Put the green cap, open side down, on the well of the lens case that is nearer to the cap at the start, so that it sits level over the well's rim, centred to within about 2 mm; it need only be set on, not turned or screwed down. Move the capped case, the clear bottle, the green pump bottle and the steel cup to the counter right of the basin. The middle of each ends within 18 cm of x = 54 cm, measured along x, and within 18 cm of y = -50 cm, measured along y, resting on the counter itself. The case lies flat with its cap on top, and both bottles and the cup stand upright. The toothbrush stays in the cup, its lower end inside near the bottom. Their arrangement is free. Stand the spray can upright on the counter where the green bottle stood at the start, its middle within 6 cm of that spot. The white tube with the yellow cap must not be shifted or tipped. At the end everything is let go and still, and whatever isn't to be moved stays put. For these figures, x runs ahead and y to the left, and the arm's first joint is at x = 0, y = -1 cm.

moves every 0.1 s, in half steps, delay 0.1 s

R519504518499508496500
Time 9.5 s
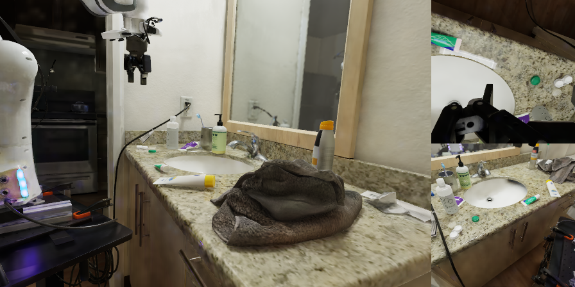C509 R425492490497599514428488568088e350409390

R539508537501516492500
R558514555500522488500
R571516563498526486500
R580514566498528486500
R584512569498530484500
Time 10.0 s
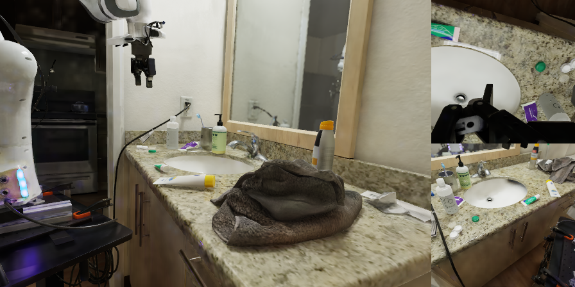C509 R432494498504599516435490576088e354408396

R586510569498530484500
R584510569498530484500
R584510571498530486493
R584508571498530486493
R584508571498530486491
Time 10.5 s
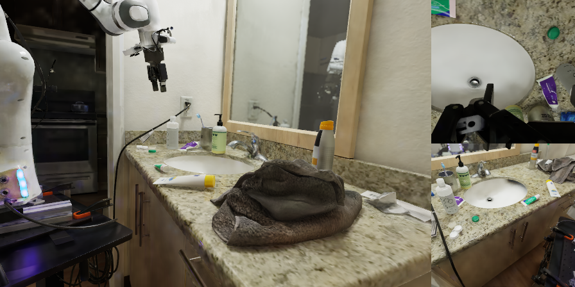C509 R445497510516598515449495586081e362406409

R585510573498530484500
R585510573500530484493
R585510575500530486500
R585510575500528486492
R587510575500528486500
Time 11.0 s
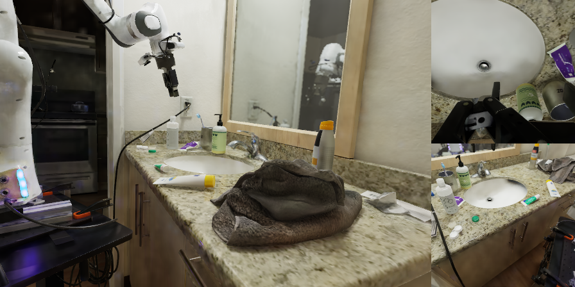C509 R457500521527596511465499594073e372407421

R587510577500530486493
R585510577502530486500
R585510577502530484493
R585512577502530484500
R583512578500530486500
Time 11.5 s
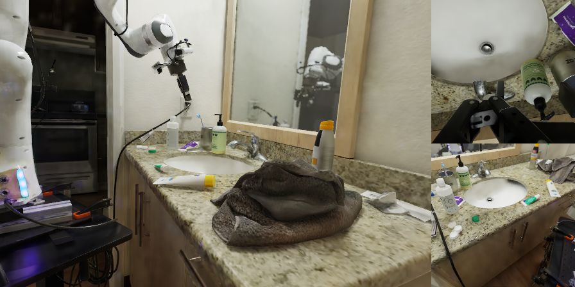C509 R471503533537593507482500598062e383411433

R581510578500530486500
R576508572498528486500
R571506563498526486500
R562504554498524488500
R547500536497518492500
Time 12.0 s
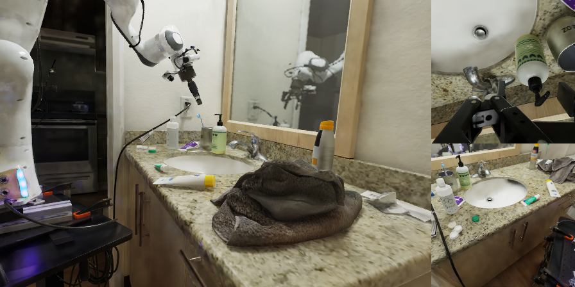C509 R482506544544590502497499600062e391418444

R540496529497516492500
R537494523497514492500
R533492522497512492500
R531494520497512492500
R529496518495510493500
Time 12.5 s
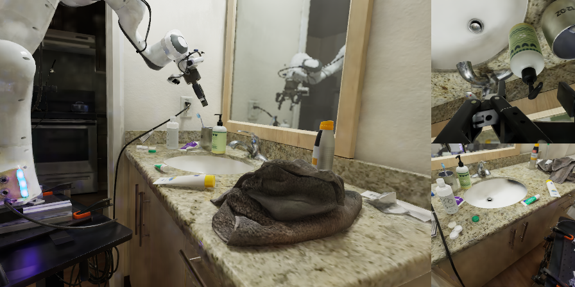C509 R487507549546589500503499600062e395423450

R526496517495510493500
R526496517495510493500
R524494515497510492500
R522494511497508494500
R517492506496506497500
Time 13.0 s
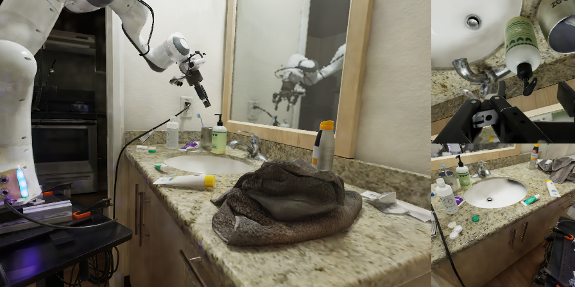C509 R490508552548588498506499600062e397425453

R514492502496506497500
R510490501496506497500
R508492499496504497500
R508492499496504497500
R508494499
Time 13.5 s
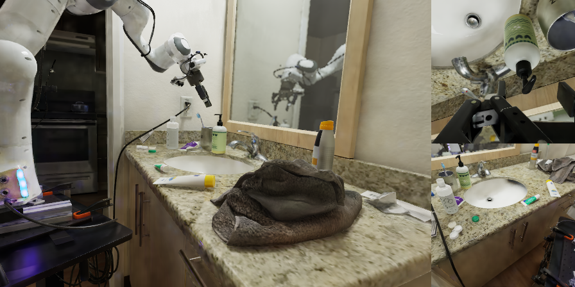C509 R491507552549587497508500600062e397426454

R506496501
R504498499
hold
hold
hold
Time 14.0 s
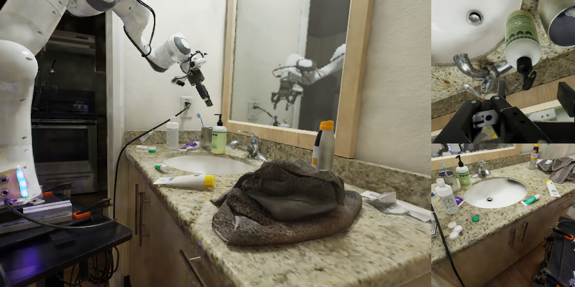C509 R492507552550587495509501600062e398428456

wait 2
R509512507500512500500
R522522511500524500500
R534540516500528500500
R543556520502528500500
R547566516502520500500
R546570510502512502500
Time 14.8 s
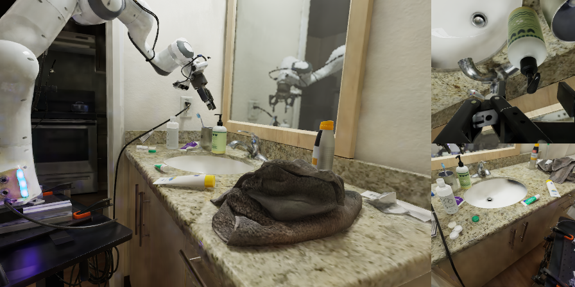C509 R496513552549586487524501597062e400434460

R545570504
R543566502
R535552505
R529540508506498501500
R521526509506498501500
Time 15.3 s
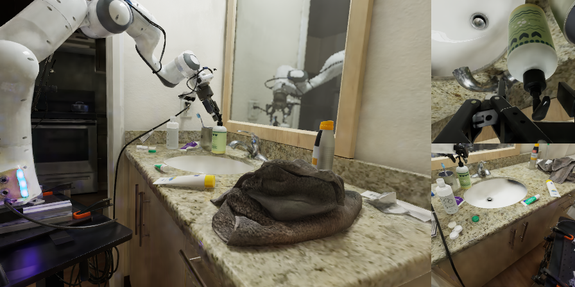C509 R503525551548586484527503596062e404441464

R517516510506498501500
R513510508506498501500
R511506509506498501500
R509504509506498501500
R509504509506498501500
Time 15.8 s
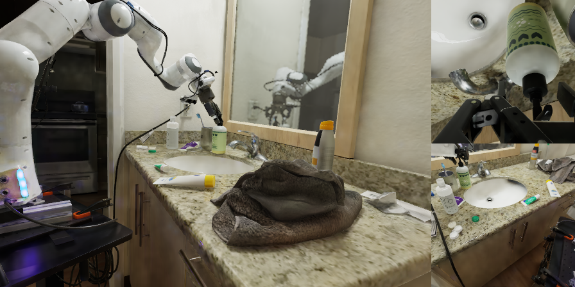C509 R504526551549586484527503596062e405443465

R507504507506498501460
R507506507506498501460
R507506505506498501460
R503506504504498503460
R498504500503498504460
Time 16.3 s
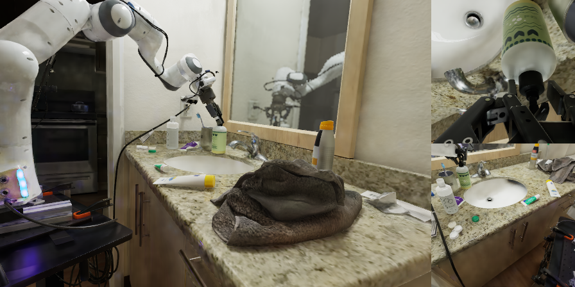C509 R506526552549586486526500597032e406443465

R494502501501498504469
R490502501501498504473
R490502501501498504473
R490502501501498504473
R492502501
R492502501
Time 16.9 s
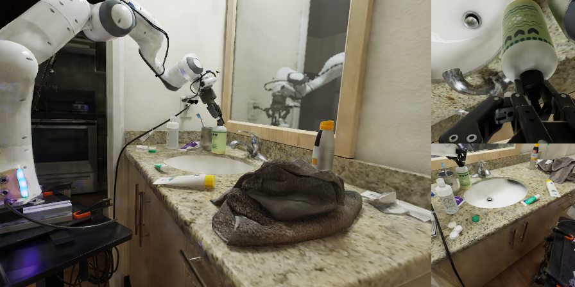C509 R506526552549586487526500597027e406443465

R494502499
R496502499
R497492496
R497482496
R497442496
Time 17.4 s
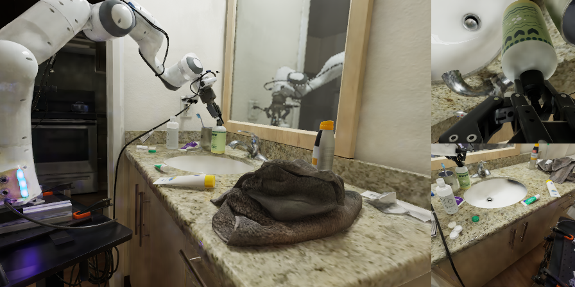C509 R505526553548587488525500597027e406442464

R499402494
R503404492
R507420489
R506450487496504497490
R509474489496504497490
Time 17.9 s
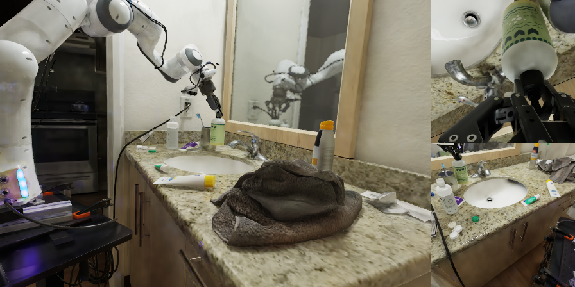C509 R504516553547588489524499597027e405440463

R509482489496504497490
R509482491496504497490
R509482493497502496490
R510482497
R508488497
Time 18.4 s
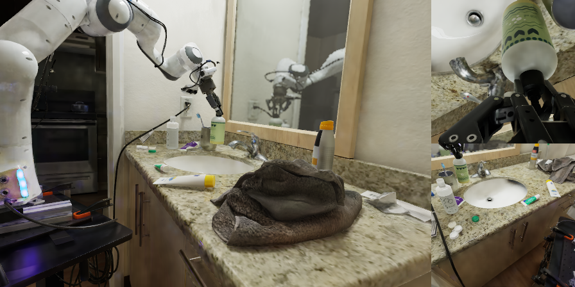C509 R504515552547588488525500597027e405440463

R508494497
R506496497
R504498497
hold
hold
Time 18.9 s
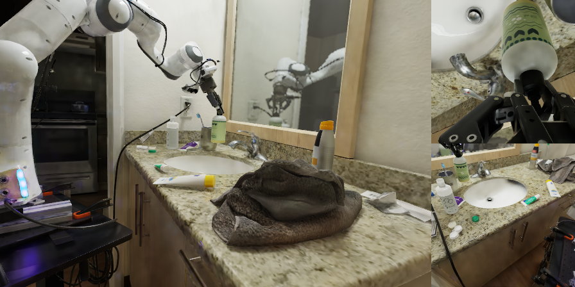C509 R505514552547587487526500597027e405440463

hold
hold
hold
hold
hold
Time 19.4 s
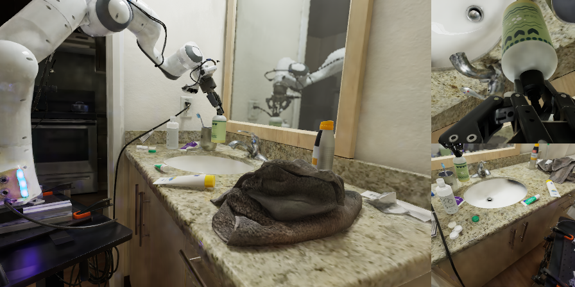C509 R505514552548587487525500597027e404439462

hold
R499486478
R498470456500498500490
R495452434
R489442419500494500490
R486438411502492502490
R483442407502492502490
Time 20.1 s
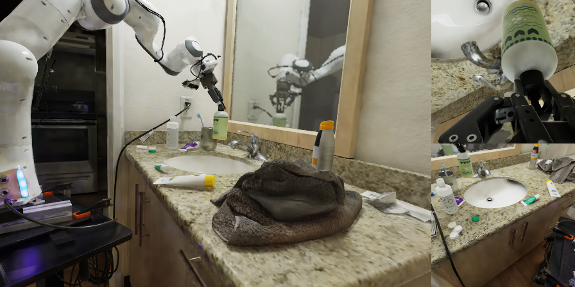C509 R506506544549586486525502597027e402433458

R485448405504492501490
R487454407504490501490
R491460406504490501490
R496464408504490501490
R504470409504490501490
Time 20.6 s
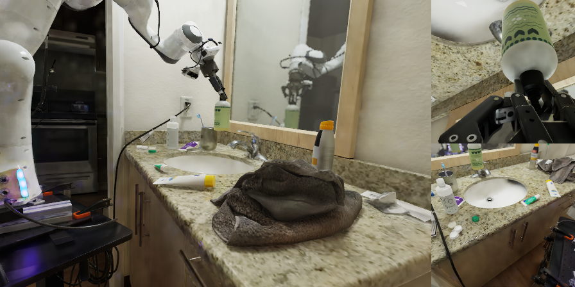C509 R508496527550586487522502598027e398422446

R508474410504490503490
R517482413506490503490
R523488418506490503490
R530496423506490503490
R535502429506490503490
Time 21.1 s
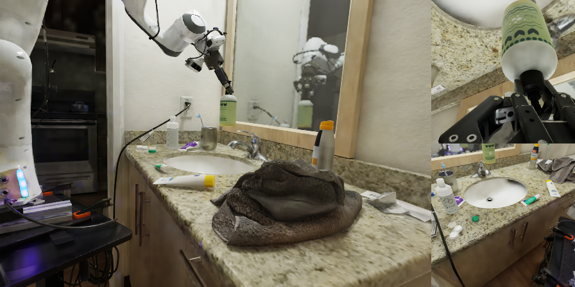C509 R514491510550586488518503598027e395417438

R542510436508490503490
R546514439508490503490
R553520444508490503490
R558524450508492503490
R563530457508492503490
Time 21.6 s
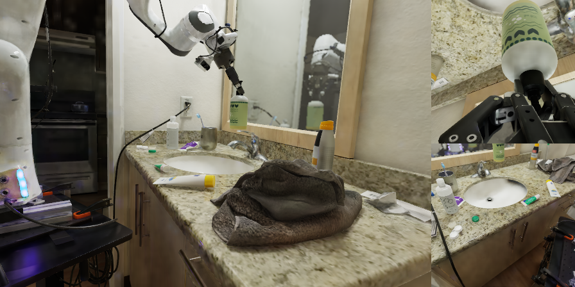C509 R525493496550586490514503599027e397416434

R570534462508492501490
R574538466506492501490
R578536467506492501490
R583532469508494499490
R587530468508494499490
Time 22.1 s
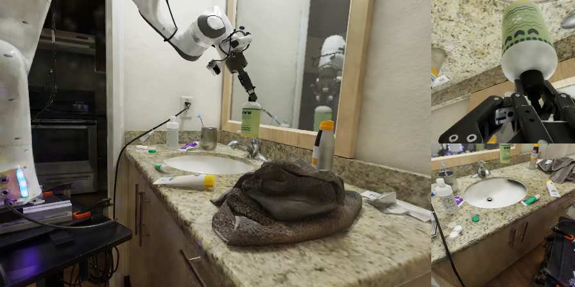C509 R536500485549587492510503599027e403419433

R588528466508494499490
R590528464508494499490
R592528463508494499490
R592528461508492497490
R590526462508492497490
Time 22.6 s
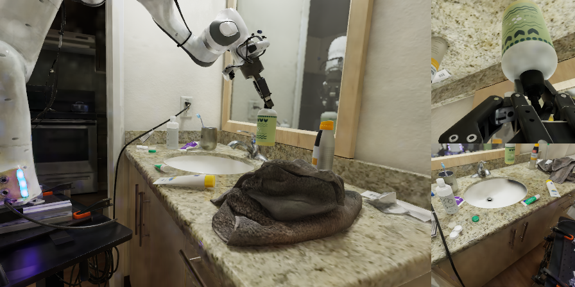C509 R549505475549587494507503600027e411424432

R587526460508494497490
R585524458508494497490
R585522458508494497490
R585522454508494499490
R582520451510494499490
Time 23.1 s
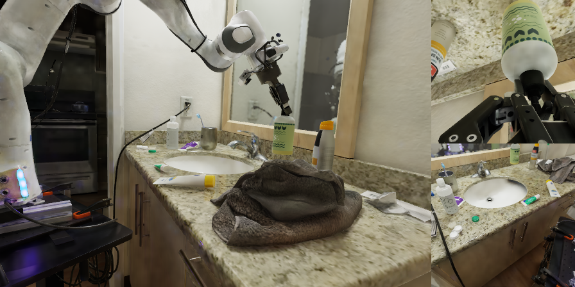C509 R560510464549587494504504600027e419430430

R582520449510494497490
R582522447510494497490
R573534458510494497490
R563542471510494497490
R550540485510496497490
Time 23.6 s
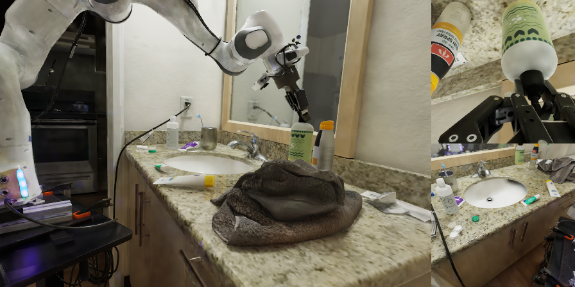C509 R572515450548588496501504600027e427437426

R538538501510498497490
R529532508509498495490
R524520513509500495490
R520518511509500495490
R519514509510500497490
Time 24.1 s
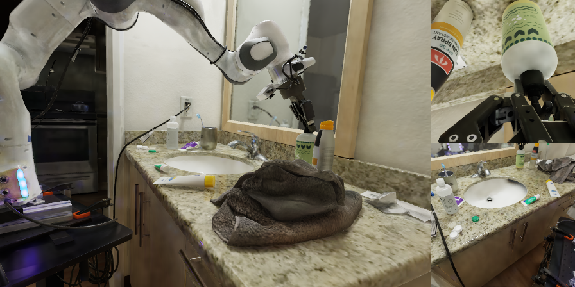C509 R574522449548587496500504600027e430441426

R517512510510500497490
R517514508510500497490
R517516508509500495490
R517512508509500495490
R517512508509500495490
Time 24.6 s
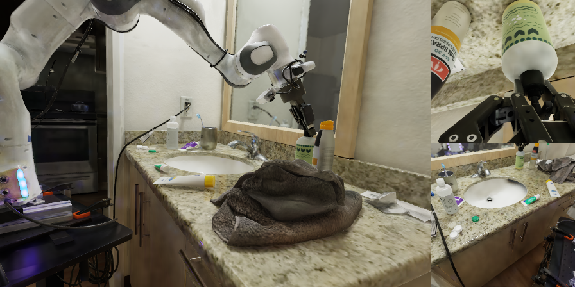C509 R575525450548587497499504600027e431443426

R515510506510502497490
R515508506510502497490
R515506506510502497490
R515504506510502497490
R515502506510502497490
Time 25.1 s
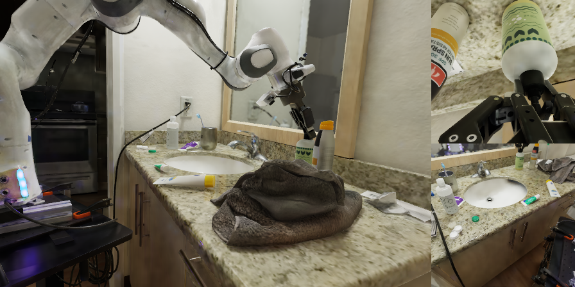C509 R575526450548588497499504600027e432443426

R515502506510502497535
R515502506510502497535
R515502506510502497535
R513506504508500497527
R508508503506500497518
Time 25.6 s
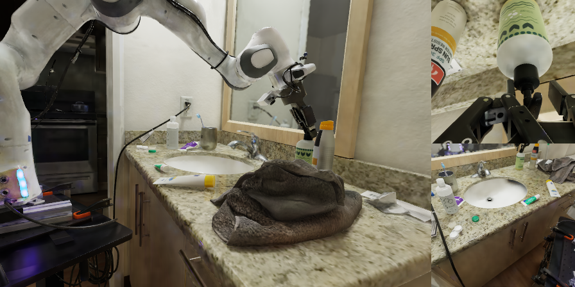C509 R576526450550587499500501600053e432444426

R504508501502500500509
R502506502
hold
hold
hold
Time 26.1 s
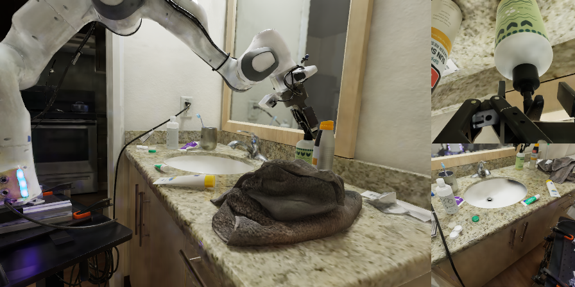C509 R577527451550587500500500600062e433445425

R496498499
R496500499
R496500499
R496500499
R496500499
R496500499
R496500499
R496500499
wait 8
R480466499
R463436497
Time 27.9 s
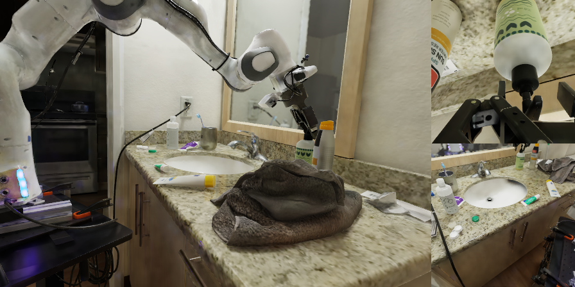C509 R577526451550587500500500600062e431443425

R442414504500496500500
R423406510
R413432530498486502500
R410462550497480504500
R414494566497472504500
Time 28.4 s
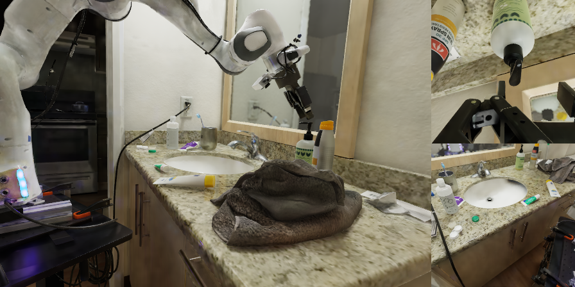C509 R570511454551586501496501600062e425435425

R422512577497470506500
R430518578499468504500
R438516579498468502500
R442514578498468500500
R444510580500468500500
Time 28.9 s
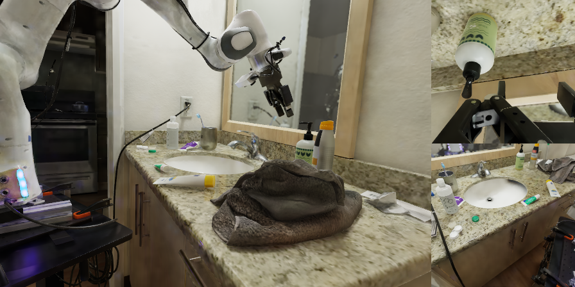C509 R557513470546589508475504597062e419428426

R444508582500468498500
R444508582500468498500
R446508582500468498495
R446506582500468498495
R448506582502468498493
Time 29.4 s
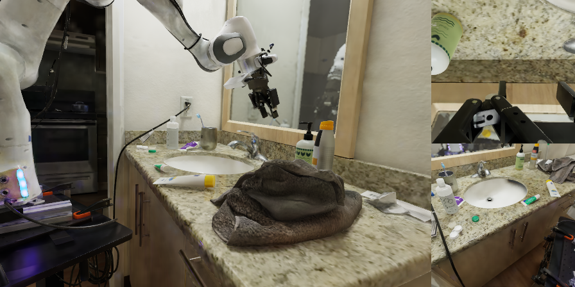C509 R547515486541590515456505590057e417427428

R448506582502468498500
R448506582500468498495
R448506582500468498500
R448506582500468498495
R448506582500468500500
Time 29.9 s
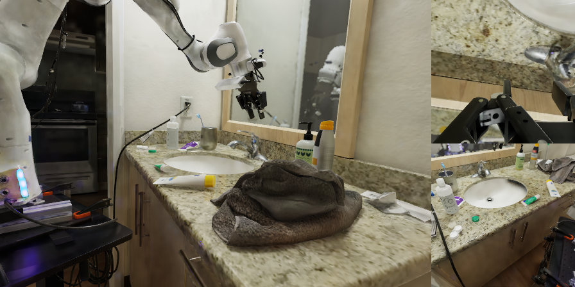C509 R537516502537590522438506578052e415426430

R450508579500468500493
R450510579500470502500
R452512581498470502494
R455514583498468502500
R457514587500468502495
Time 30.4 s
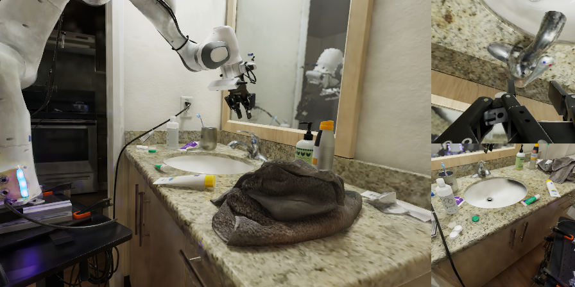C509 R526517517530591527423507564042e414427433

R462514590500468502500
R466512591500470502495
R470510593500470502500
R470510595500470502500
R472510595502468502500
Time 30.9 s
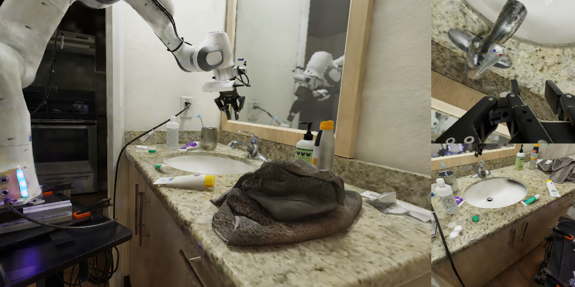C509 R515519532523593530412506547036e415429436

R472510595502468502500
R472512595502470502500
R472512595500470502500
R473510597500470502500
R478510592500472500500
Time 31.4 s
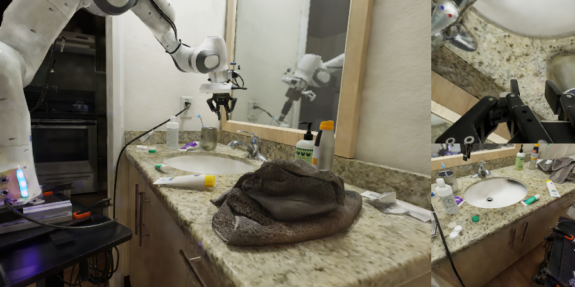C509 R505521547514594532404505527036e417433442

R485508583502474500500
R493508570502478498500
R506508548502486498500
R511506539502490498500
R513506535502492498500
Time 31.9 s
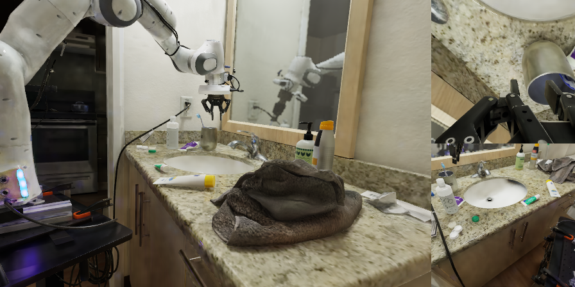C509 R499522558508594533401504514036e418437447

R511504535502492498500
R510504533502492498500
R510504533502494498500
R512504531502494498500
R512504529499494496500
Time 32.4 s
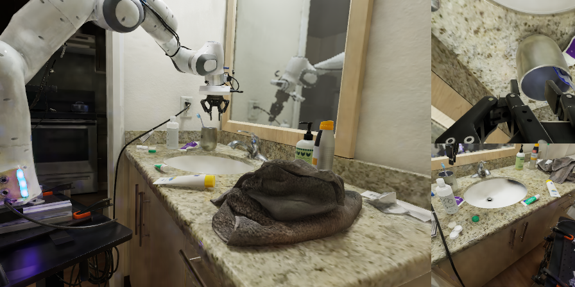C509 R497522562506594534400503508036e419440449

R512504529499494496500
R513504522
R517504518
R520504513
R521502509
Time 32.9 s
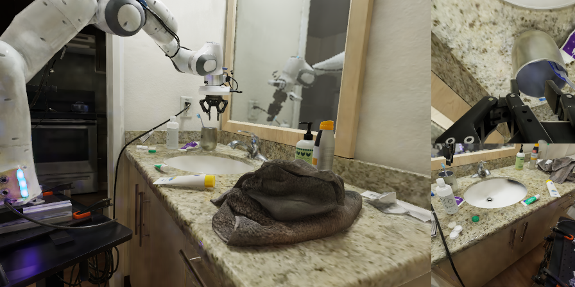C509 R496522565505594533400503505036e419442450

R521502509
R521502509
R517504508
R511504507
R507502505
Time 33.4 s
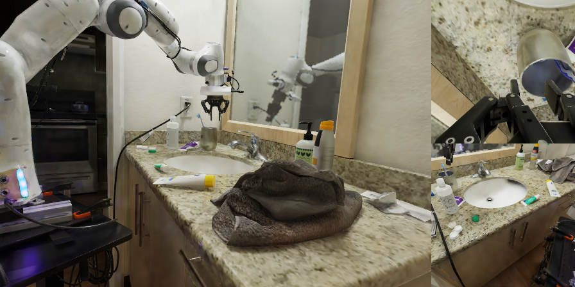C509 R498523565506594533400505505036e420443451

hold
hold
R500496498
R497498496
R497500496
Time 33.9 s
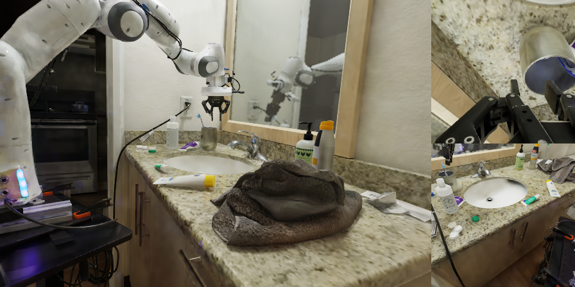C509 R499523566506594534400505505036e421444451

R497500494
R497500496
R497500496
R497500496
R497500496
R501510504500488500500
R504522514500476500500
R507540525502470500500
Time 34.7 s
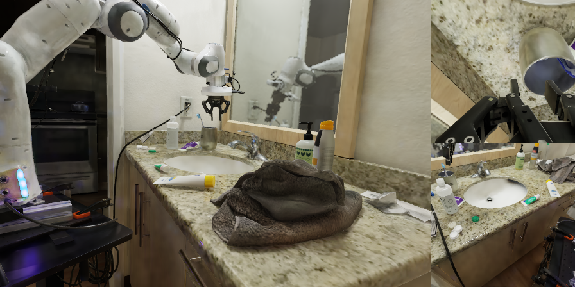C509 R498524566505594533400504503036e421446452

R515554536502468500500
R518566540504476499500
R516572544504484499500
R514560541504490499500
R509544537504494497500
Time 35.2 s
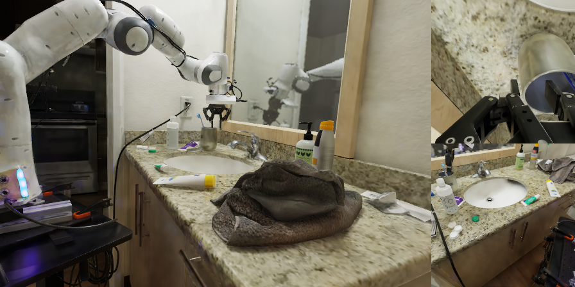C509 R499533569500594533400503491036e424453454

R510526531503494496500
R510514527503496496500
R511506523503496496500
R511504519503496496500
R510504517501496496500
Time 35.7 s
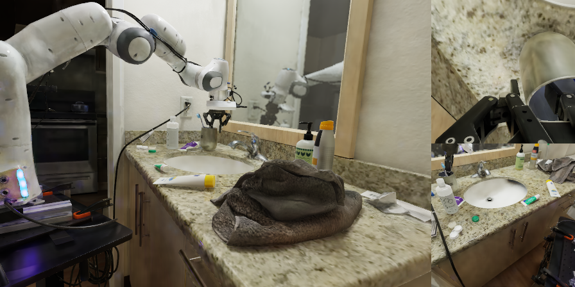C509 R499538571499594534400502491036e425458457

R508504515501496496500
R508504515501496496464
R506504513501494496464
R506504511501496496467
R505504507499498496476
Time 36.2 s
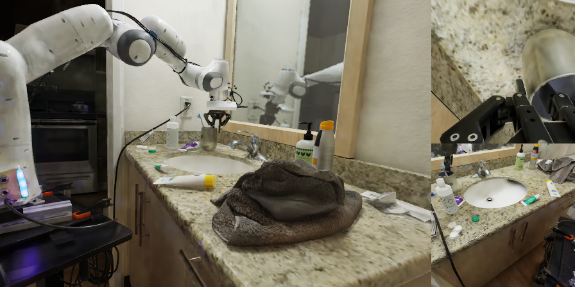C509 R499538573500594534401503489015e425459458

R504502503500498498486
R502500502500500500495
R502500498500500500495
R499500496500500502495
hold
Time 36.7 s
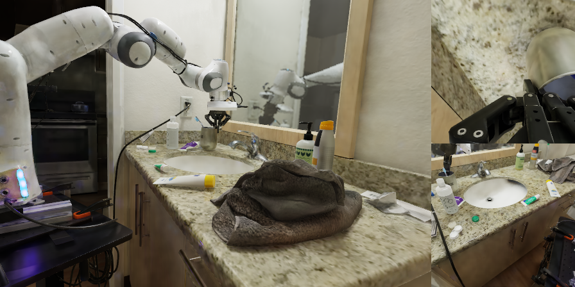C509 R500538574501594534401505489006e425461459

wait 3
R498490498
R498480498
R498440498
R498400500
R496406503
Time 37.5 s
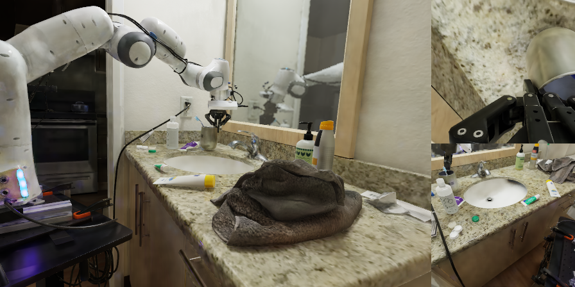C509 R500536573500594534401504489005e425460459

R493426505
R489456506
R489480506
R491488505
R491488505
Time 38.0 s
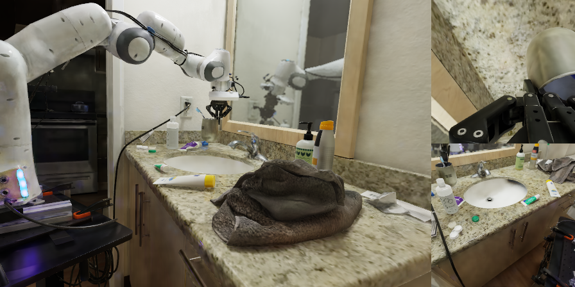C509 R501527573500594534401504488005e424458458

R492488503
R494488503
R496490501
R498492498
R497496496
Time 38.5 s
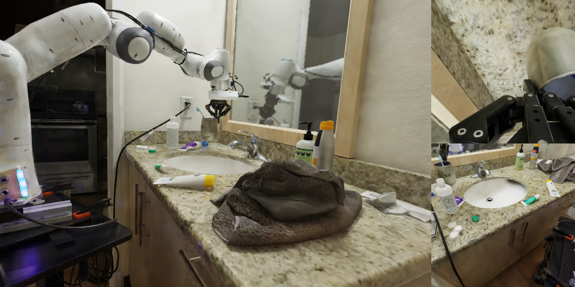C509 R500526574500594535401504488006e423458458

R497500496
R497504496
R497504496
R497504496
R499502496
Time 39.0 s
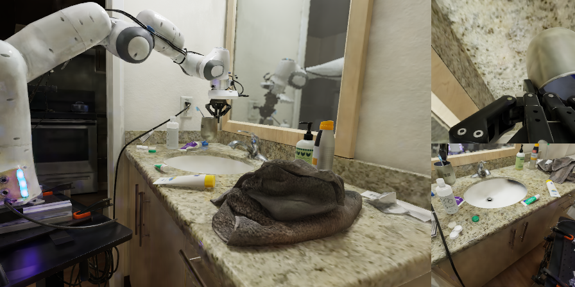C509 R500526574500594535401504488005e423457458

hold
hold
hold
hold
hold
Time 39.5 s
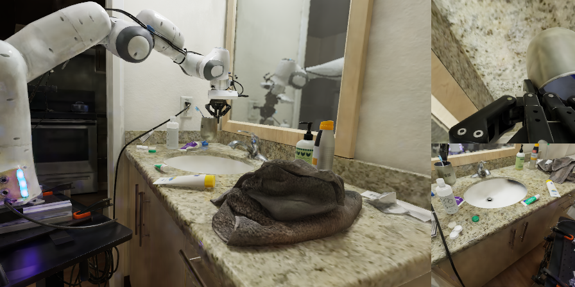C509 R500526573500594534401504489006e423457458

hold
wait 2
R512486484500504500495
R525472464500510498495
R537458447500514498495
R544450436500516500495
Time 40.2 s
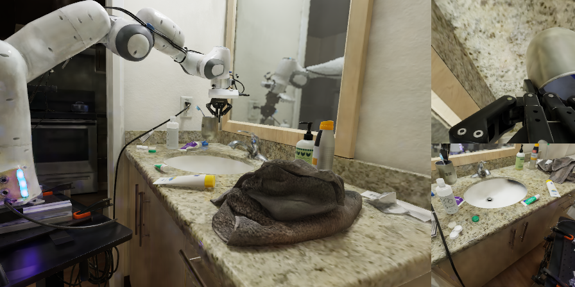C509 R503523570501594534400504492006e424454456

R545448431502516500495
R543452432500516500495
R539456432500516500495
R540458434498516500495
R539460432498516498495
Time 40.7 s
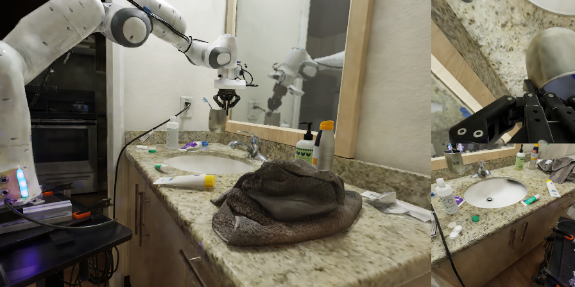C509 R512513557504594535400504502006e424447449

R539460432498516498495
R541462430498516500495
R541462430498516500495
R543464428498516500495
R543466428498516500495
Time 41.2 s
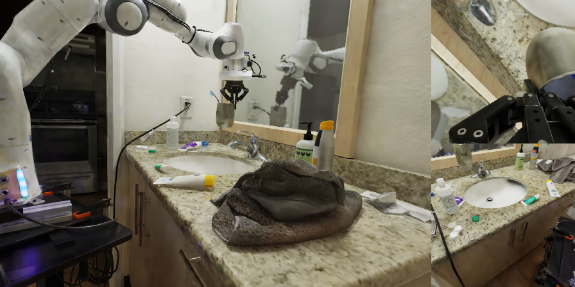C509 R521506544509594534401505513006e424442443

R543468428498516502495
R543470430498516502495
R545474429500516502495
R547476431500516500495
R547480429500516500495
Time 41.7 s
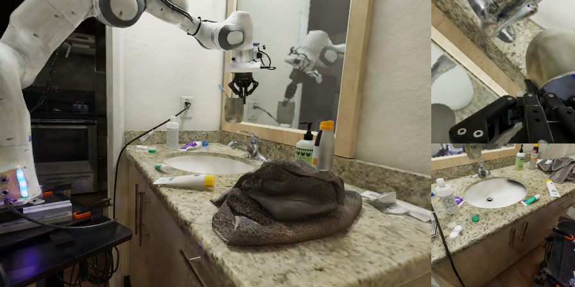C509 R530500530512594533403504523006e425439438

R547484429500516500495
R547490429500516500495
R547494429498516502495
R549502429498516502495
R549506431500516502495
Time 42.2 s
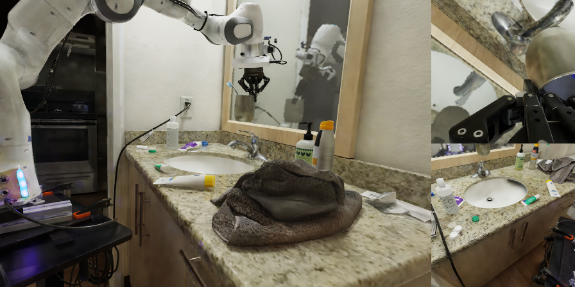C509 R539499515515594531406504534006e426438433

R552512434500518500495
R552518436500518500495
R553530440502518500495
R553540446502516498495
R556550450504516497495
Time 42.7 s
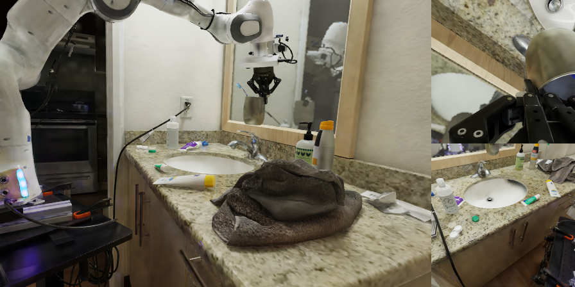C509 R547502500517595528410504544006e428439430

R556558454504516497495
R557564458504516497495
R555566460503516496495
R555568462503516496495
R553568463503516496495
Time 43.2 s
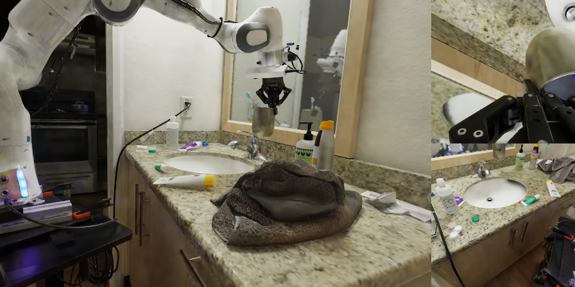C509 R555513489520595526415503553006e431442427

R551570463501516496495
R552570465501516496495
R545572474501512496495
R540570484503510496495
R534560495503506496495
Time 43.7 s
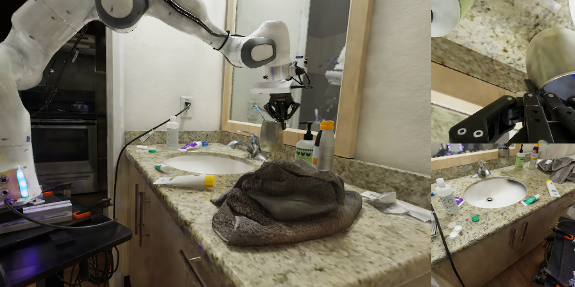C509 R561526480522595524421503561005e434447425

R527550504501504496495
R521542509
R518528514
R518526514501500494495
R518524514501500494495
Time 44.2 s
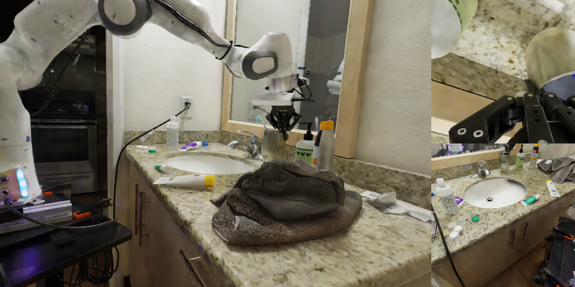C509 R562533479522595524422503563005e436450425

R516524514
R516524512
R516526512
R516520512
R516520512
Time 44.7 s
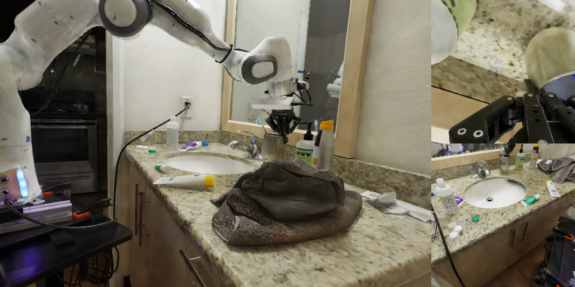C509 R562536479522594524422503563005e436451425

R516520512
R516518512
R516518512
R516514512
R516512512
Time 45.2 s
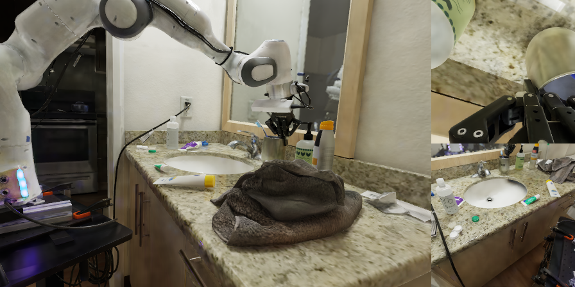C509 R562537479522594524422503563005e436451425

R516510512499498494529
R516508512499498494529
R513508510499498496527
R509508509500498498518
R509508507500498498510
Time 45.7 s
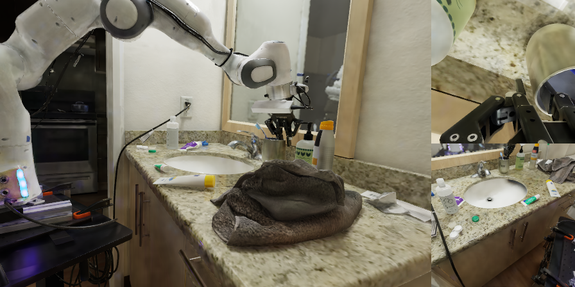C509 R563538480524594524422504563033e437452426

R508504503
R508502501
R504500499
hold
hold
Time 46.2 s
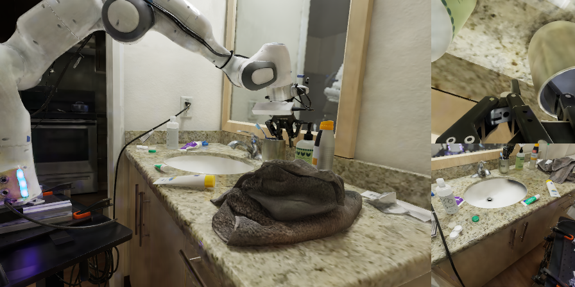C509 R564539480525594524422505563035e437453427

hold
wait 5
R489468491
R481438482
R475398461500508500500
R465370438502514502500
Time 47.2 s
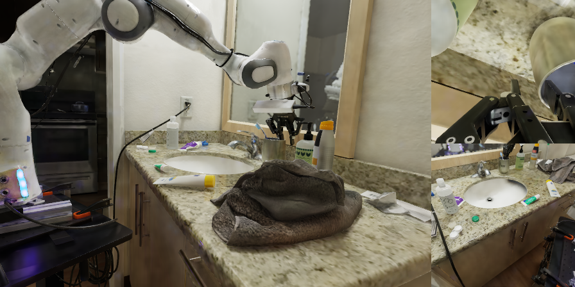C509 R565533480527593525422506563035e436450426

R462372414502526502500
R460384400502536502500
R460412400503540504500
R461434408503540504500
R464450414504538501500
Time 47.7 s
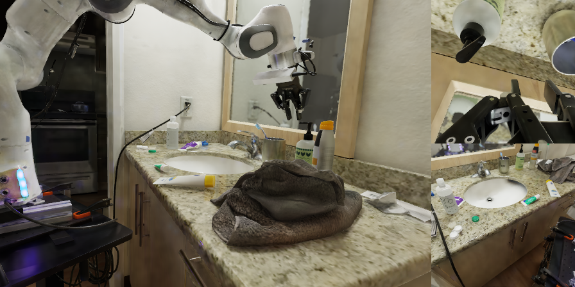C509 R565511465533592522435506576035e429438421

R468458415504538501505
R474468411506538499515
R476474408506538497514
R477482404506538497519
R477490404506538497511
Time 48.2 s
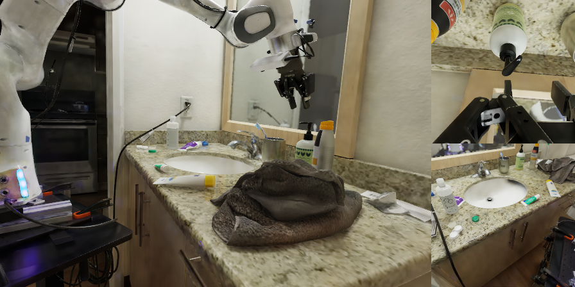C509 R565504449539591517453504588051e423431418

R477494404506536497516
R477498406506536497507
R476500412506534497505
R476502425506532497500
R475502437506526497500
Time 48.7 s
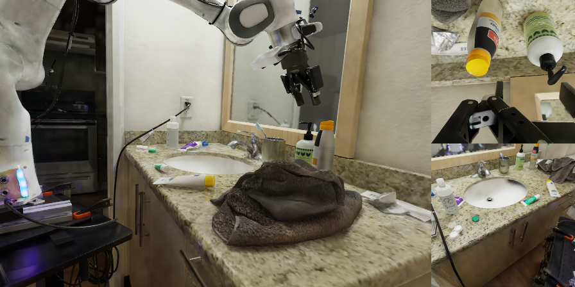C509 R566503431544589511471503596067e420428415

R477500461504518499500
R477500467504516499500
R478500473504516499500
R480502472504514497500
R480502472504514497500
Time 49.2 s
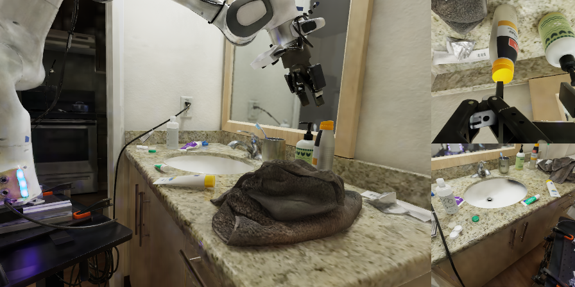C509 R565503424545589508480501598066e419427414

R480502474502512500500
R479502477502512500500
R479500479502512500500
R479500479502510500500
R480500485502508500500
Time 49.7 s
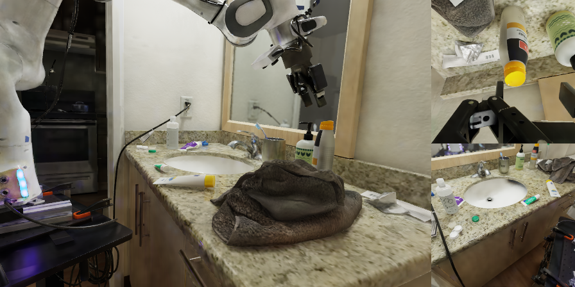C509 R565504420546589506485501599066e419426413

R481500491502506500500
R481500494502506500500
R479500497
R479500497
R479500497
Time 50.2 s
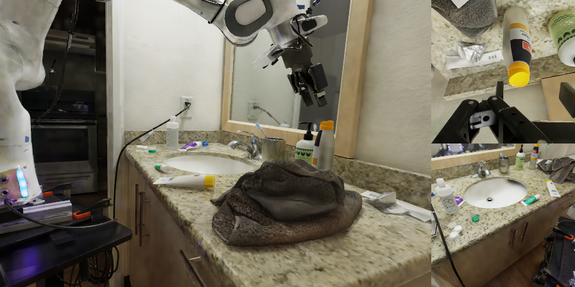C509 R565504420546589506486500599066e418426413

R481500496
R486500498
R492500499
hold
hold
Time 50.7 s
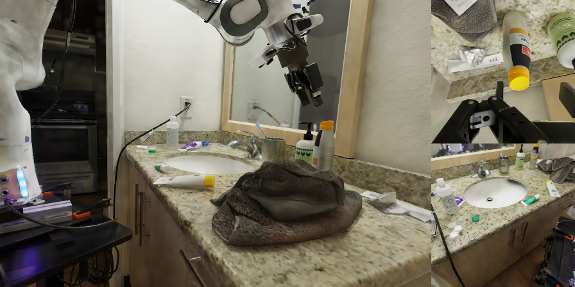C509 R563503419546589506488500599066e417424413

R504502499
R504502499
R504502499
R504502499
R504502499
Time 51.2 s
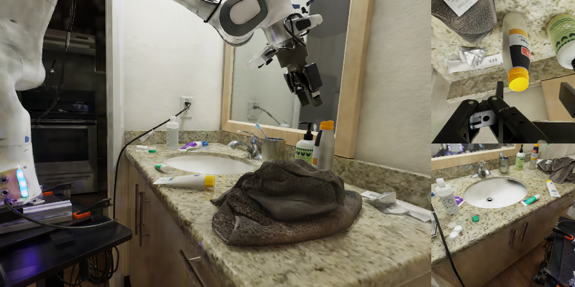C509 R562504419546589506488500599066e417424413

R504502499
R504502499
R504502499
R522512497
R537522493
R548538494
R556550496
R559558502
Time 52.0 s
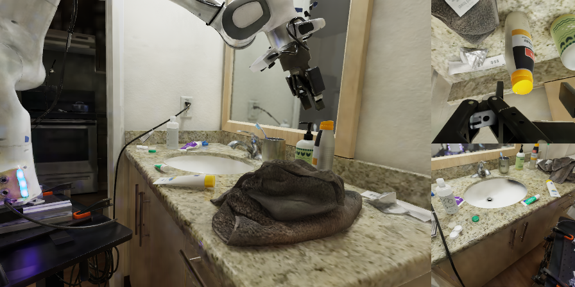C509 R565508418546589505488500599066e420427413

R557560506
R551548507
R543536506
R535520505
R529510504
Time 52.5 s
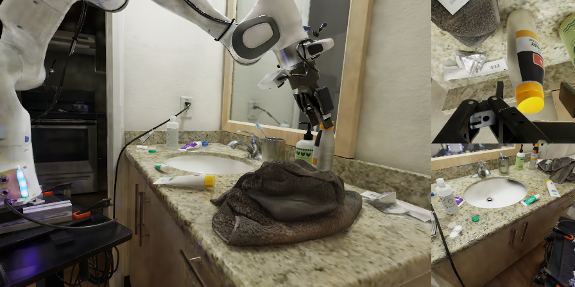C509 R571518418546589505488500599066e426433413

R523502503
R519498504
R517498504
R515498504
R515498504502500498460
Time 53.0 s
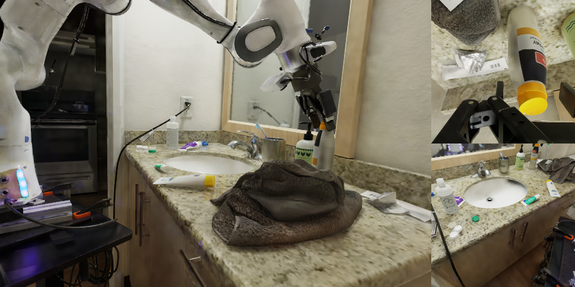C509 R572518418546589505488500599066e427435413

R511500505502500500460
R508502503502500500460
R504502503500500500460
R500500502500500500460
R498500502500500500465
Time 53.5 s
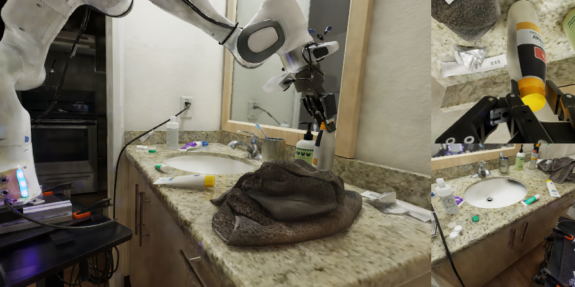C509 R574518419547588505488501599036e428436413

R496500503500500502465
R496500503500500502465
R496500503
R496500503
R496500501
hold
R496490499
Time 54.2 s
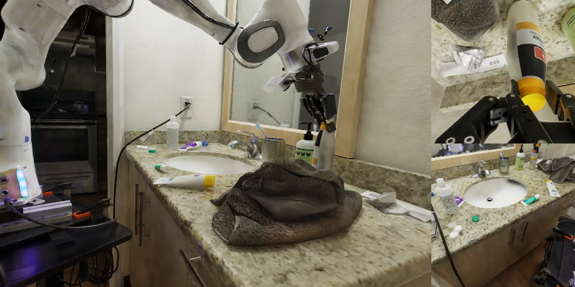C509 R574518419547588506488500599036e428436413

R498480498
R498440498
R499400496
R499408496
R495430495
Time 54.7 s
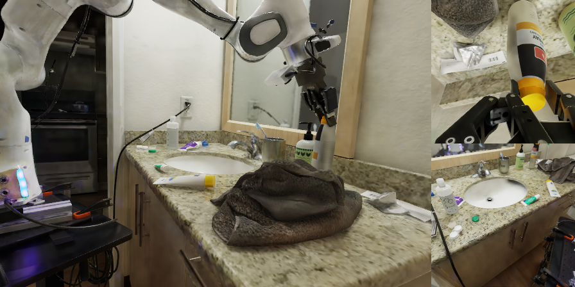C509 R575510420546589506488500599036e428436413

R493462495
R493484493
R495492493
R495492493
R495492495
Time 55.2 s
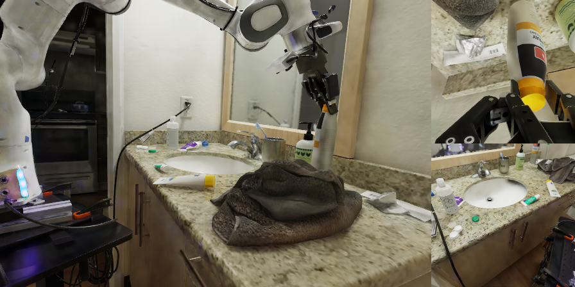C509 R574507419546589506488500599036e427434413

R496492497
R496492499
R494494499
R494496499
R494500499
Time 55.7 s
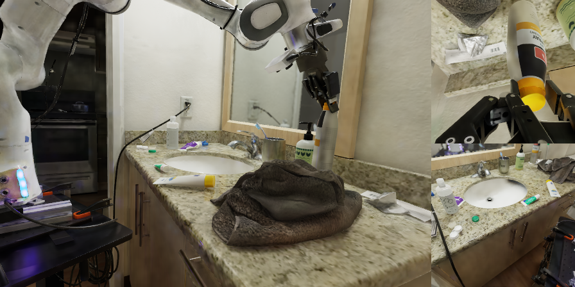C509 R574505419546588506488500599036e426434413

R496502499
R496502501
R498502500
hold
hold
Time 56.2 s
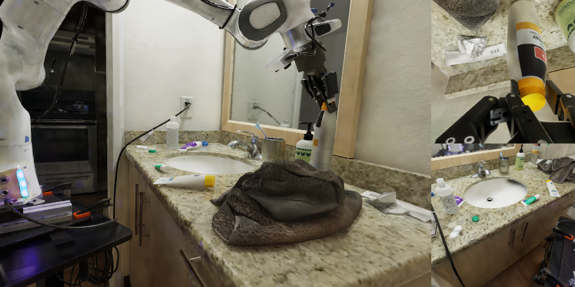C509 R573506419546589506488500599036e426433413

hold
R504500497
hold
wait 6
R480496519500498500490
R460494536500496500490
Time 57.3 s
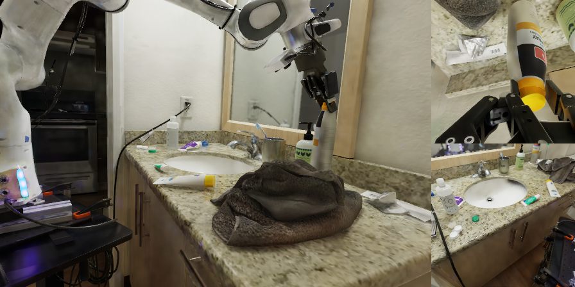C509 R573506419546589505488500599036e425432414

R438490553502494500490
R421484561502492500490
R412482562500492500490
R407480561500492502490
R407482561500494502490
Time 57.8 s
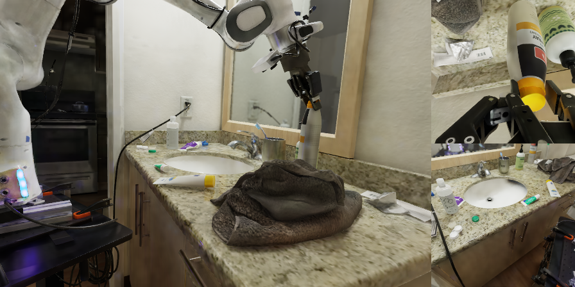C509 R564504430547588507484501599036e418426416

R409482561502494502490
R411484560502494500490
R414484562500492500490
R416484564500492500490
R418482566500492500490
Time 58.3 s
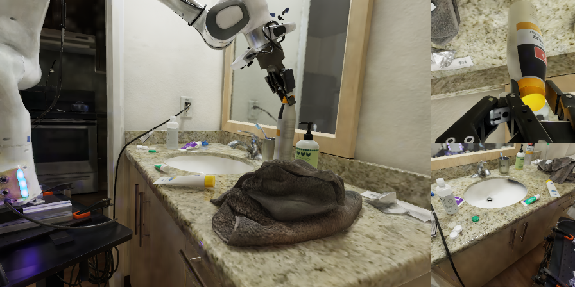C509 R550502442546588509480501598036e407418418

R420480567500492500490
R424480567500492500490
R426478568502492500490
R428478568502492500490
R433478570500494500490
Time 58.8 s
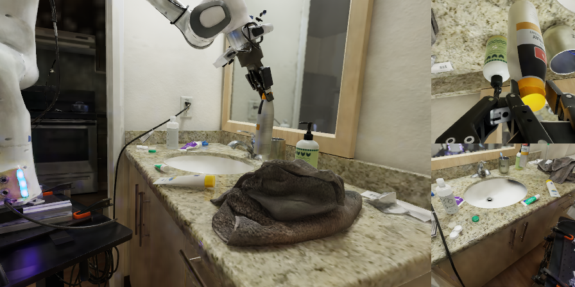C509 R537499455545588512475500597036e397413419

R435478569500494500490
R439476573500492500490
R441476575500492500490
R443476574500492500490
R446476576500494500490
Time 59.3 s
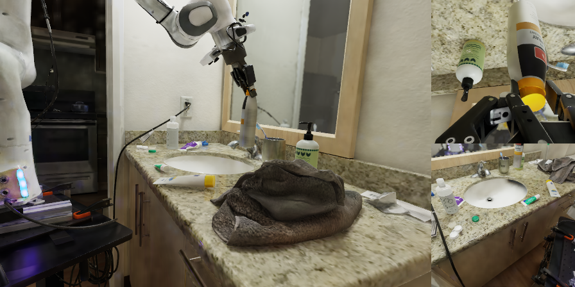C509 R527496468545588514471500596036e391411420

R448476578500494502490
R450476577500494502490
R454476579498492502490
R456476579498492502490
R458478580499494504490
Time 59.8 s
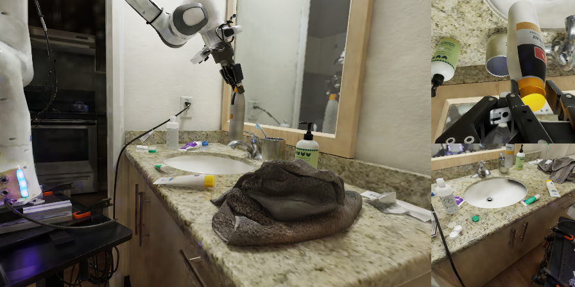C509 R517493485546587517466500594036e387409421

R463480582499494504490
R467480583497494504490
R473480586496494503490
R480482591496494503490
R487488595498494502490
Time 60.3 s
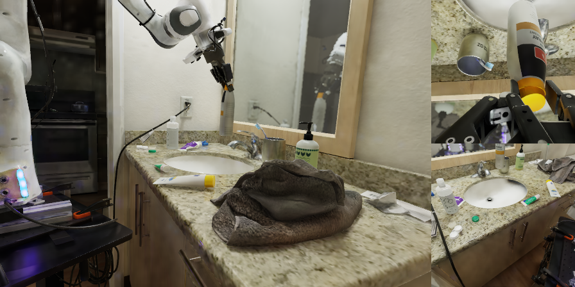C509 R510491499545588519462500592036e385409423

R495496598499494504490
R501502599499492504490
R506508602497492504490
R510512604496494503490
R514516605496494503490
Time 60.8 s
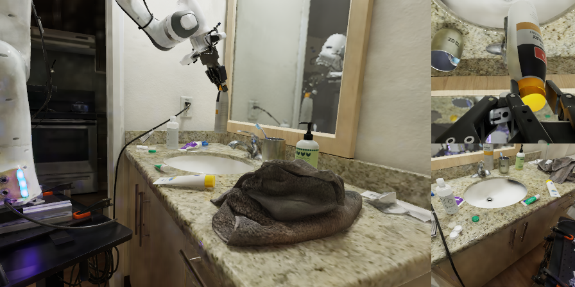C509 R505491517544587521457500590036e389412428

R518520605499494504490
R522524604499494504490
R526528601499494504490
R530530601496494503490
R530532603496494503490
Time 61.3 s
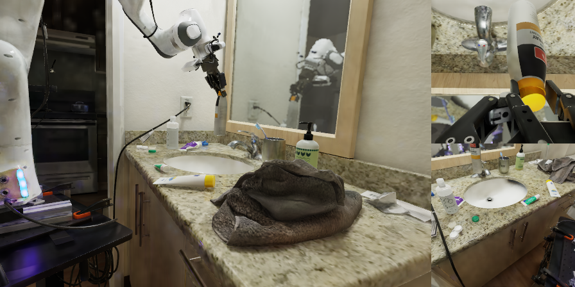C509 R505496534542588523452500588036e396417436

R532532603498494502490
R532534603498494502490
R532536603498496502490
R532536603499496504490
R530546589
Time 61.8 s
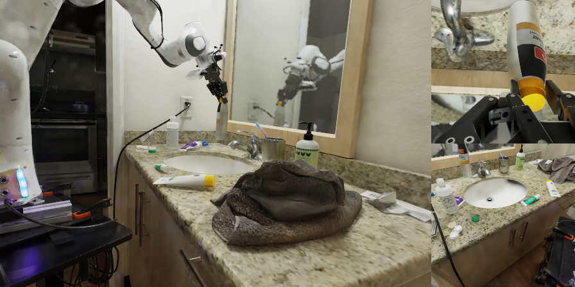C509 R507503551541588525448500586036e404425445

R530550571498498502490
R529548553
R527542533
R523534521
R520520515
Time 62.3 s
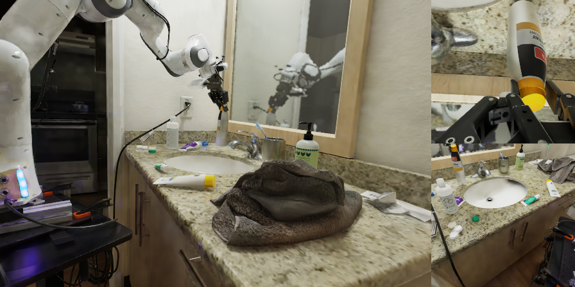C509 R508512559540588525447500585036e408432452

R520516513
R518514514
R518514512
R518516512
R518518512
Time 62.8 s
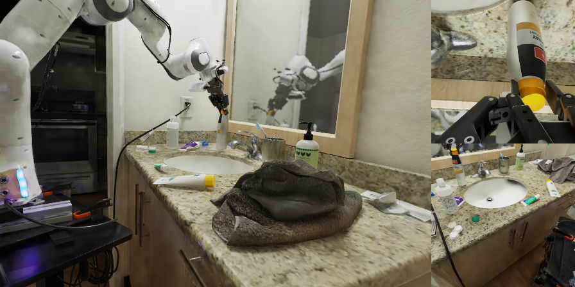C509 R508515559540589524447500585036e409434453

R515514510
R515512510
R515512510
R513510510
R513510508
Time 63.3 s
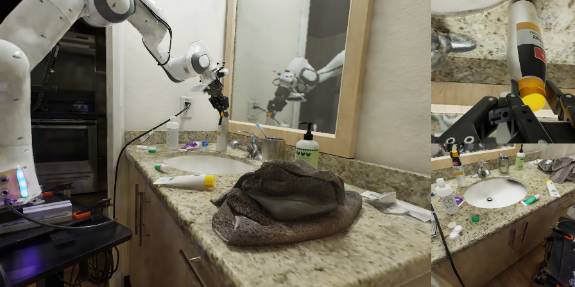C509 R509517559540588524447500585036e410435454

R513508508
R513504508
R513504508500500500531
R513502508500500500531
R513502508500500500531
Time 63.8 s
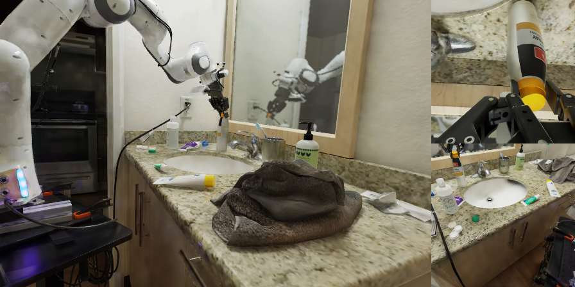C509 R509518559540588525447500585043e410436454

R511504507500500500523
R506508503498500500514
R502508502498498502506
R498506500
R498502498
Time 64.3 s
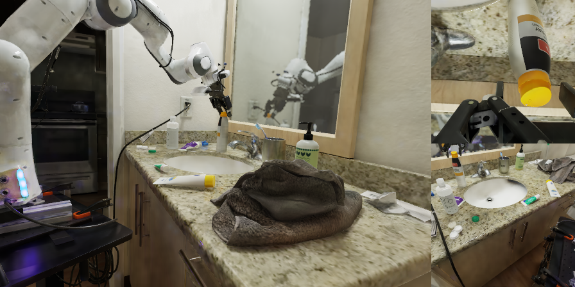C509 R511518561540588525448500585066e411437455

R496500497
R496498497
R496498497
R494498497
R494498499
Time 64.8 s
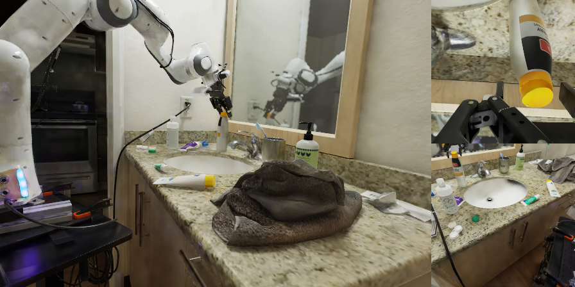C509 R511518560540588524447501585066e411438455

R494498499
R494498499
R496498499
R497498496
R497498496
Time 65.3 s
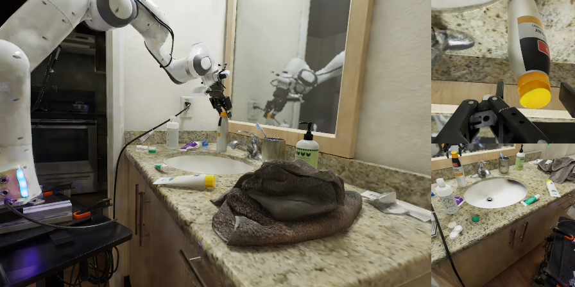C509 R511519561540588525447500585066e411438455

R499498496
R499498496
R499500496
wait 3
R498502498
hold
R485472490
R471444482
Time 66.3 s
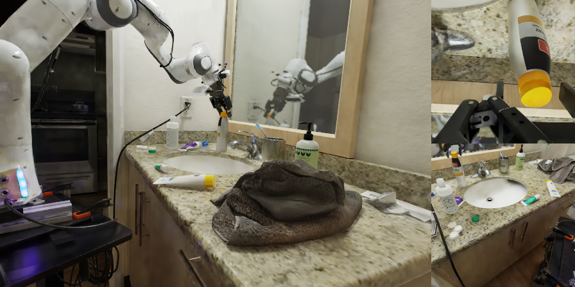C509 R511518560539588525447500585066e410436454

R452428476500496500500
R435422470498490500500
R417450471496478501500
R408476474494470503500
R404504477494464503500
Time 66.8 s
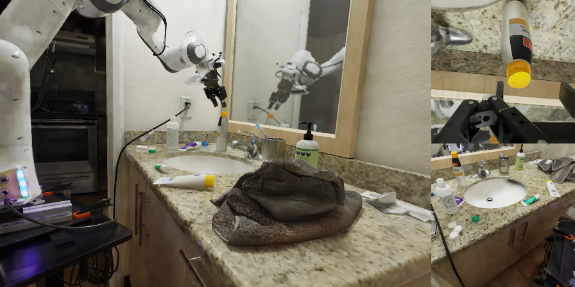C509 R500506558536589528439500579066e405428449

R407516482496460503500
R409518486498458500507
R414518487500458498507
R414514489500458498510
R416512489500458498505
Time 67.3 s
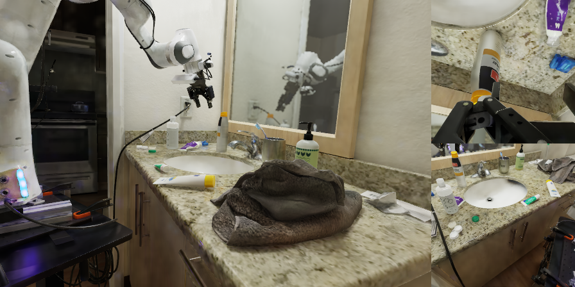C509 R481510557525591532420501560073e399421442

R416510491500460498510
R418508491502460498506
R420508493502460498510
R422508492502460498505
R430506491502462498500
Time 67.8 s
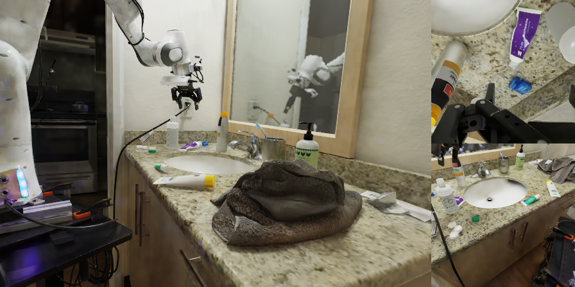C509 R462514556513593536406500535088e395417438

R441504494502468498500
R455502494502474498500
R477498495503484496500
R483496496503488496500
R488494498504490497500
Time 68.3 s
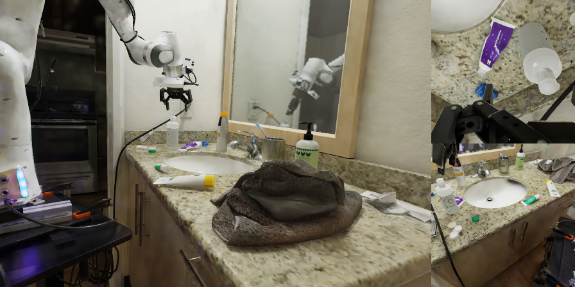C509 R452516555506593536402499518088e392415436

R488494500504490497500
R492494501504492497500
R494492501502492498500
R496492501502494498500
R494492501502494498500
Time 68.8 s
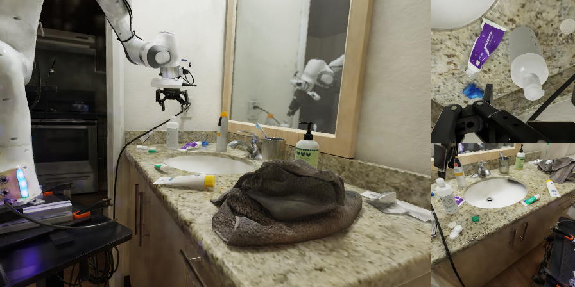C509 R447517555503593536400499509088e391414436

R496492501502494498500
R500490500
R506488499
R510488499
R512488498
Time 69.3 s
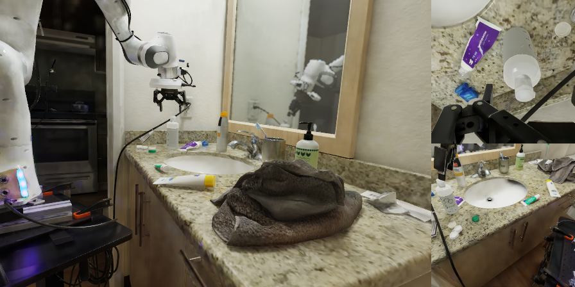C509 R445517555502593536400500505088e390414435

R512488500
R510490501
R508492503
R504496503
R503498504
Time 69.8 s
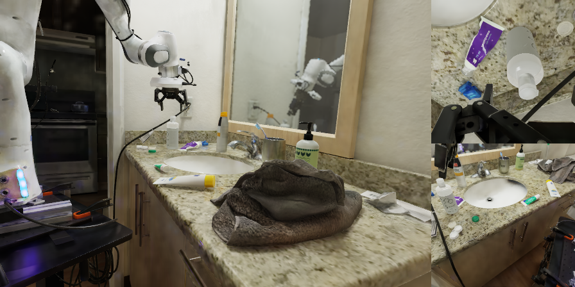C509 R446516554503593537400500506088e390414435

R501500504
R501500504
R501500504
R501500504
R501500504
R501500504
R501500504
R501500504
R501500504
R500522512
R499542522
R500566530
R501582536
R505590538
R509590539
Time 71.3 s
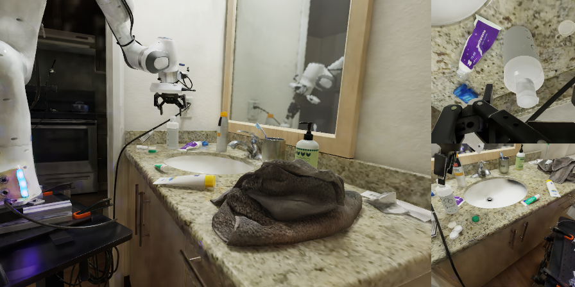C509 R445525558502593538400500506088e394417438

R511572535
R512554531
R513536524
R513526518
R512516513
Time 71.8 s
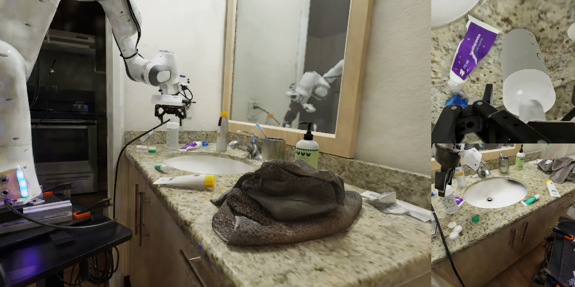C509 R445534562501593538400499506088e399421443

R510512511
R509510509
R507510507
R507510507497502496460
R507512505497502496460
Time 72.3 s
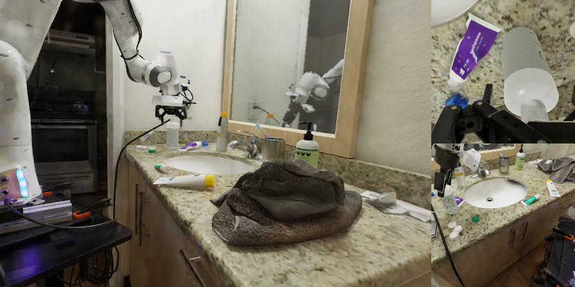C509 R445534562501593538400499506086e400422444

R507510505500502498460
R505508505500500500460
R504504503500500500460
R502500502500500500460
R500500498500500500460
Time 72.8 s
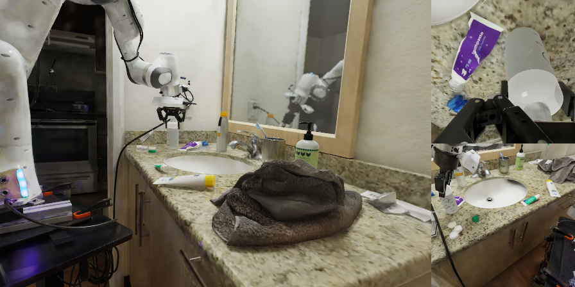C509 R446535563503593538400500507057e400423445

R500502498500500500460
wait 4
R500492498
R500482498
R500442498
R500402498
R497404496
R493418493
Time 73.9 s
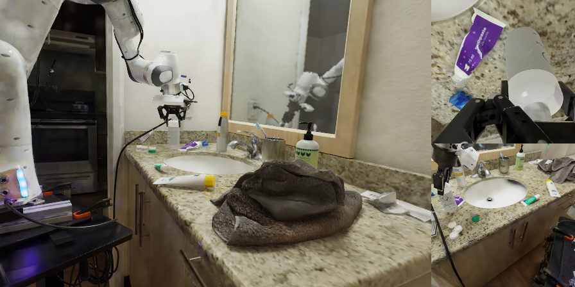C509 R448530564504593538400501507057e400422444

R488444489
R487466490
R487476490
R491480491
R493484493
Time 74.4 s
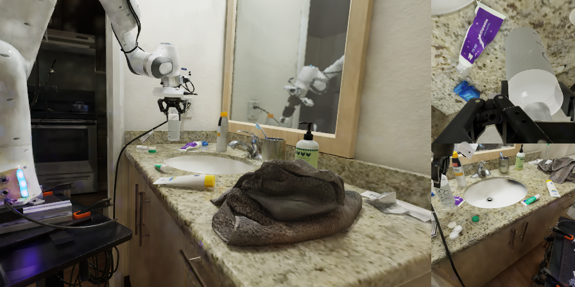C509 R447524564503593538400500508057e397420442

R497490492
R497496494
R497502494
R499504496
hold
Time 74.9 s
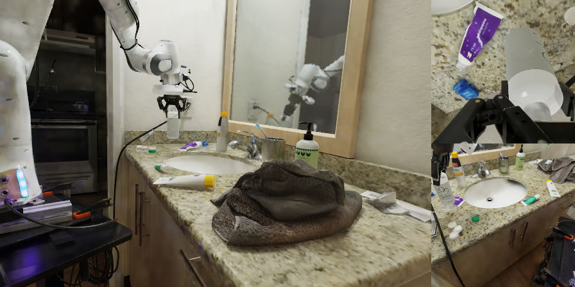C509 R446523563502593537400500507057e396419441

hold
hold
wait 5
R520500483500504500490
R539500462500508500490
R557500444500512500490
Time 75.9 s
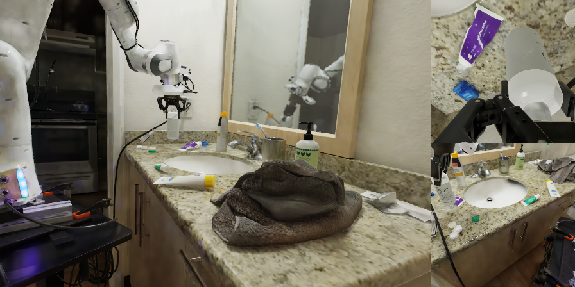C509 R448523561502593537400499508057e396418440

R567500430500514498490
R567500426500516498490
R565500427500516498490
R561500427500516498490
R561500427500514498490
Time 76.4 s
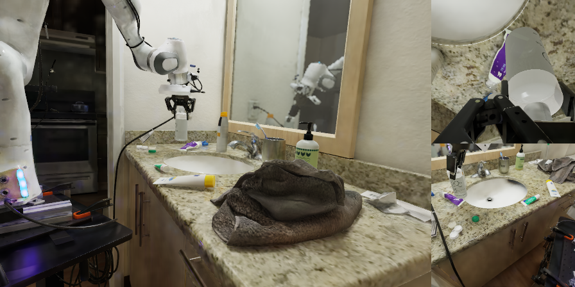C509 R461523548506593537402499518057e396416436

R559500427500514498490
R559500425500516498490
R559500425500516498490
R559500425500516498490
R559498427500514498490
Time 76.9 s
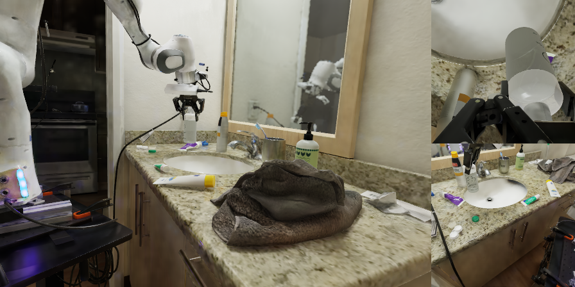C509 R473523534509593536404499528057e395415432

R559498427500514498490
R559498427500514498490
R557500426500516498490
R557500426500516498490
R555500426500514498490
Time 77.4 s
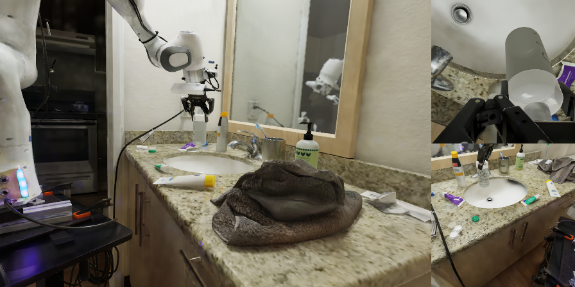C509 R484523520513593535407499537057e395414428

R555500426500514498490
R557500428500514498490
R557500428500516498490
R557500428500516500490
R557500430500514500490
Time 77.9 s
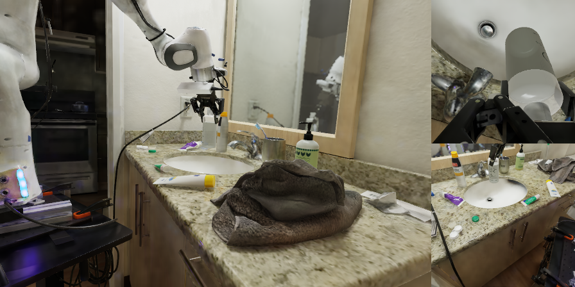C509 R495523506517593533411500546057e396413425

R559500429500514500490
R561500431500514500490
R564498435500514500490
R568498438500514500490
R573498442502514500490
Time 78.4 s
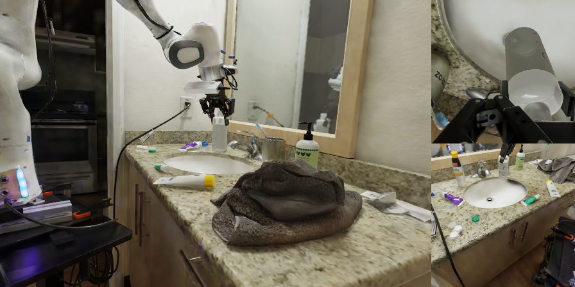C509 R506523491521593531417501555057e398414423

R577500445502514502490
R582506447500514502490
R584510450500512502490
R586512452501512504490
R589512454501512504490
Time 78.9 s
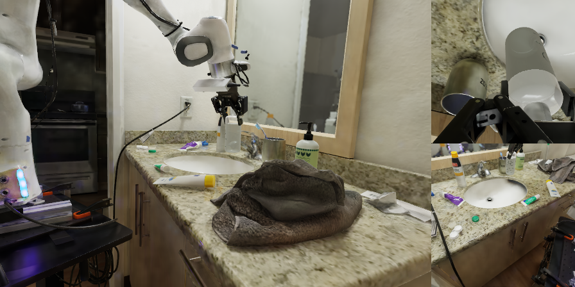C509 R518521478526592529423501563057e401415420

R593512453499514504490
R595512455499514504490
R595514455499514506490
R597516455499516506490
R597518453497516506490
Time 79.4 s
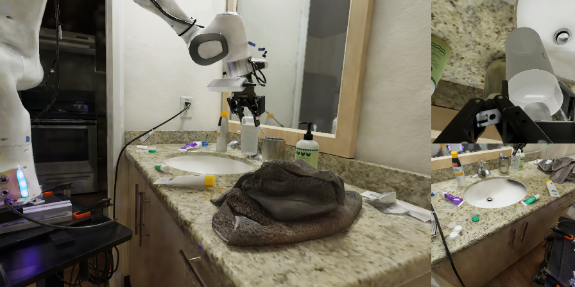C509 R532521468528592528429500570057e408419419

R574518468497512504490
R565534475497510504490
R554546483497508504490
R546550486497508504490
R539552491495506505490
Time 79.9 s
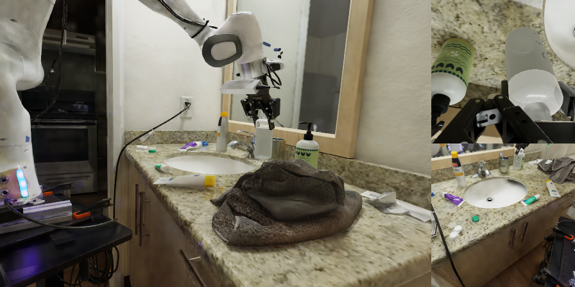C509 R541524462529592527433499574057e414423419

R532550496494504503490
R526540499
R522538501
R522534501
R522532501
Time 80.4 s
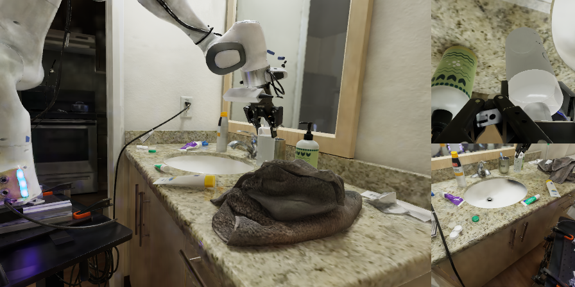C509 R542529461528592527433499575057e417426419

R520534501
R520534501
R521530503
R519530504
R519528504
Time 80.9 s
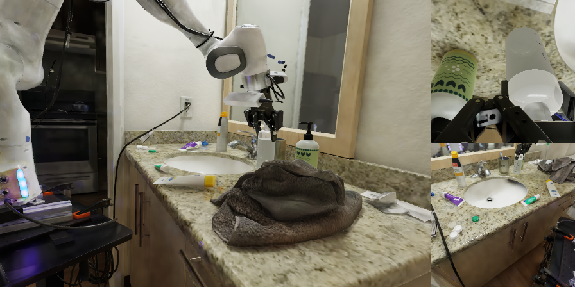C509 R543532460528592526434499575057e419427419

R519526504
R519526504
R517524504
R517522504
R517520504496500501532
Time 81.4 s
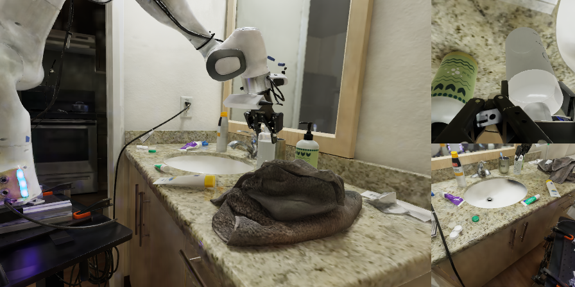C509 R543533460528592526434499575057e419427419

R517518504496500501532
R517518504496500499532
R515518504496500501524
R509520505498502500515
R504518503498502502507
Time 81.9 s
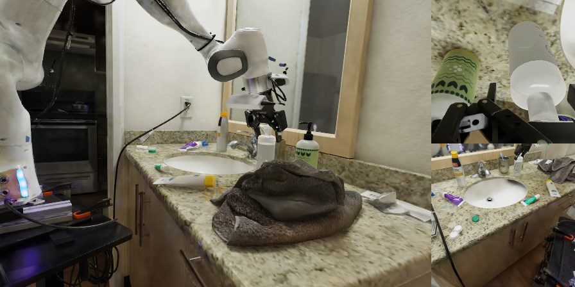C509 R545534461528593525434500575088e421428419

R502510502
hold
R499496496
R497496496
R496496497
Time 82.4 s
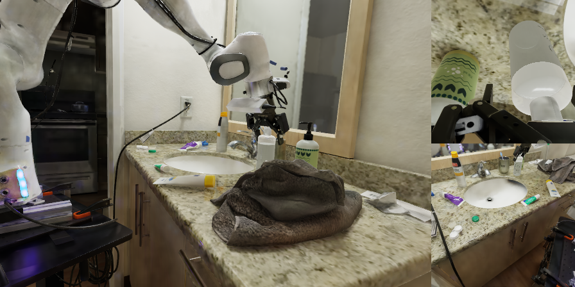C509 R546536461528593524434500575088e422430420

R494498499
R494498499
R494498499
R494498499
R494498499
R494498499
R494498499
R494498499
R494498499
R496498499
R496500499
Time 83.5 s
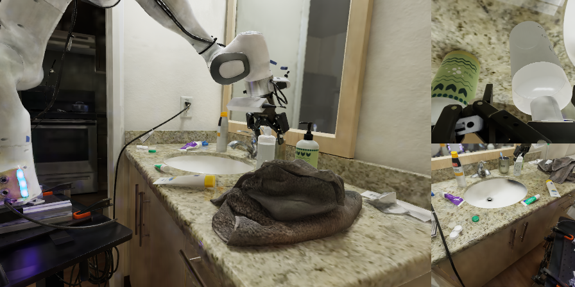C509 R545536461528593524434500575088e422430420

hold
hold
hold
hold
hold
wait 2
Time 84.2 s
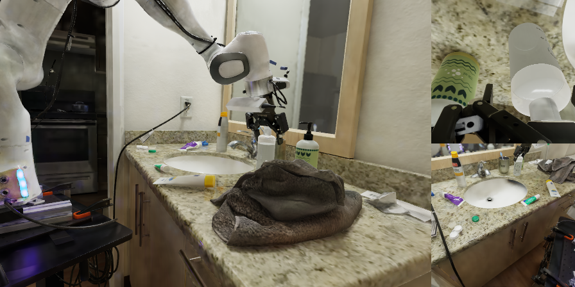C509 R545536461528593524434500575088e421429420

hold
R491466493
R482436484
R465406480
R449388479500504502500
R431416497501510504500
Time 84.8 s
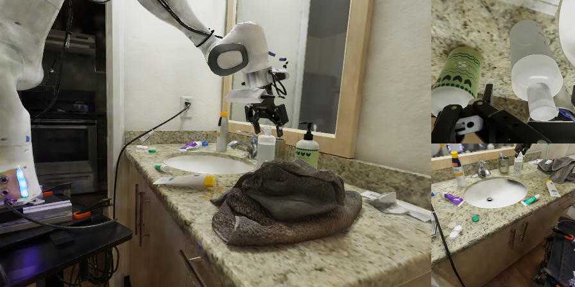C509 R543525459529593524434501575088e416425419

R417450515501516508500
R410492534501520508500
R409516547499522510500
R416526550497522508500
R424524549497522504500
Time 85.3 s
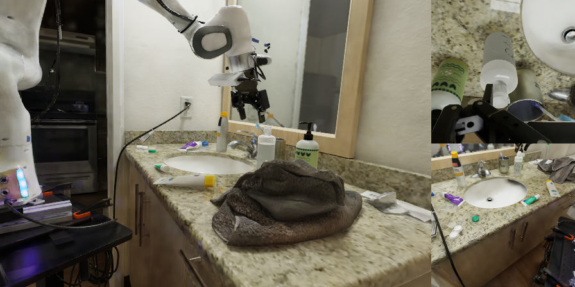C509 R527520465525594522444496583088e405417420

R430522548496524503500
R430520548496524503500
R430518548498524502500
R430516548498524502500
R432516548498524502495
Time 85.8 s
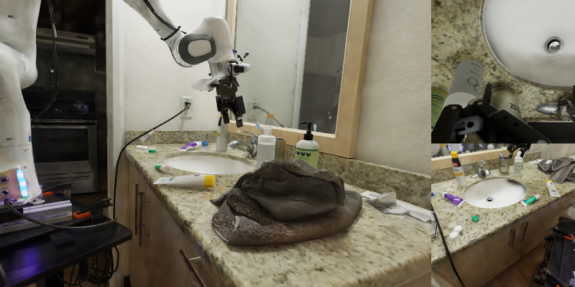C509 R513525474523596517456495590088e399414423

R432516548499524504495
R432516550499522504492
R434516551498522502500
R434516551498522502493
R433516554500522502500
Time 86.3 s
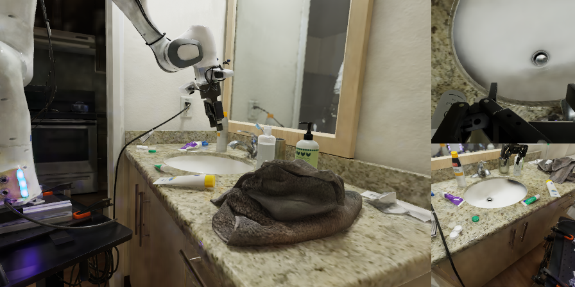C509 R497529484520597511472495596079e393412425

R433516554501522504493
R435514553501522504500
R435514553499524504493
R433516554499524504500
R431516556499522504493
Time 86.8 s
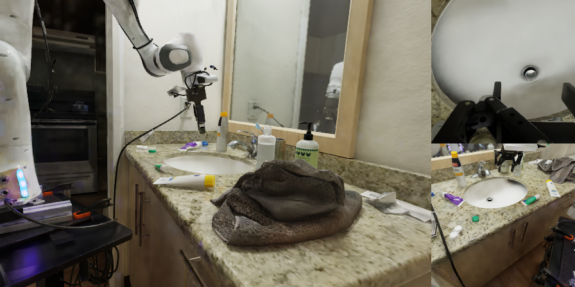C509 R484533494518598508487494599068e390412427

R429516554499522506500
R427516554497522506493
R427516554497522508500
R427514556497522508494
R429516558497522506500
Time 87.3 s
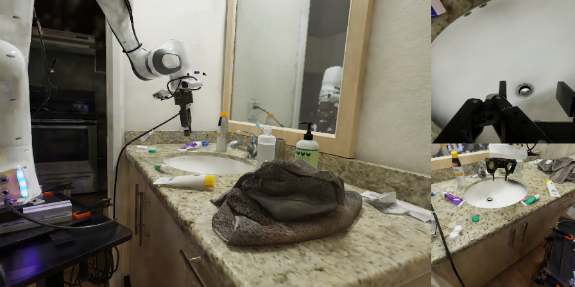C509 R469537504513599506503494600060e388412430

R429516558497522506493
R429520560497522506500
R429522560497522508500
R432524562497522508500
R432528564497522508500
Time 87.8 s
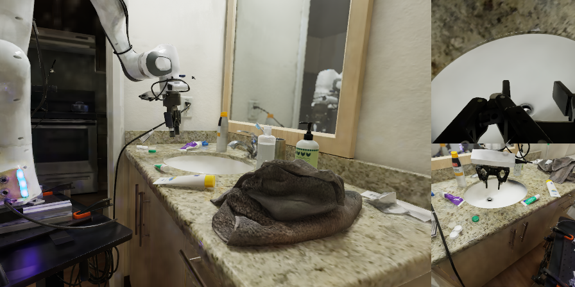C509 R454539513510599503518495598053e385412433

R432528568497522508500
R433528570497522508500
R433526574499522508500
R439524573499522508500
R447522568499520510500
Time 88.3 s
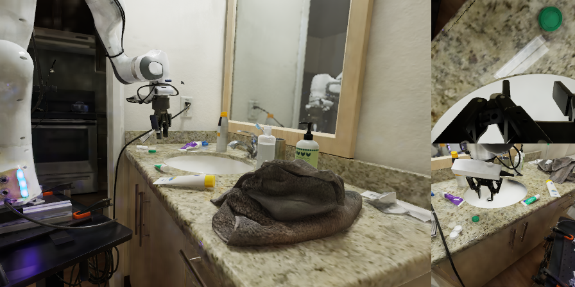C509 R440543522506600501532497595053e385413437

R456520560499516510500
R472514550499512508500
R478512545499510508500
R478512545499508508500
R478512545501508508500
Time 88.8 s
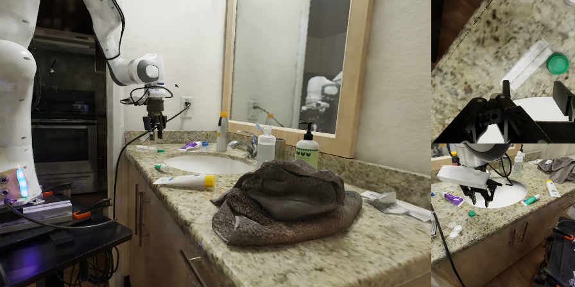C509 R434545527504600500539499592053e385414440

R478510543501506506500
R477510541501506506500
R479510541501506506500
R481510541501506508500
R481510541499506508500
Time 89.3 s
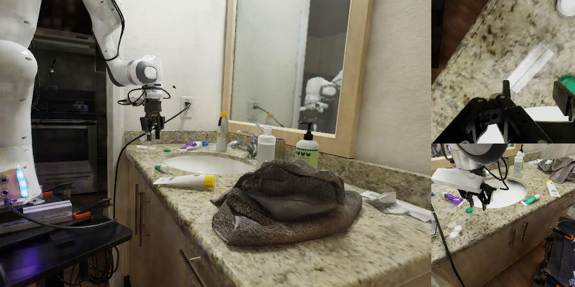C509 R430546529503600500543499590053e385414441

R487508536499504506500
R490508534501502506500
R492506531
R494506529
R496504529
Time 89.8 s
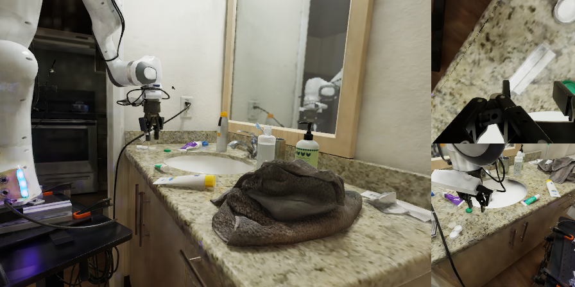C509 R429547530502600500544499590053e385415442

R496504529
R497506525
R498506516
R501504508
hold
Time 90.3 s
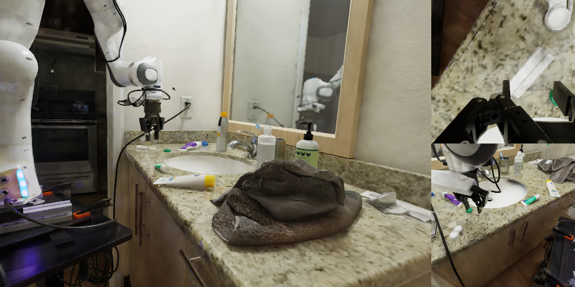C509 R428548534500600500544500590053e386416444

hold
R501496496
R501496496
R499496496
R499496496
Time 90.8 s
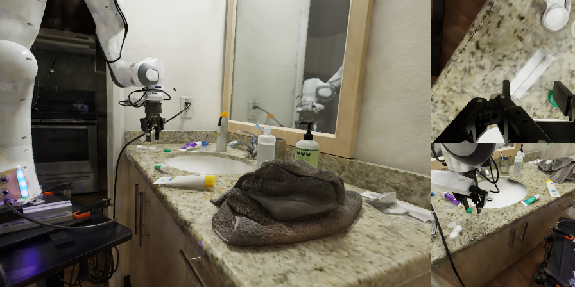C509 R429548534500600500545500589053e387417444

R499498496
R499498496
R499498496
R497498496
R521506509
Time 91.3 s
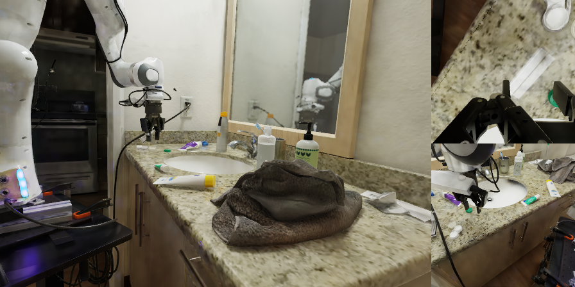C509 R429548534500600500544500590053e388417445

R543514522
R565522536
R576532542
R566534540
R553544535
R542548531
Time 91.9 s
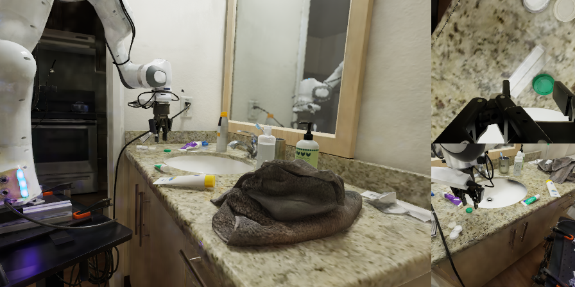C509 R439550538499600501545499590053e392421448

R534548526
R531544522
R529536518
R524532517
R520532513
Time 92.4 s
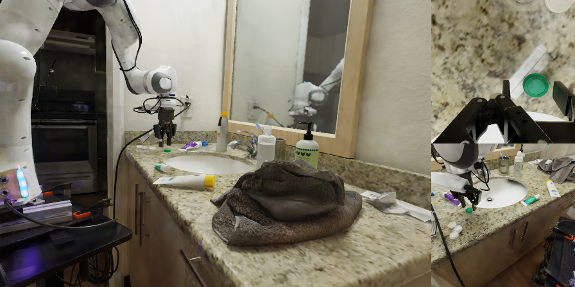C509 R441555541498600500545501589053e396425452

R518532512
R517532510
R517532510
R517528510499500494500
R518524512501498494500
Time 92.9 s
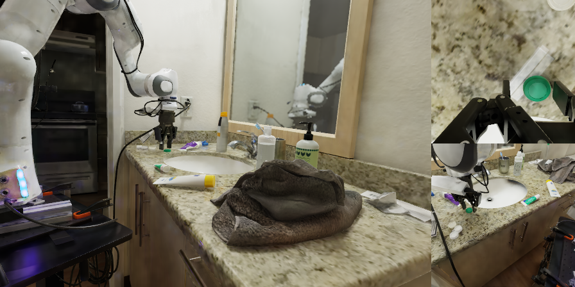C509 R442558541497600500545502589053e397426454

R518518512501498494500
R518516512501498494500
R518516512501498494500
R516516512501498494500
R513516510501498494500
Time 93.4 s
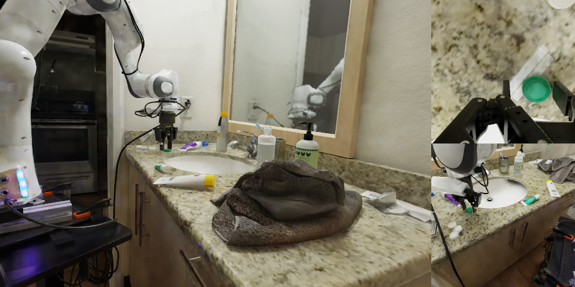C509 R443559541498600500545501590053e397427455

R509512507
R503506506
hold
hold
hold
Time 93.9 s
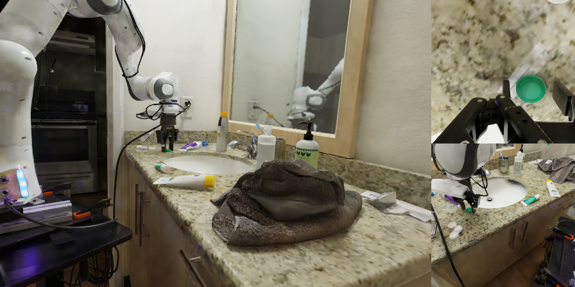C509 R444561542500600500543500590053e398428456

hold
hold
R500498498500502500490
R500496498500502500490
R500496498500502500460
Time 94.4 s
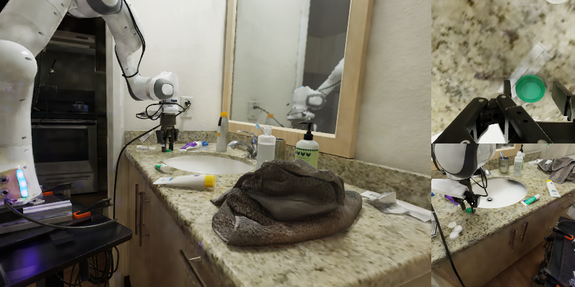C509 R444560543500600500544500590043e397428456

R497500496498500500460
R497500496498500500460
R497496494498500500468
R495496495498500500469
R495496495498500500469
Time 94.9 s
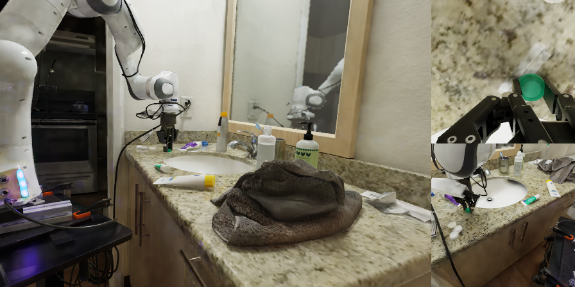C509 R444560543500600500544500590031e397428456

R495496495
R495496495
R495496495
R495496495
R495488495
R495478495
R489450495498502500490
R485424496500504500490
R458430506500512502490
R433446511500518502490
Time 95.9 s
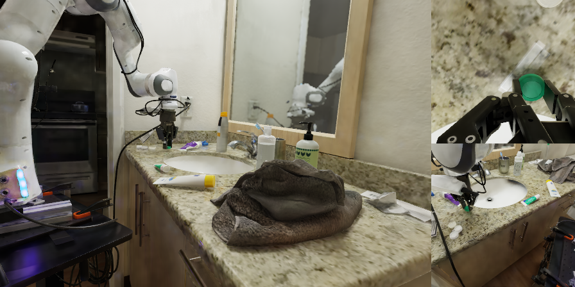C509 R443553544501600500546499589031e395426455

R409470514501524504490
R399488514499524504490
R422496504499518504490
R434496501501518504490
R445494497501516504490
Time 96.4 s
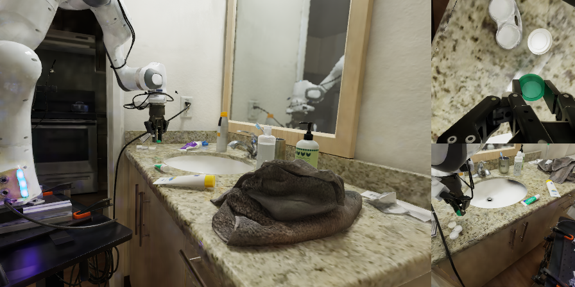C509 R429551548502600500556499583031e389423454

R451492497501516504490
R455492498501514504490
R459492497501512504490
R465494495501510504490
R471494492501510504490
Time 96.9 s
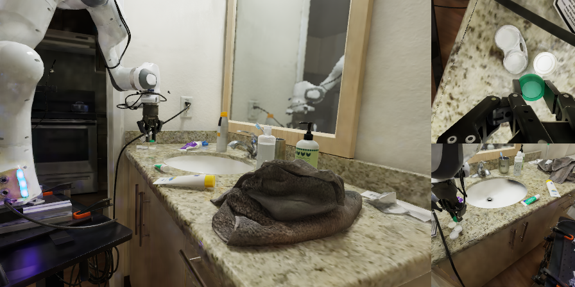C509 R422551550502600499562500578031e387423455

R473494492501508504490
R475494493503508504490
R473494494503508504490
R477494493503506504490
R481494492503504504490
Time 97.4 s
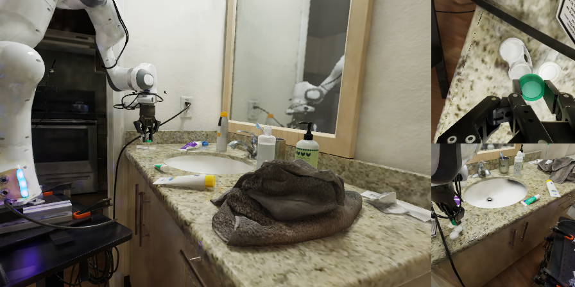C509 R418551551501600499566500575031e385423455

R487494492
R491494491
R495494493
R497494496
R498496498
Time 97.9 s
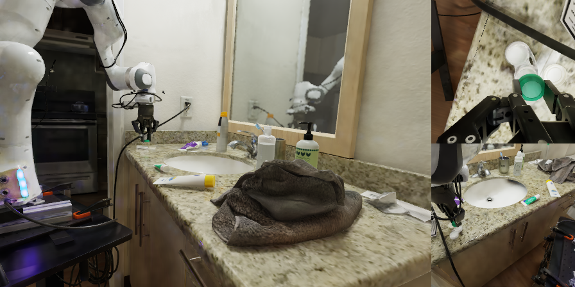C509 R416551550500600499567500574031e385422455

hold
hold
hold
R500502502
hold
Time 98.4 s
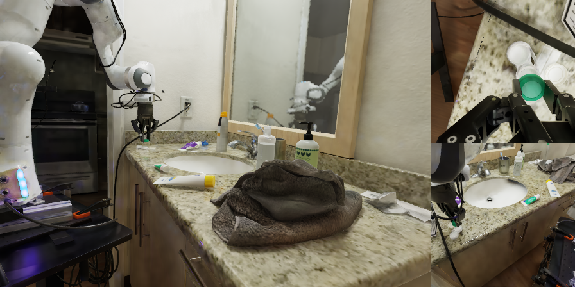C509 R416550550500600500567500574031e384421454

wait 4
R503510504
R503518504
R503520504
R503524504
R503526504
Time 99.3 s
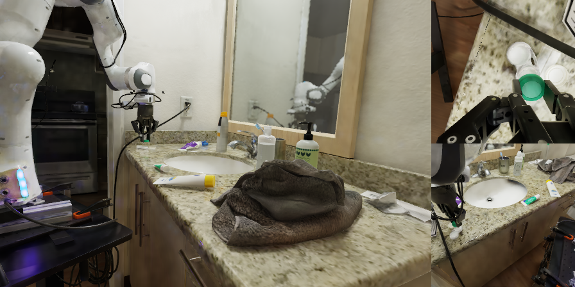C509 R416551550500600500567500575031e385422454

R503524504
R502524502
R502524502
R502518502
R503514504
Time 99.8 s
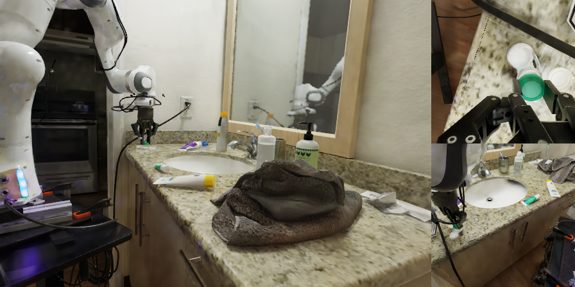C509 R416555550499600500567500575031e385423456

R503510504
R501508504
R501506504
R503506504
R501506504
R503506504
R503504504
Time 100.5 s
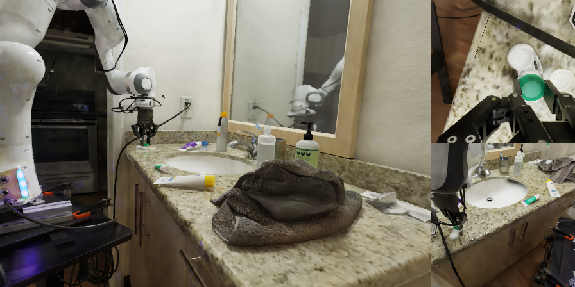C509 R416556550499600500567500575031e386423456

R503500504
R503498504
R503498504
R503498504
hold
hold
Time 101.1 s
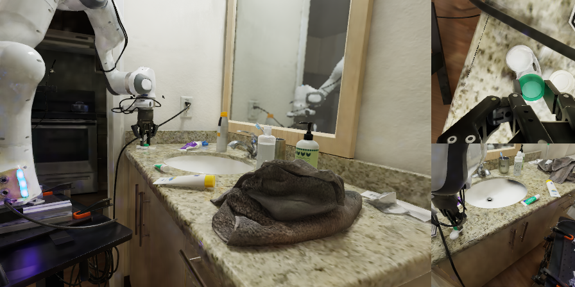C509 R416556550499600500567500575031e386424457

hold
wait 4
R500502498
R500504498
R500506498
R500508498
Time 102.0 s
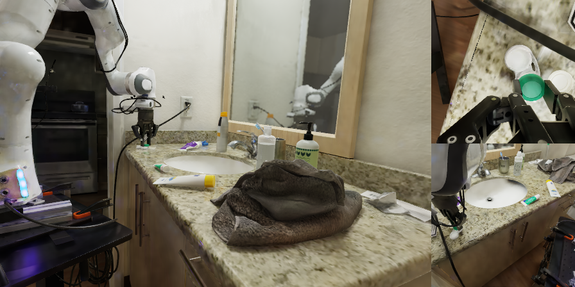C509 R416556550500600500566500575031e386424457

R500508498
R500510500
R500506500
R500504502
R500506502
R500506502
R500504502
R500504502
R500504502
R500504502
R500504502
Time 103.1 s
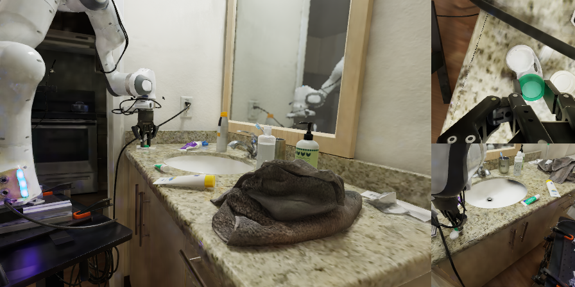C509 R416557550500600500567500575031e386424457

R500504502
R500504500
R500504500
R500504500
R500504498
R499504496
R499502492
R498502486
R499502480
R499502474
R497502466
R497502464
R496502458
R498504454
R498504452
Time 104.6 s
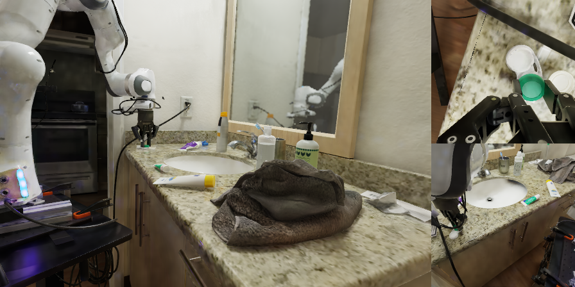C509 R416557550501600502567498575031e386424457

R496504454
R496504456
R494504458
R494504458
R495504460
R495504460
R495504460
R495504460
R495504460
R495504460
R495504460
R495504460
R495504460
R495502460
R495500460
R495500460
R495498460
R495498460
R495498460
R493498461
R493498463
R493498463
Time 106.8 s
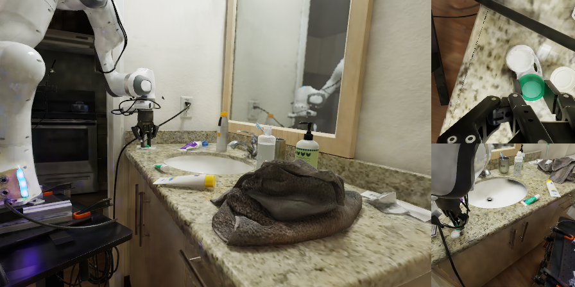C509 R417557549501600502567498574031e385423456

R493498467
R495498475
R496498484
R497498494
R498496502
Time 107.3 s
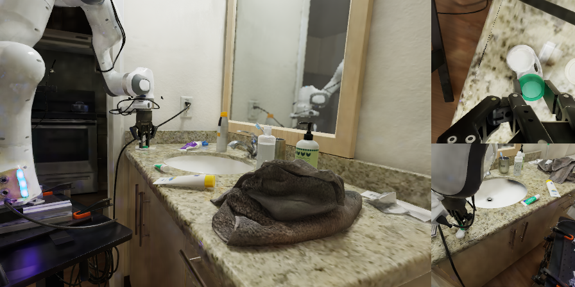C509 R416557544501600500567500574031e385421454

R497496504
R497496506
R497496506
R497496506
R497496506
R499496508
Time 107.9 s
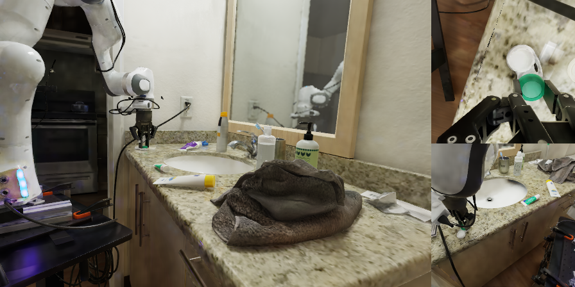C509 R416557543500600500566500575031e385421454

R499498508
R499498508
R501498508
R501498508
R503498508
R503498508
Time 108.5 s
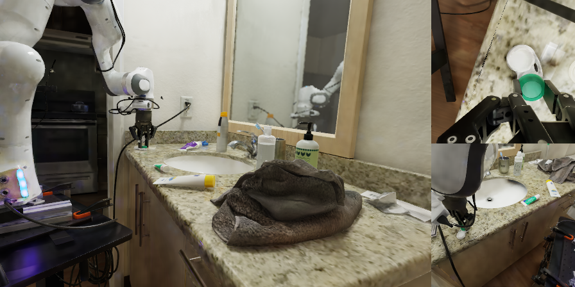C509 R415557543499600499567501575031e385421454

R505498507
R505498507
R503500506
hold
hold
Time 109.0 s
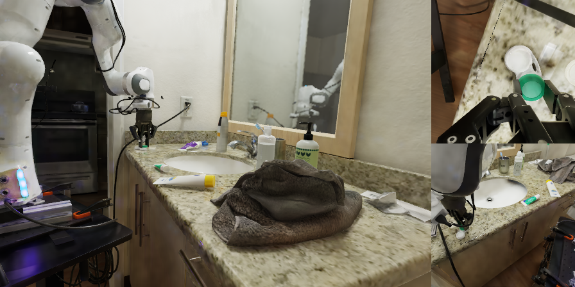C509 R416557544500600500567500575031e385421454

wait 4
R502500498
R500502498
R500502498500500500521
R500502498500500500521
R500502498500500500521
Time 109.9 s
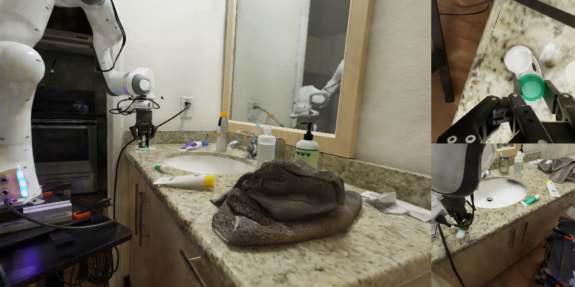C509 R416557544500600500567500575038e385422454

R500502498500500500514
R500502498500500500506
hold
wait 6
R500506500500488498500
R500512500500474500500
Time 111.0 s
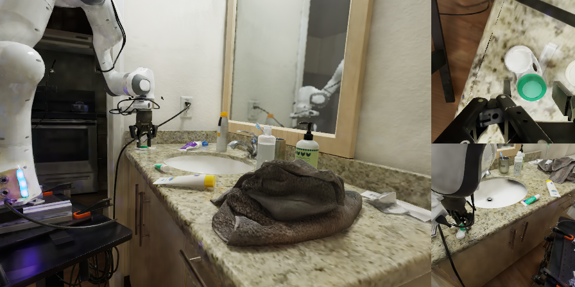C509 R416557544499600500566501575052e385422454

R500512500500476498500
R500514500500470498500
R502516502502464498500
R503512504502472498500
R503508506502482498500
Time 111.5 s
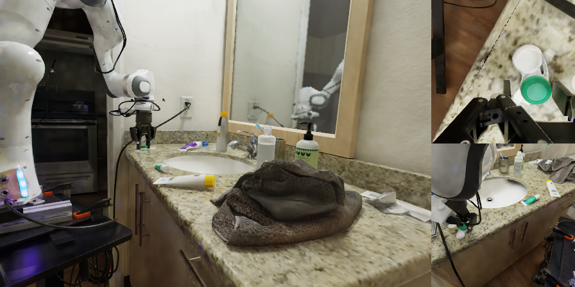C509 R415560543499600499551502586052e386422455

R503504506502490498500
R505500507504494497500
R505500507504496497500
R505500505
R503502504
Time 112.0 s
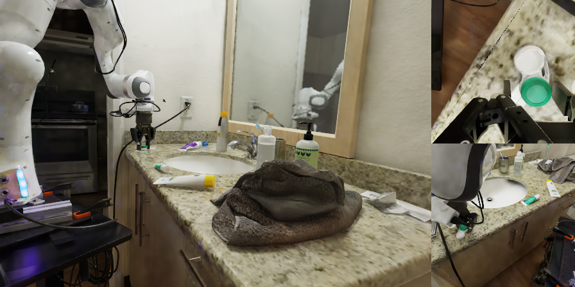C509 R416560544499600499548501588052e386423455

hold
hold
hold
hold
hold
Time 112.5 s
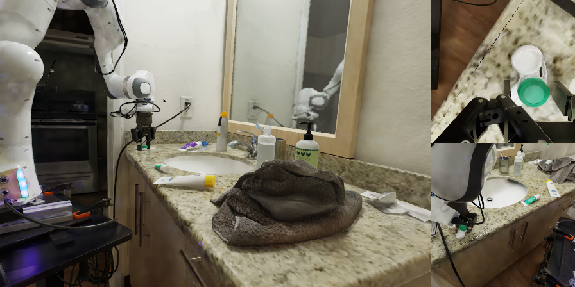C509 R416560544500600500547500588052e387423455

hold
R500498498500502500460
R500498498500502500460
R500498498500502500460
R499502496500500500460
R499498494498500500468
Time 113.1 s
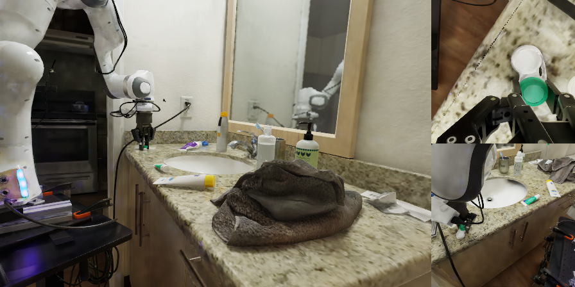C509 R416560545500600500547500588033e387423455

R499498494498500500468
R499498494498500500468
R499498494
R499498494
R499498494
R499498494
R499490494
R499484496
R499470496
R499456496
R500440498
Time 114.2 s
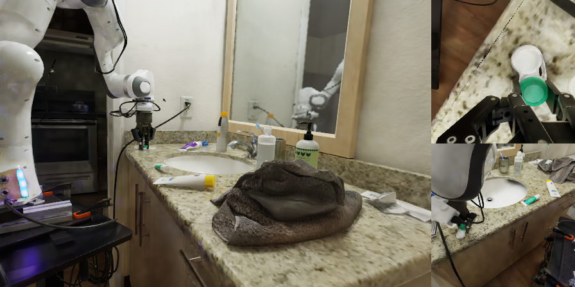C509 R416558544500600500547500588033e386422454

R498428500
R496442501
R494460501
R494478501
R494490501
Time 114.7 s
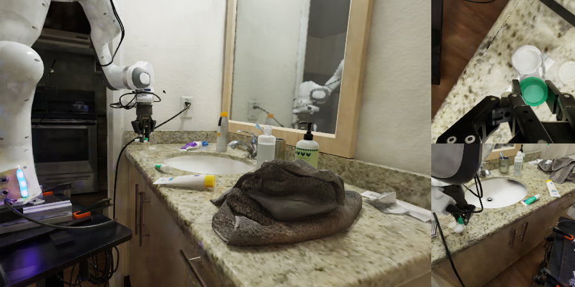C509 R416550544501600499547500588033e384419451

R494494501
R494494503
R492494503
R494492503
R496494503
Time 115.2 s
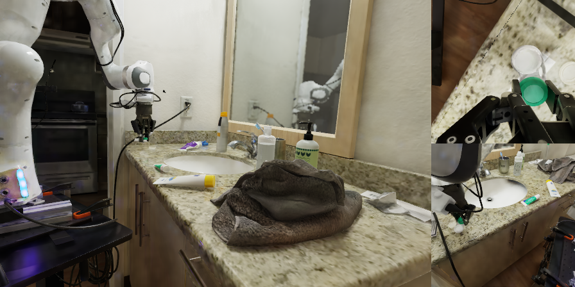C509 R416550544500600499548501588033e384419450

R500494502
hold
hold
hold
hold
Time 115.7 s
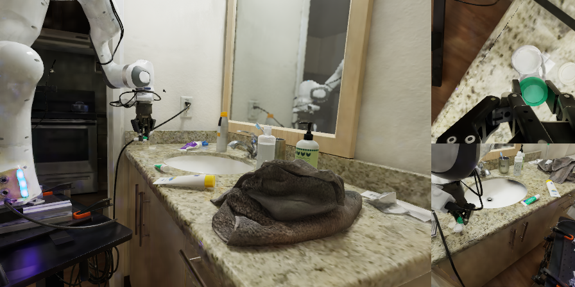C509 R416549544500600500547501588033e384418450

hold
R518502481
R533500459500498500490
R550500437500496500490
R556500422
R557498416502494498490
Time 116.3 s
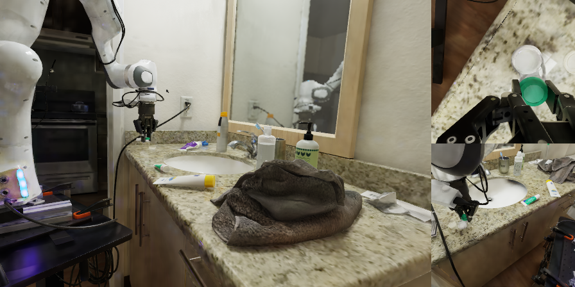C509 R422550538499600498546502589033e385417447

R555496416504494497490
R554496418506494497490
R554498420506494497490
R554498420505494495490
R556498422503494496490
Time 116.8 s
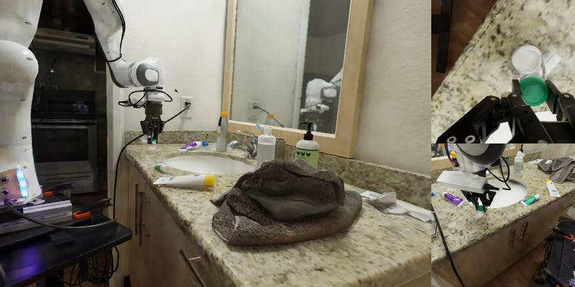C509 R432549524498600498543503590033e385415441

R554498422503496496490
R554498424505496495490
R556498424505494495490
R556500422506494497490
R556498422506494497490
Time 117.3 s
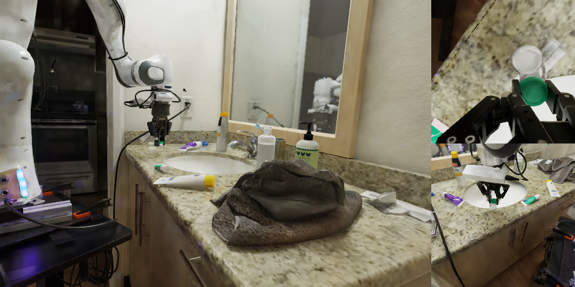C509 R444549508498600498539503592033e386413435

R556498424505494495490
R557498426503494496490
R555498426503494496490
R555500426503494496490
R557500426503496496490
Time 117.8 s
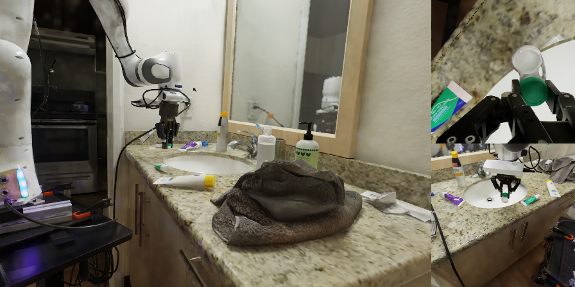C509 R454549494498600498536503593033e387412431

R557500426503496496490
R559500425503494496490
R559500425503494496490
R559500425503494496490
R559500427503494496490
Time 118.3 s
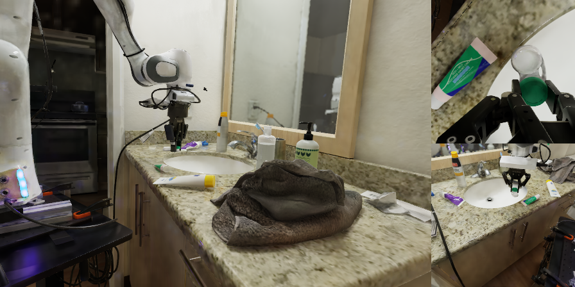C509 R465548479497600498533503594033e389411427

R559498427503494494490
R561498429503494494490
R563498429503494494490
R565498431503494496490
R569498430501496496490
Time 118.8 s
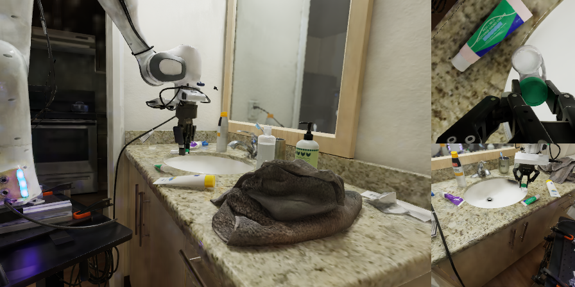C509 R475548465498600499529501596033e391411424

R571500430501496496490
R571504430499494496490
R573508430500494498490
R573510430500494498490
R575510429
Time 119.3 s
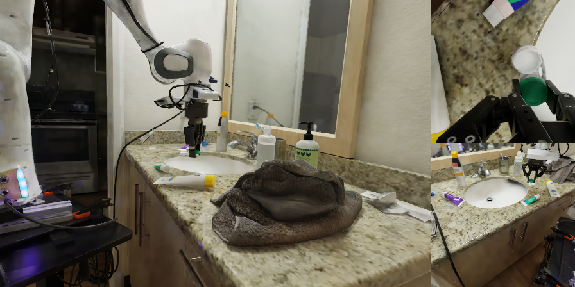C509 R485547451500600501526499596033e394412422

R573510428498494498490
R556510450
R549526459
R542538468
R537542473
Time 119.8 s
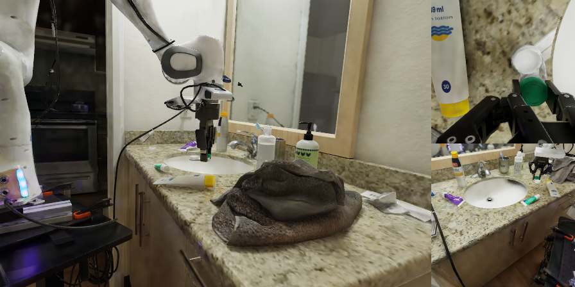C509 R493548441500600501524499597033e399414421

R534544479
R531544488
R527534492
R525534495
R524530497
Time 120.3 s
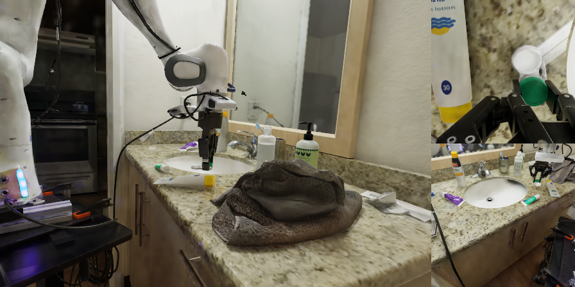C509 R494554439498600501524500597033e403416423

R524528497
R524528497
R524528497
R522526497
R522526499
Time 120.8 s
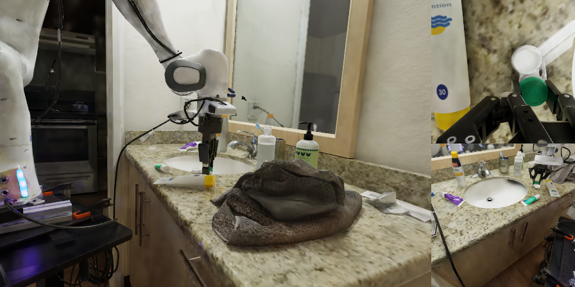C509 R495557438498600501524500597033e405418424

R522522499
R522520499
R522516499
R522514499
R522512501499498494534
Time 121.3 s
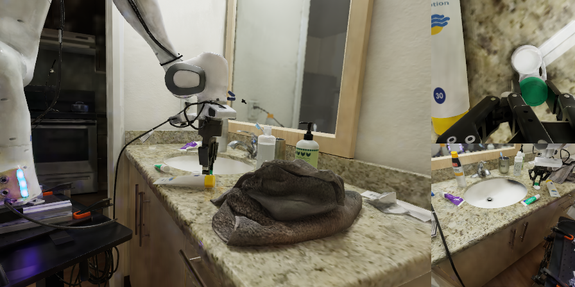C509 R495559438498600500524500597033e406419424

R522510501499498494534
R516510500499498496534
R510508501498500498526
R506504499500500500518
R504500499500500500509
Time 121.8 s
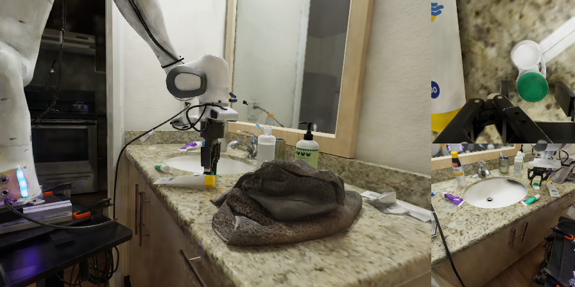C509 R497561438500600500523500597066e408420425

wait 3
R496498499
R496498499
R496498499
R496498499
R496498499
R496498499
R496498501
R496498501
R496498501
R496498501
R496498501
R496498501
R496498501
R496498501
R496498501
R496498501
hold
R496480501
R498462500
R498444500
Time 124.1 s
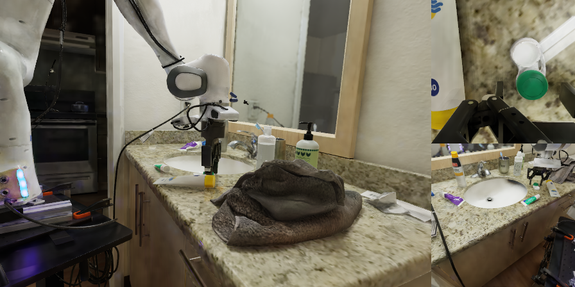C509 R498559438500600501523499597067e407419424

R498432498
R495424495
R490420489
R484412486
R480404485494500499500
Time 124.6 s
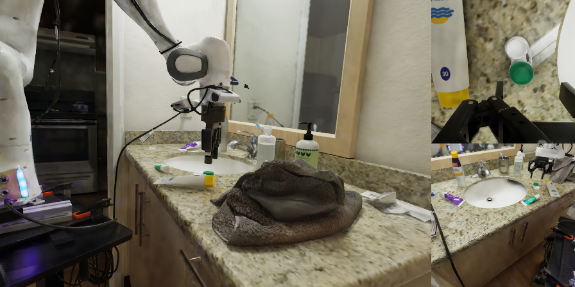C509 R497545439500600503522497597067e400414421

R482430486494502499500
R487460490494504499500
R491488491492504499500
R497504490492504501500
R501508490492504501500
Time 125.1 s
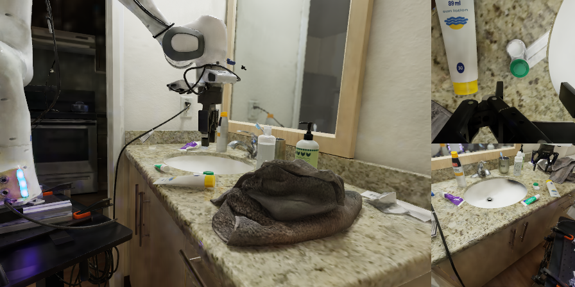C509 R494536439500600503522497598067e392411418

R505506491492504499500
R505506493494502499500
R506504497
R506504499
R506504499
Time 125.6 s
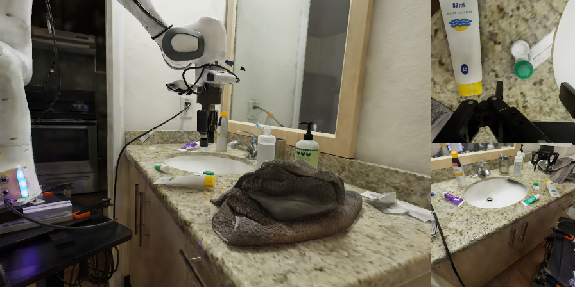C509 R494536438500600500523500597067e392411418

R506502499
R506502499
R508500501
R508498501
R508498501
R506498501
R504500501
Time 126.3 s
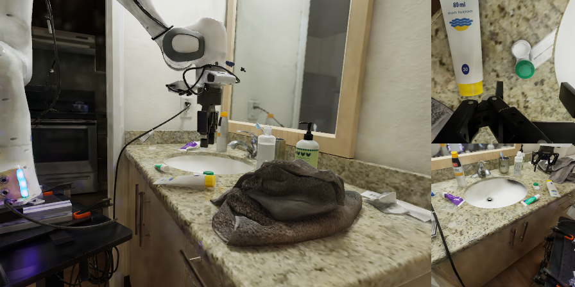C509 R494536438500600500523500597067e393411418

hold
hold
hold
hold
hold
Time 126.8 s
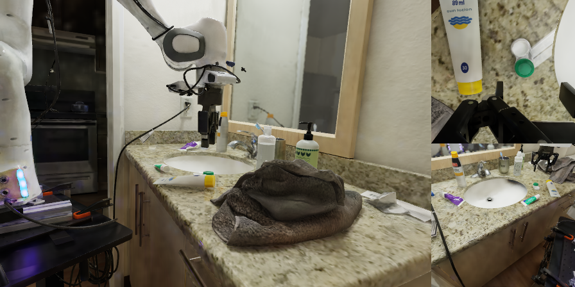C509 R494537438500600500523500597067e393411418

hold
hold
hold
hold
hold
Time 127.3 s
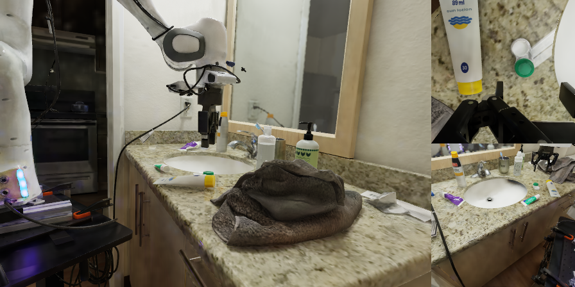C509 R494537438500600500523500597067e393411418

hold
hold
hold
hold
hold
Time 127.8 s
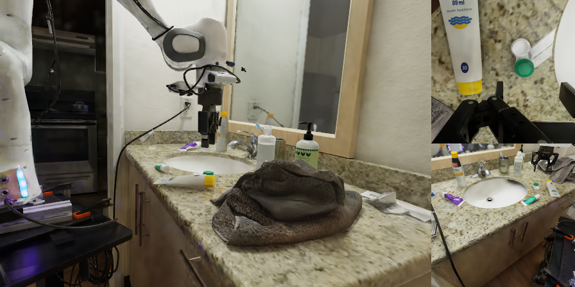C509 R494537438500600500523500597067e393411418

done
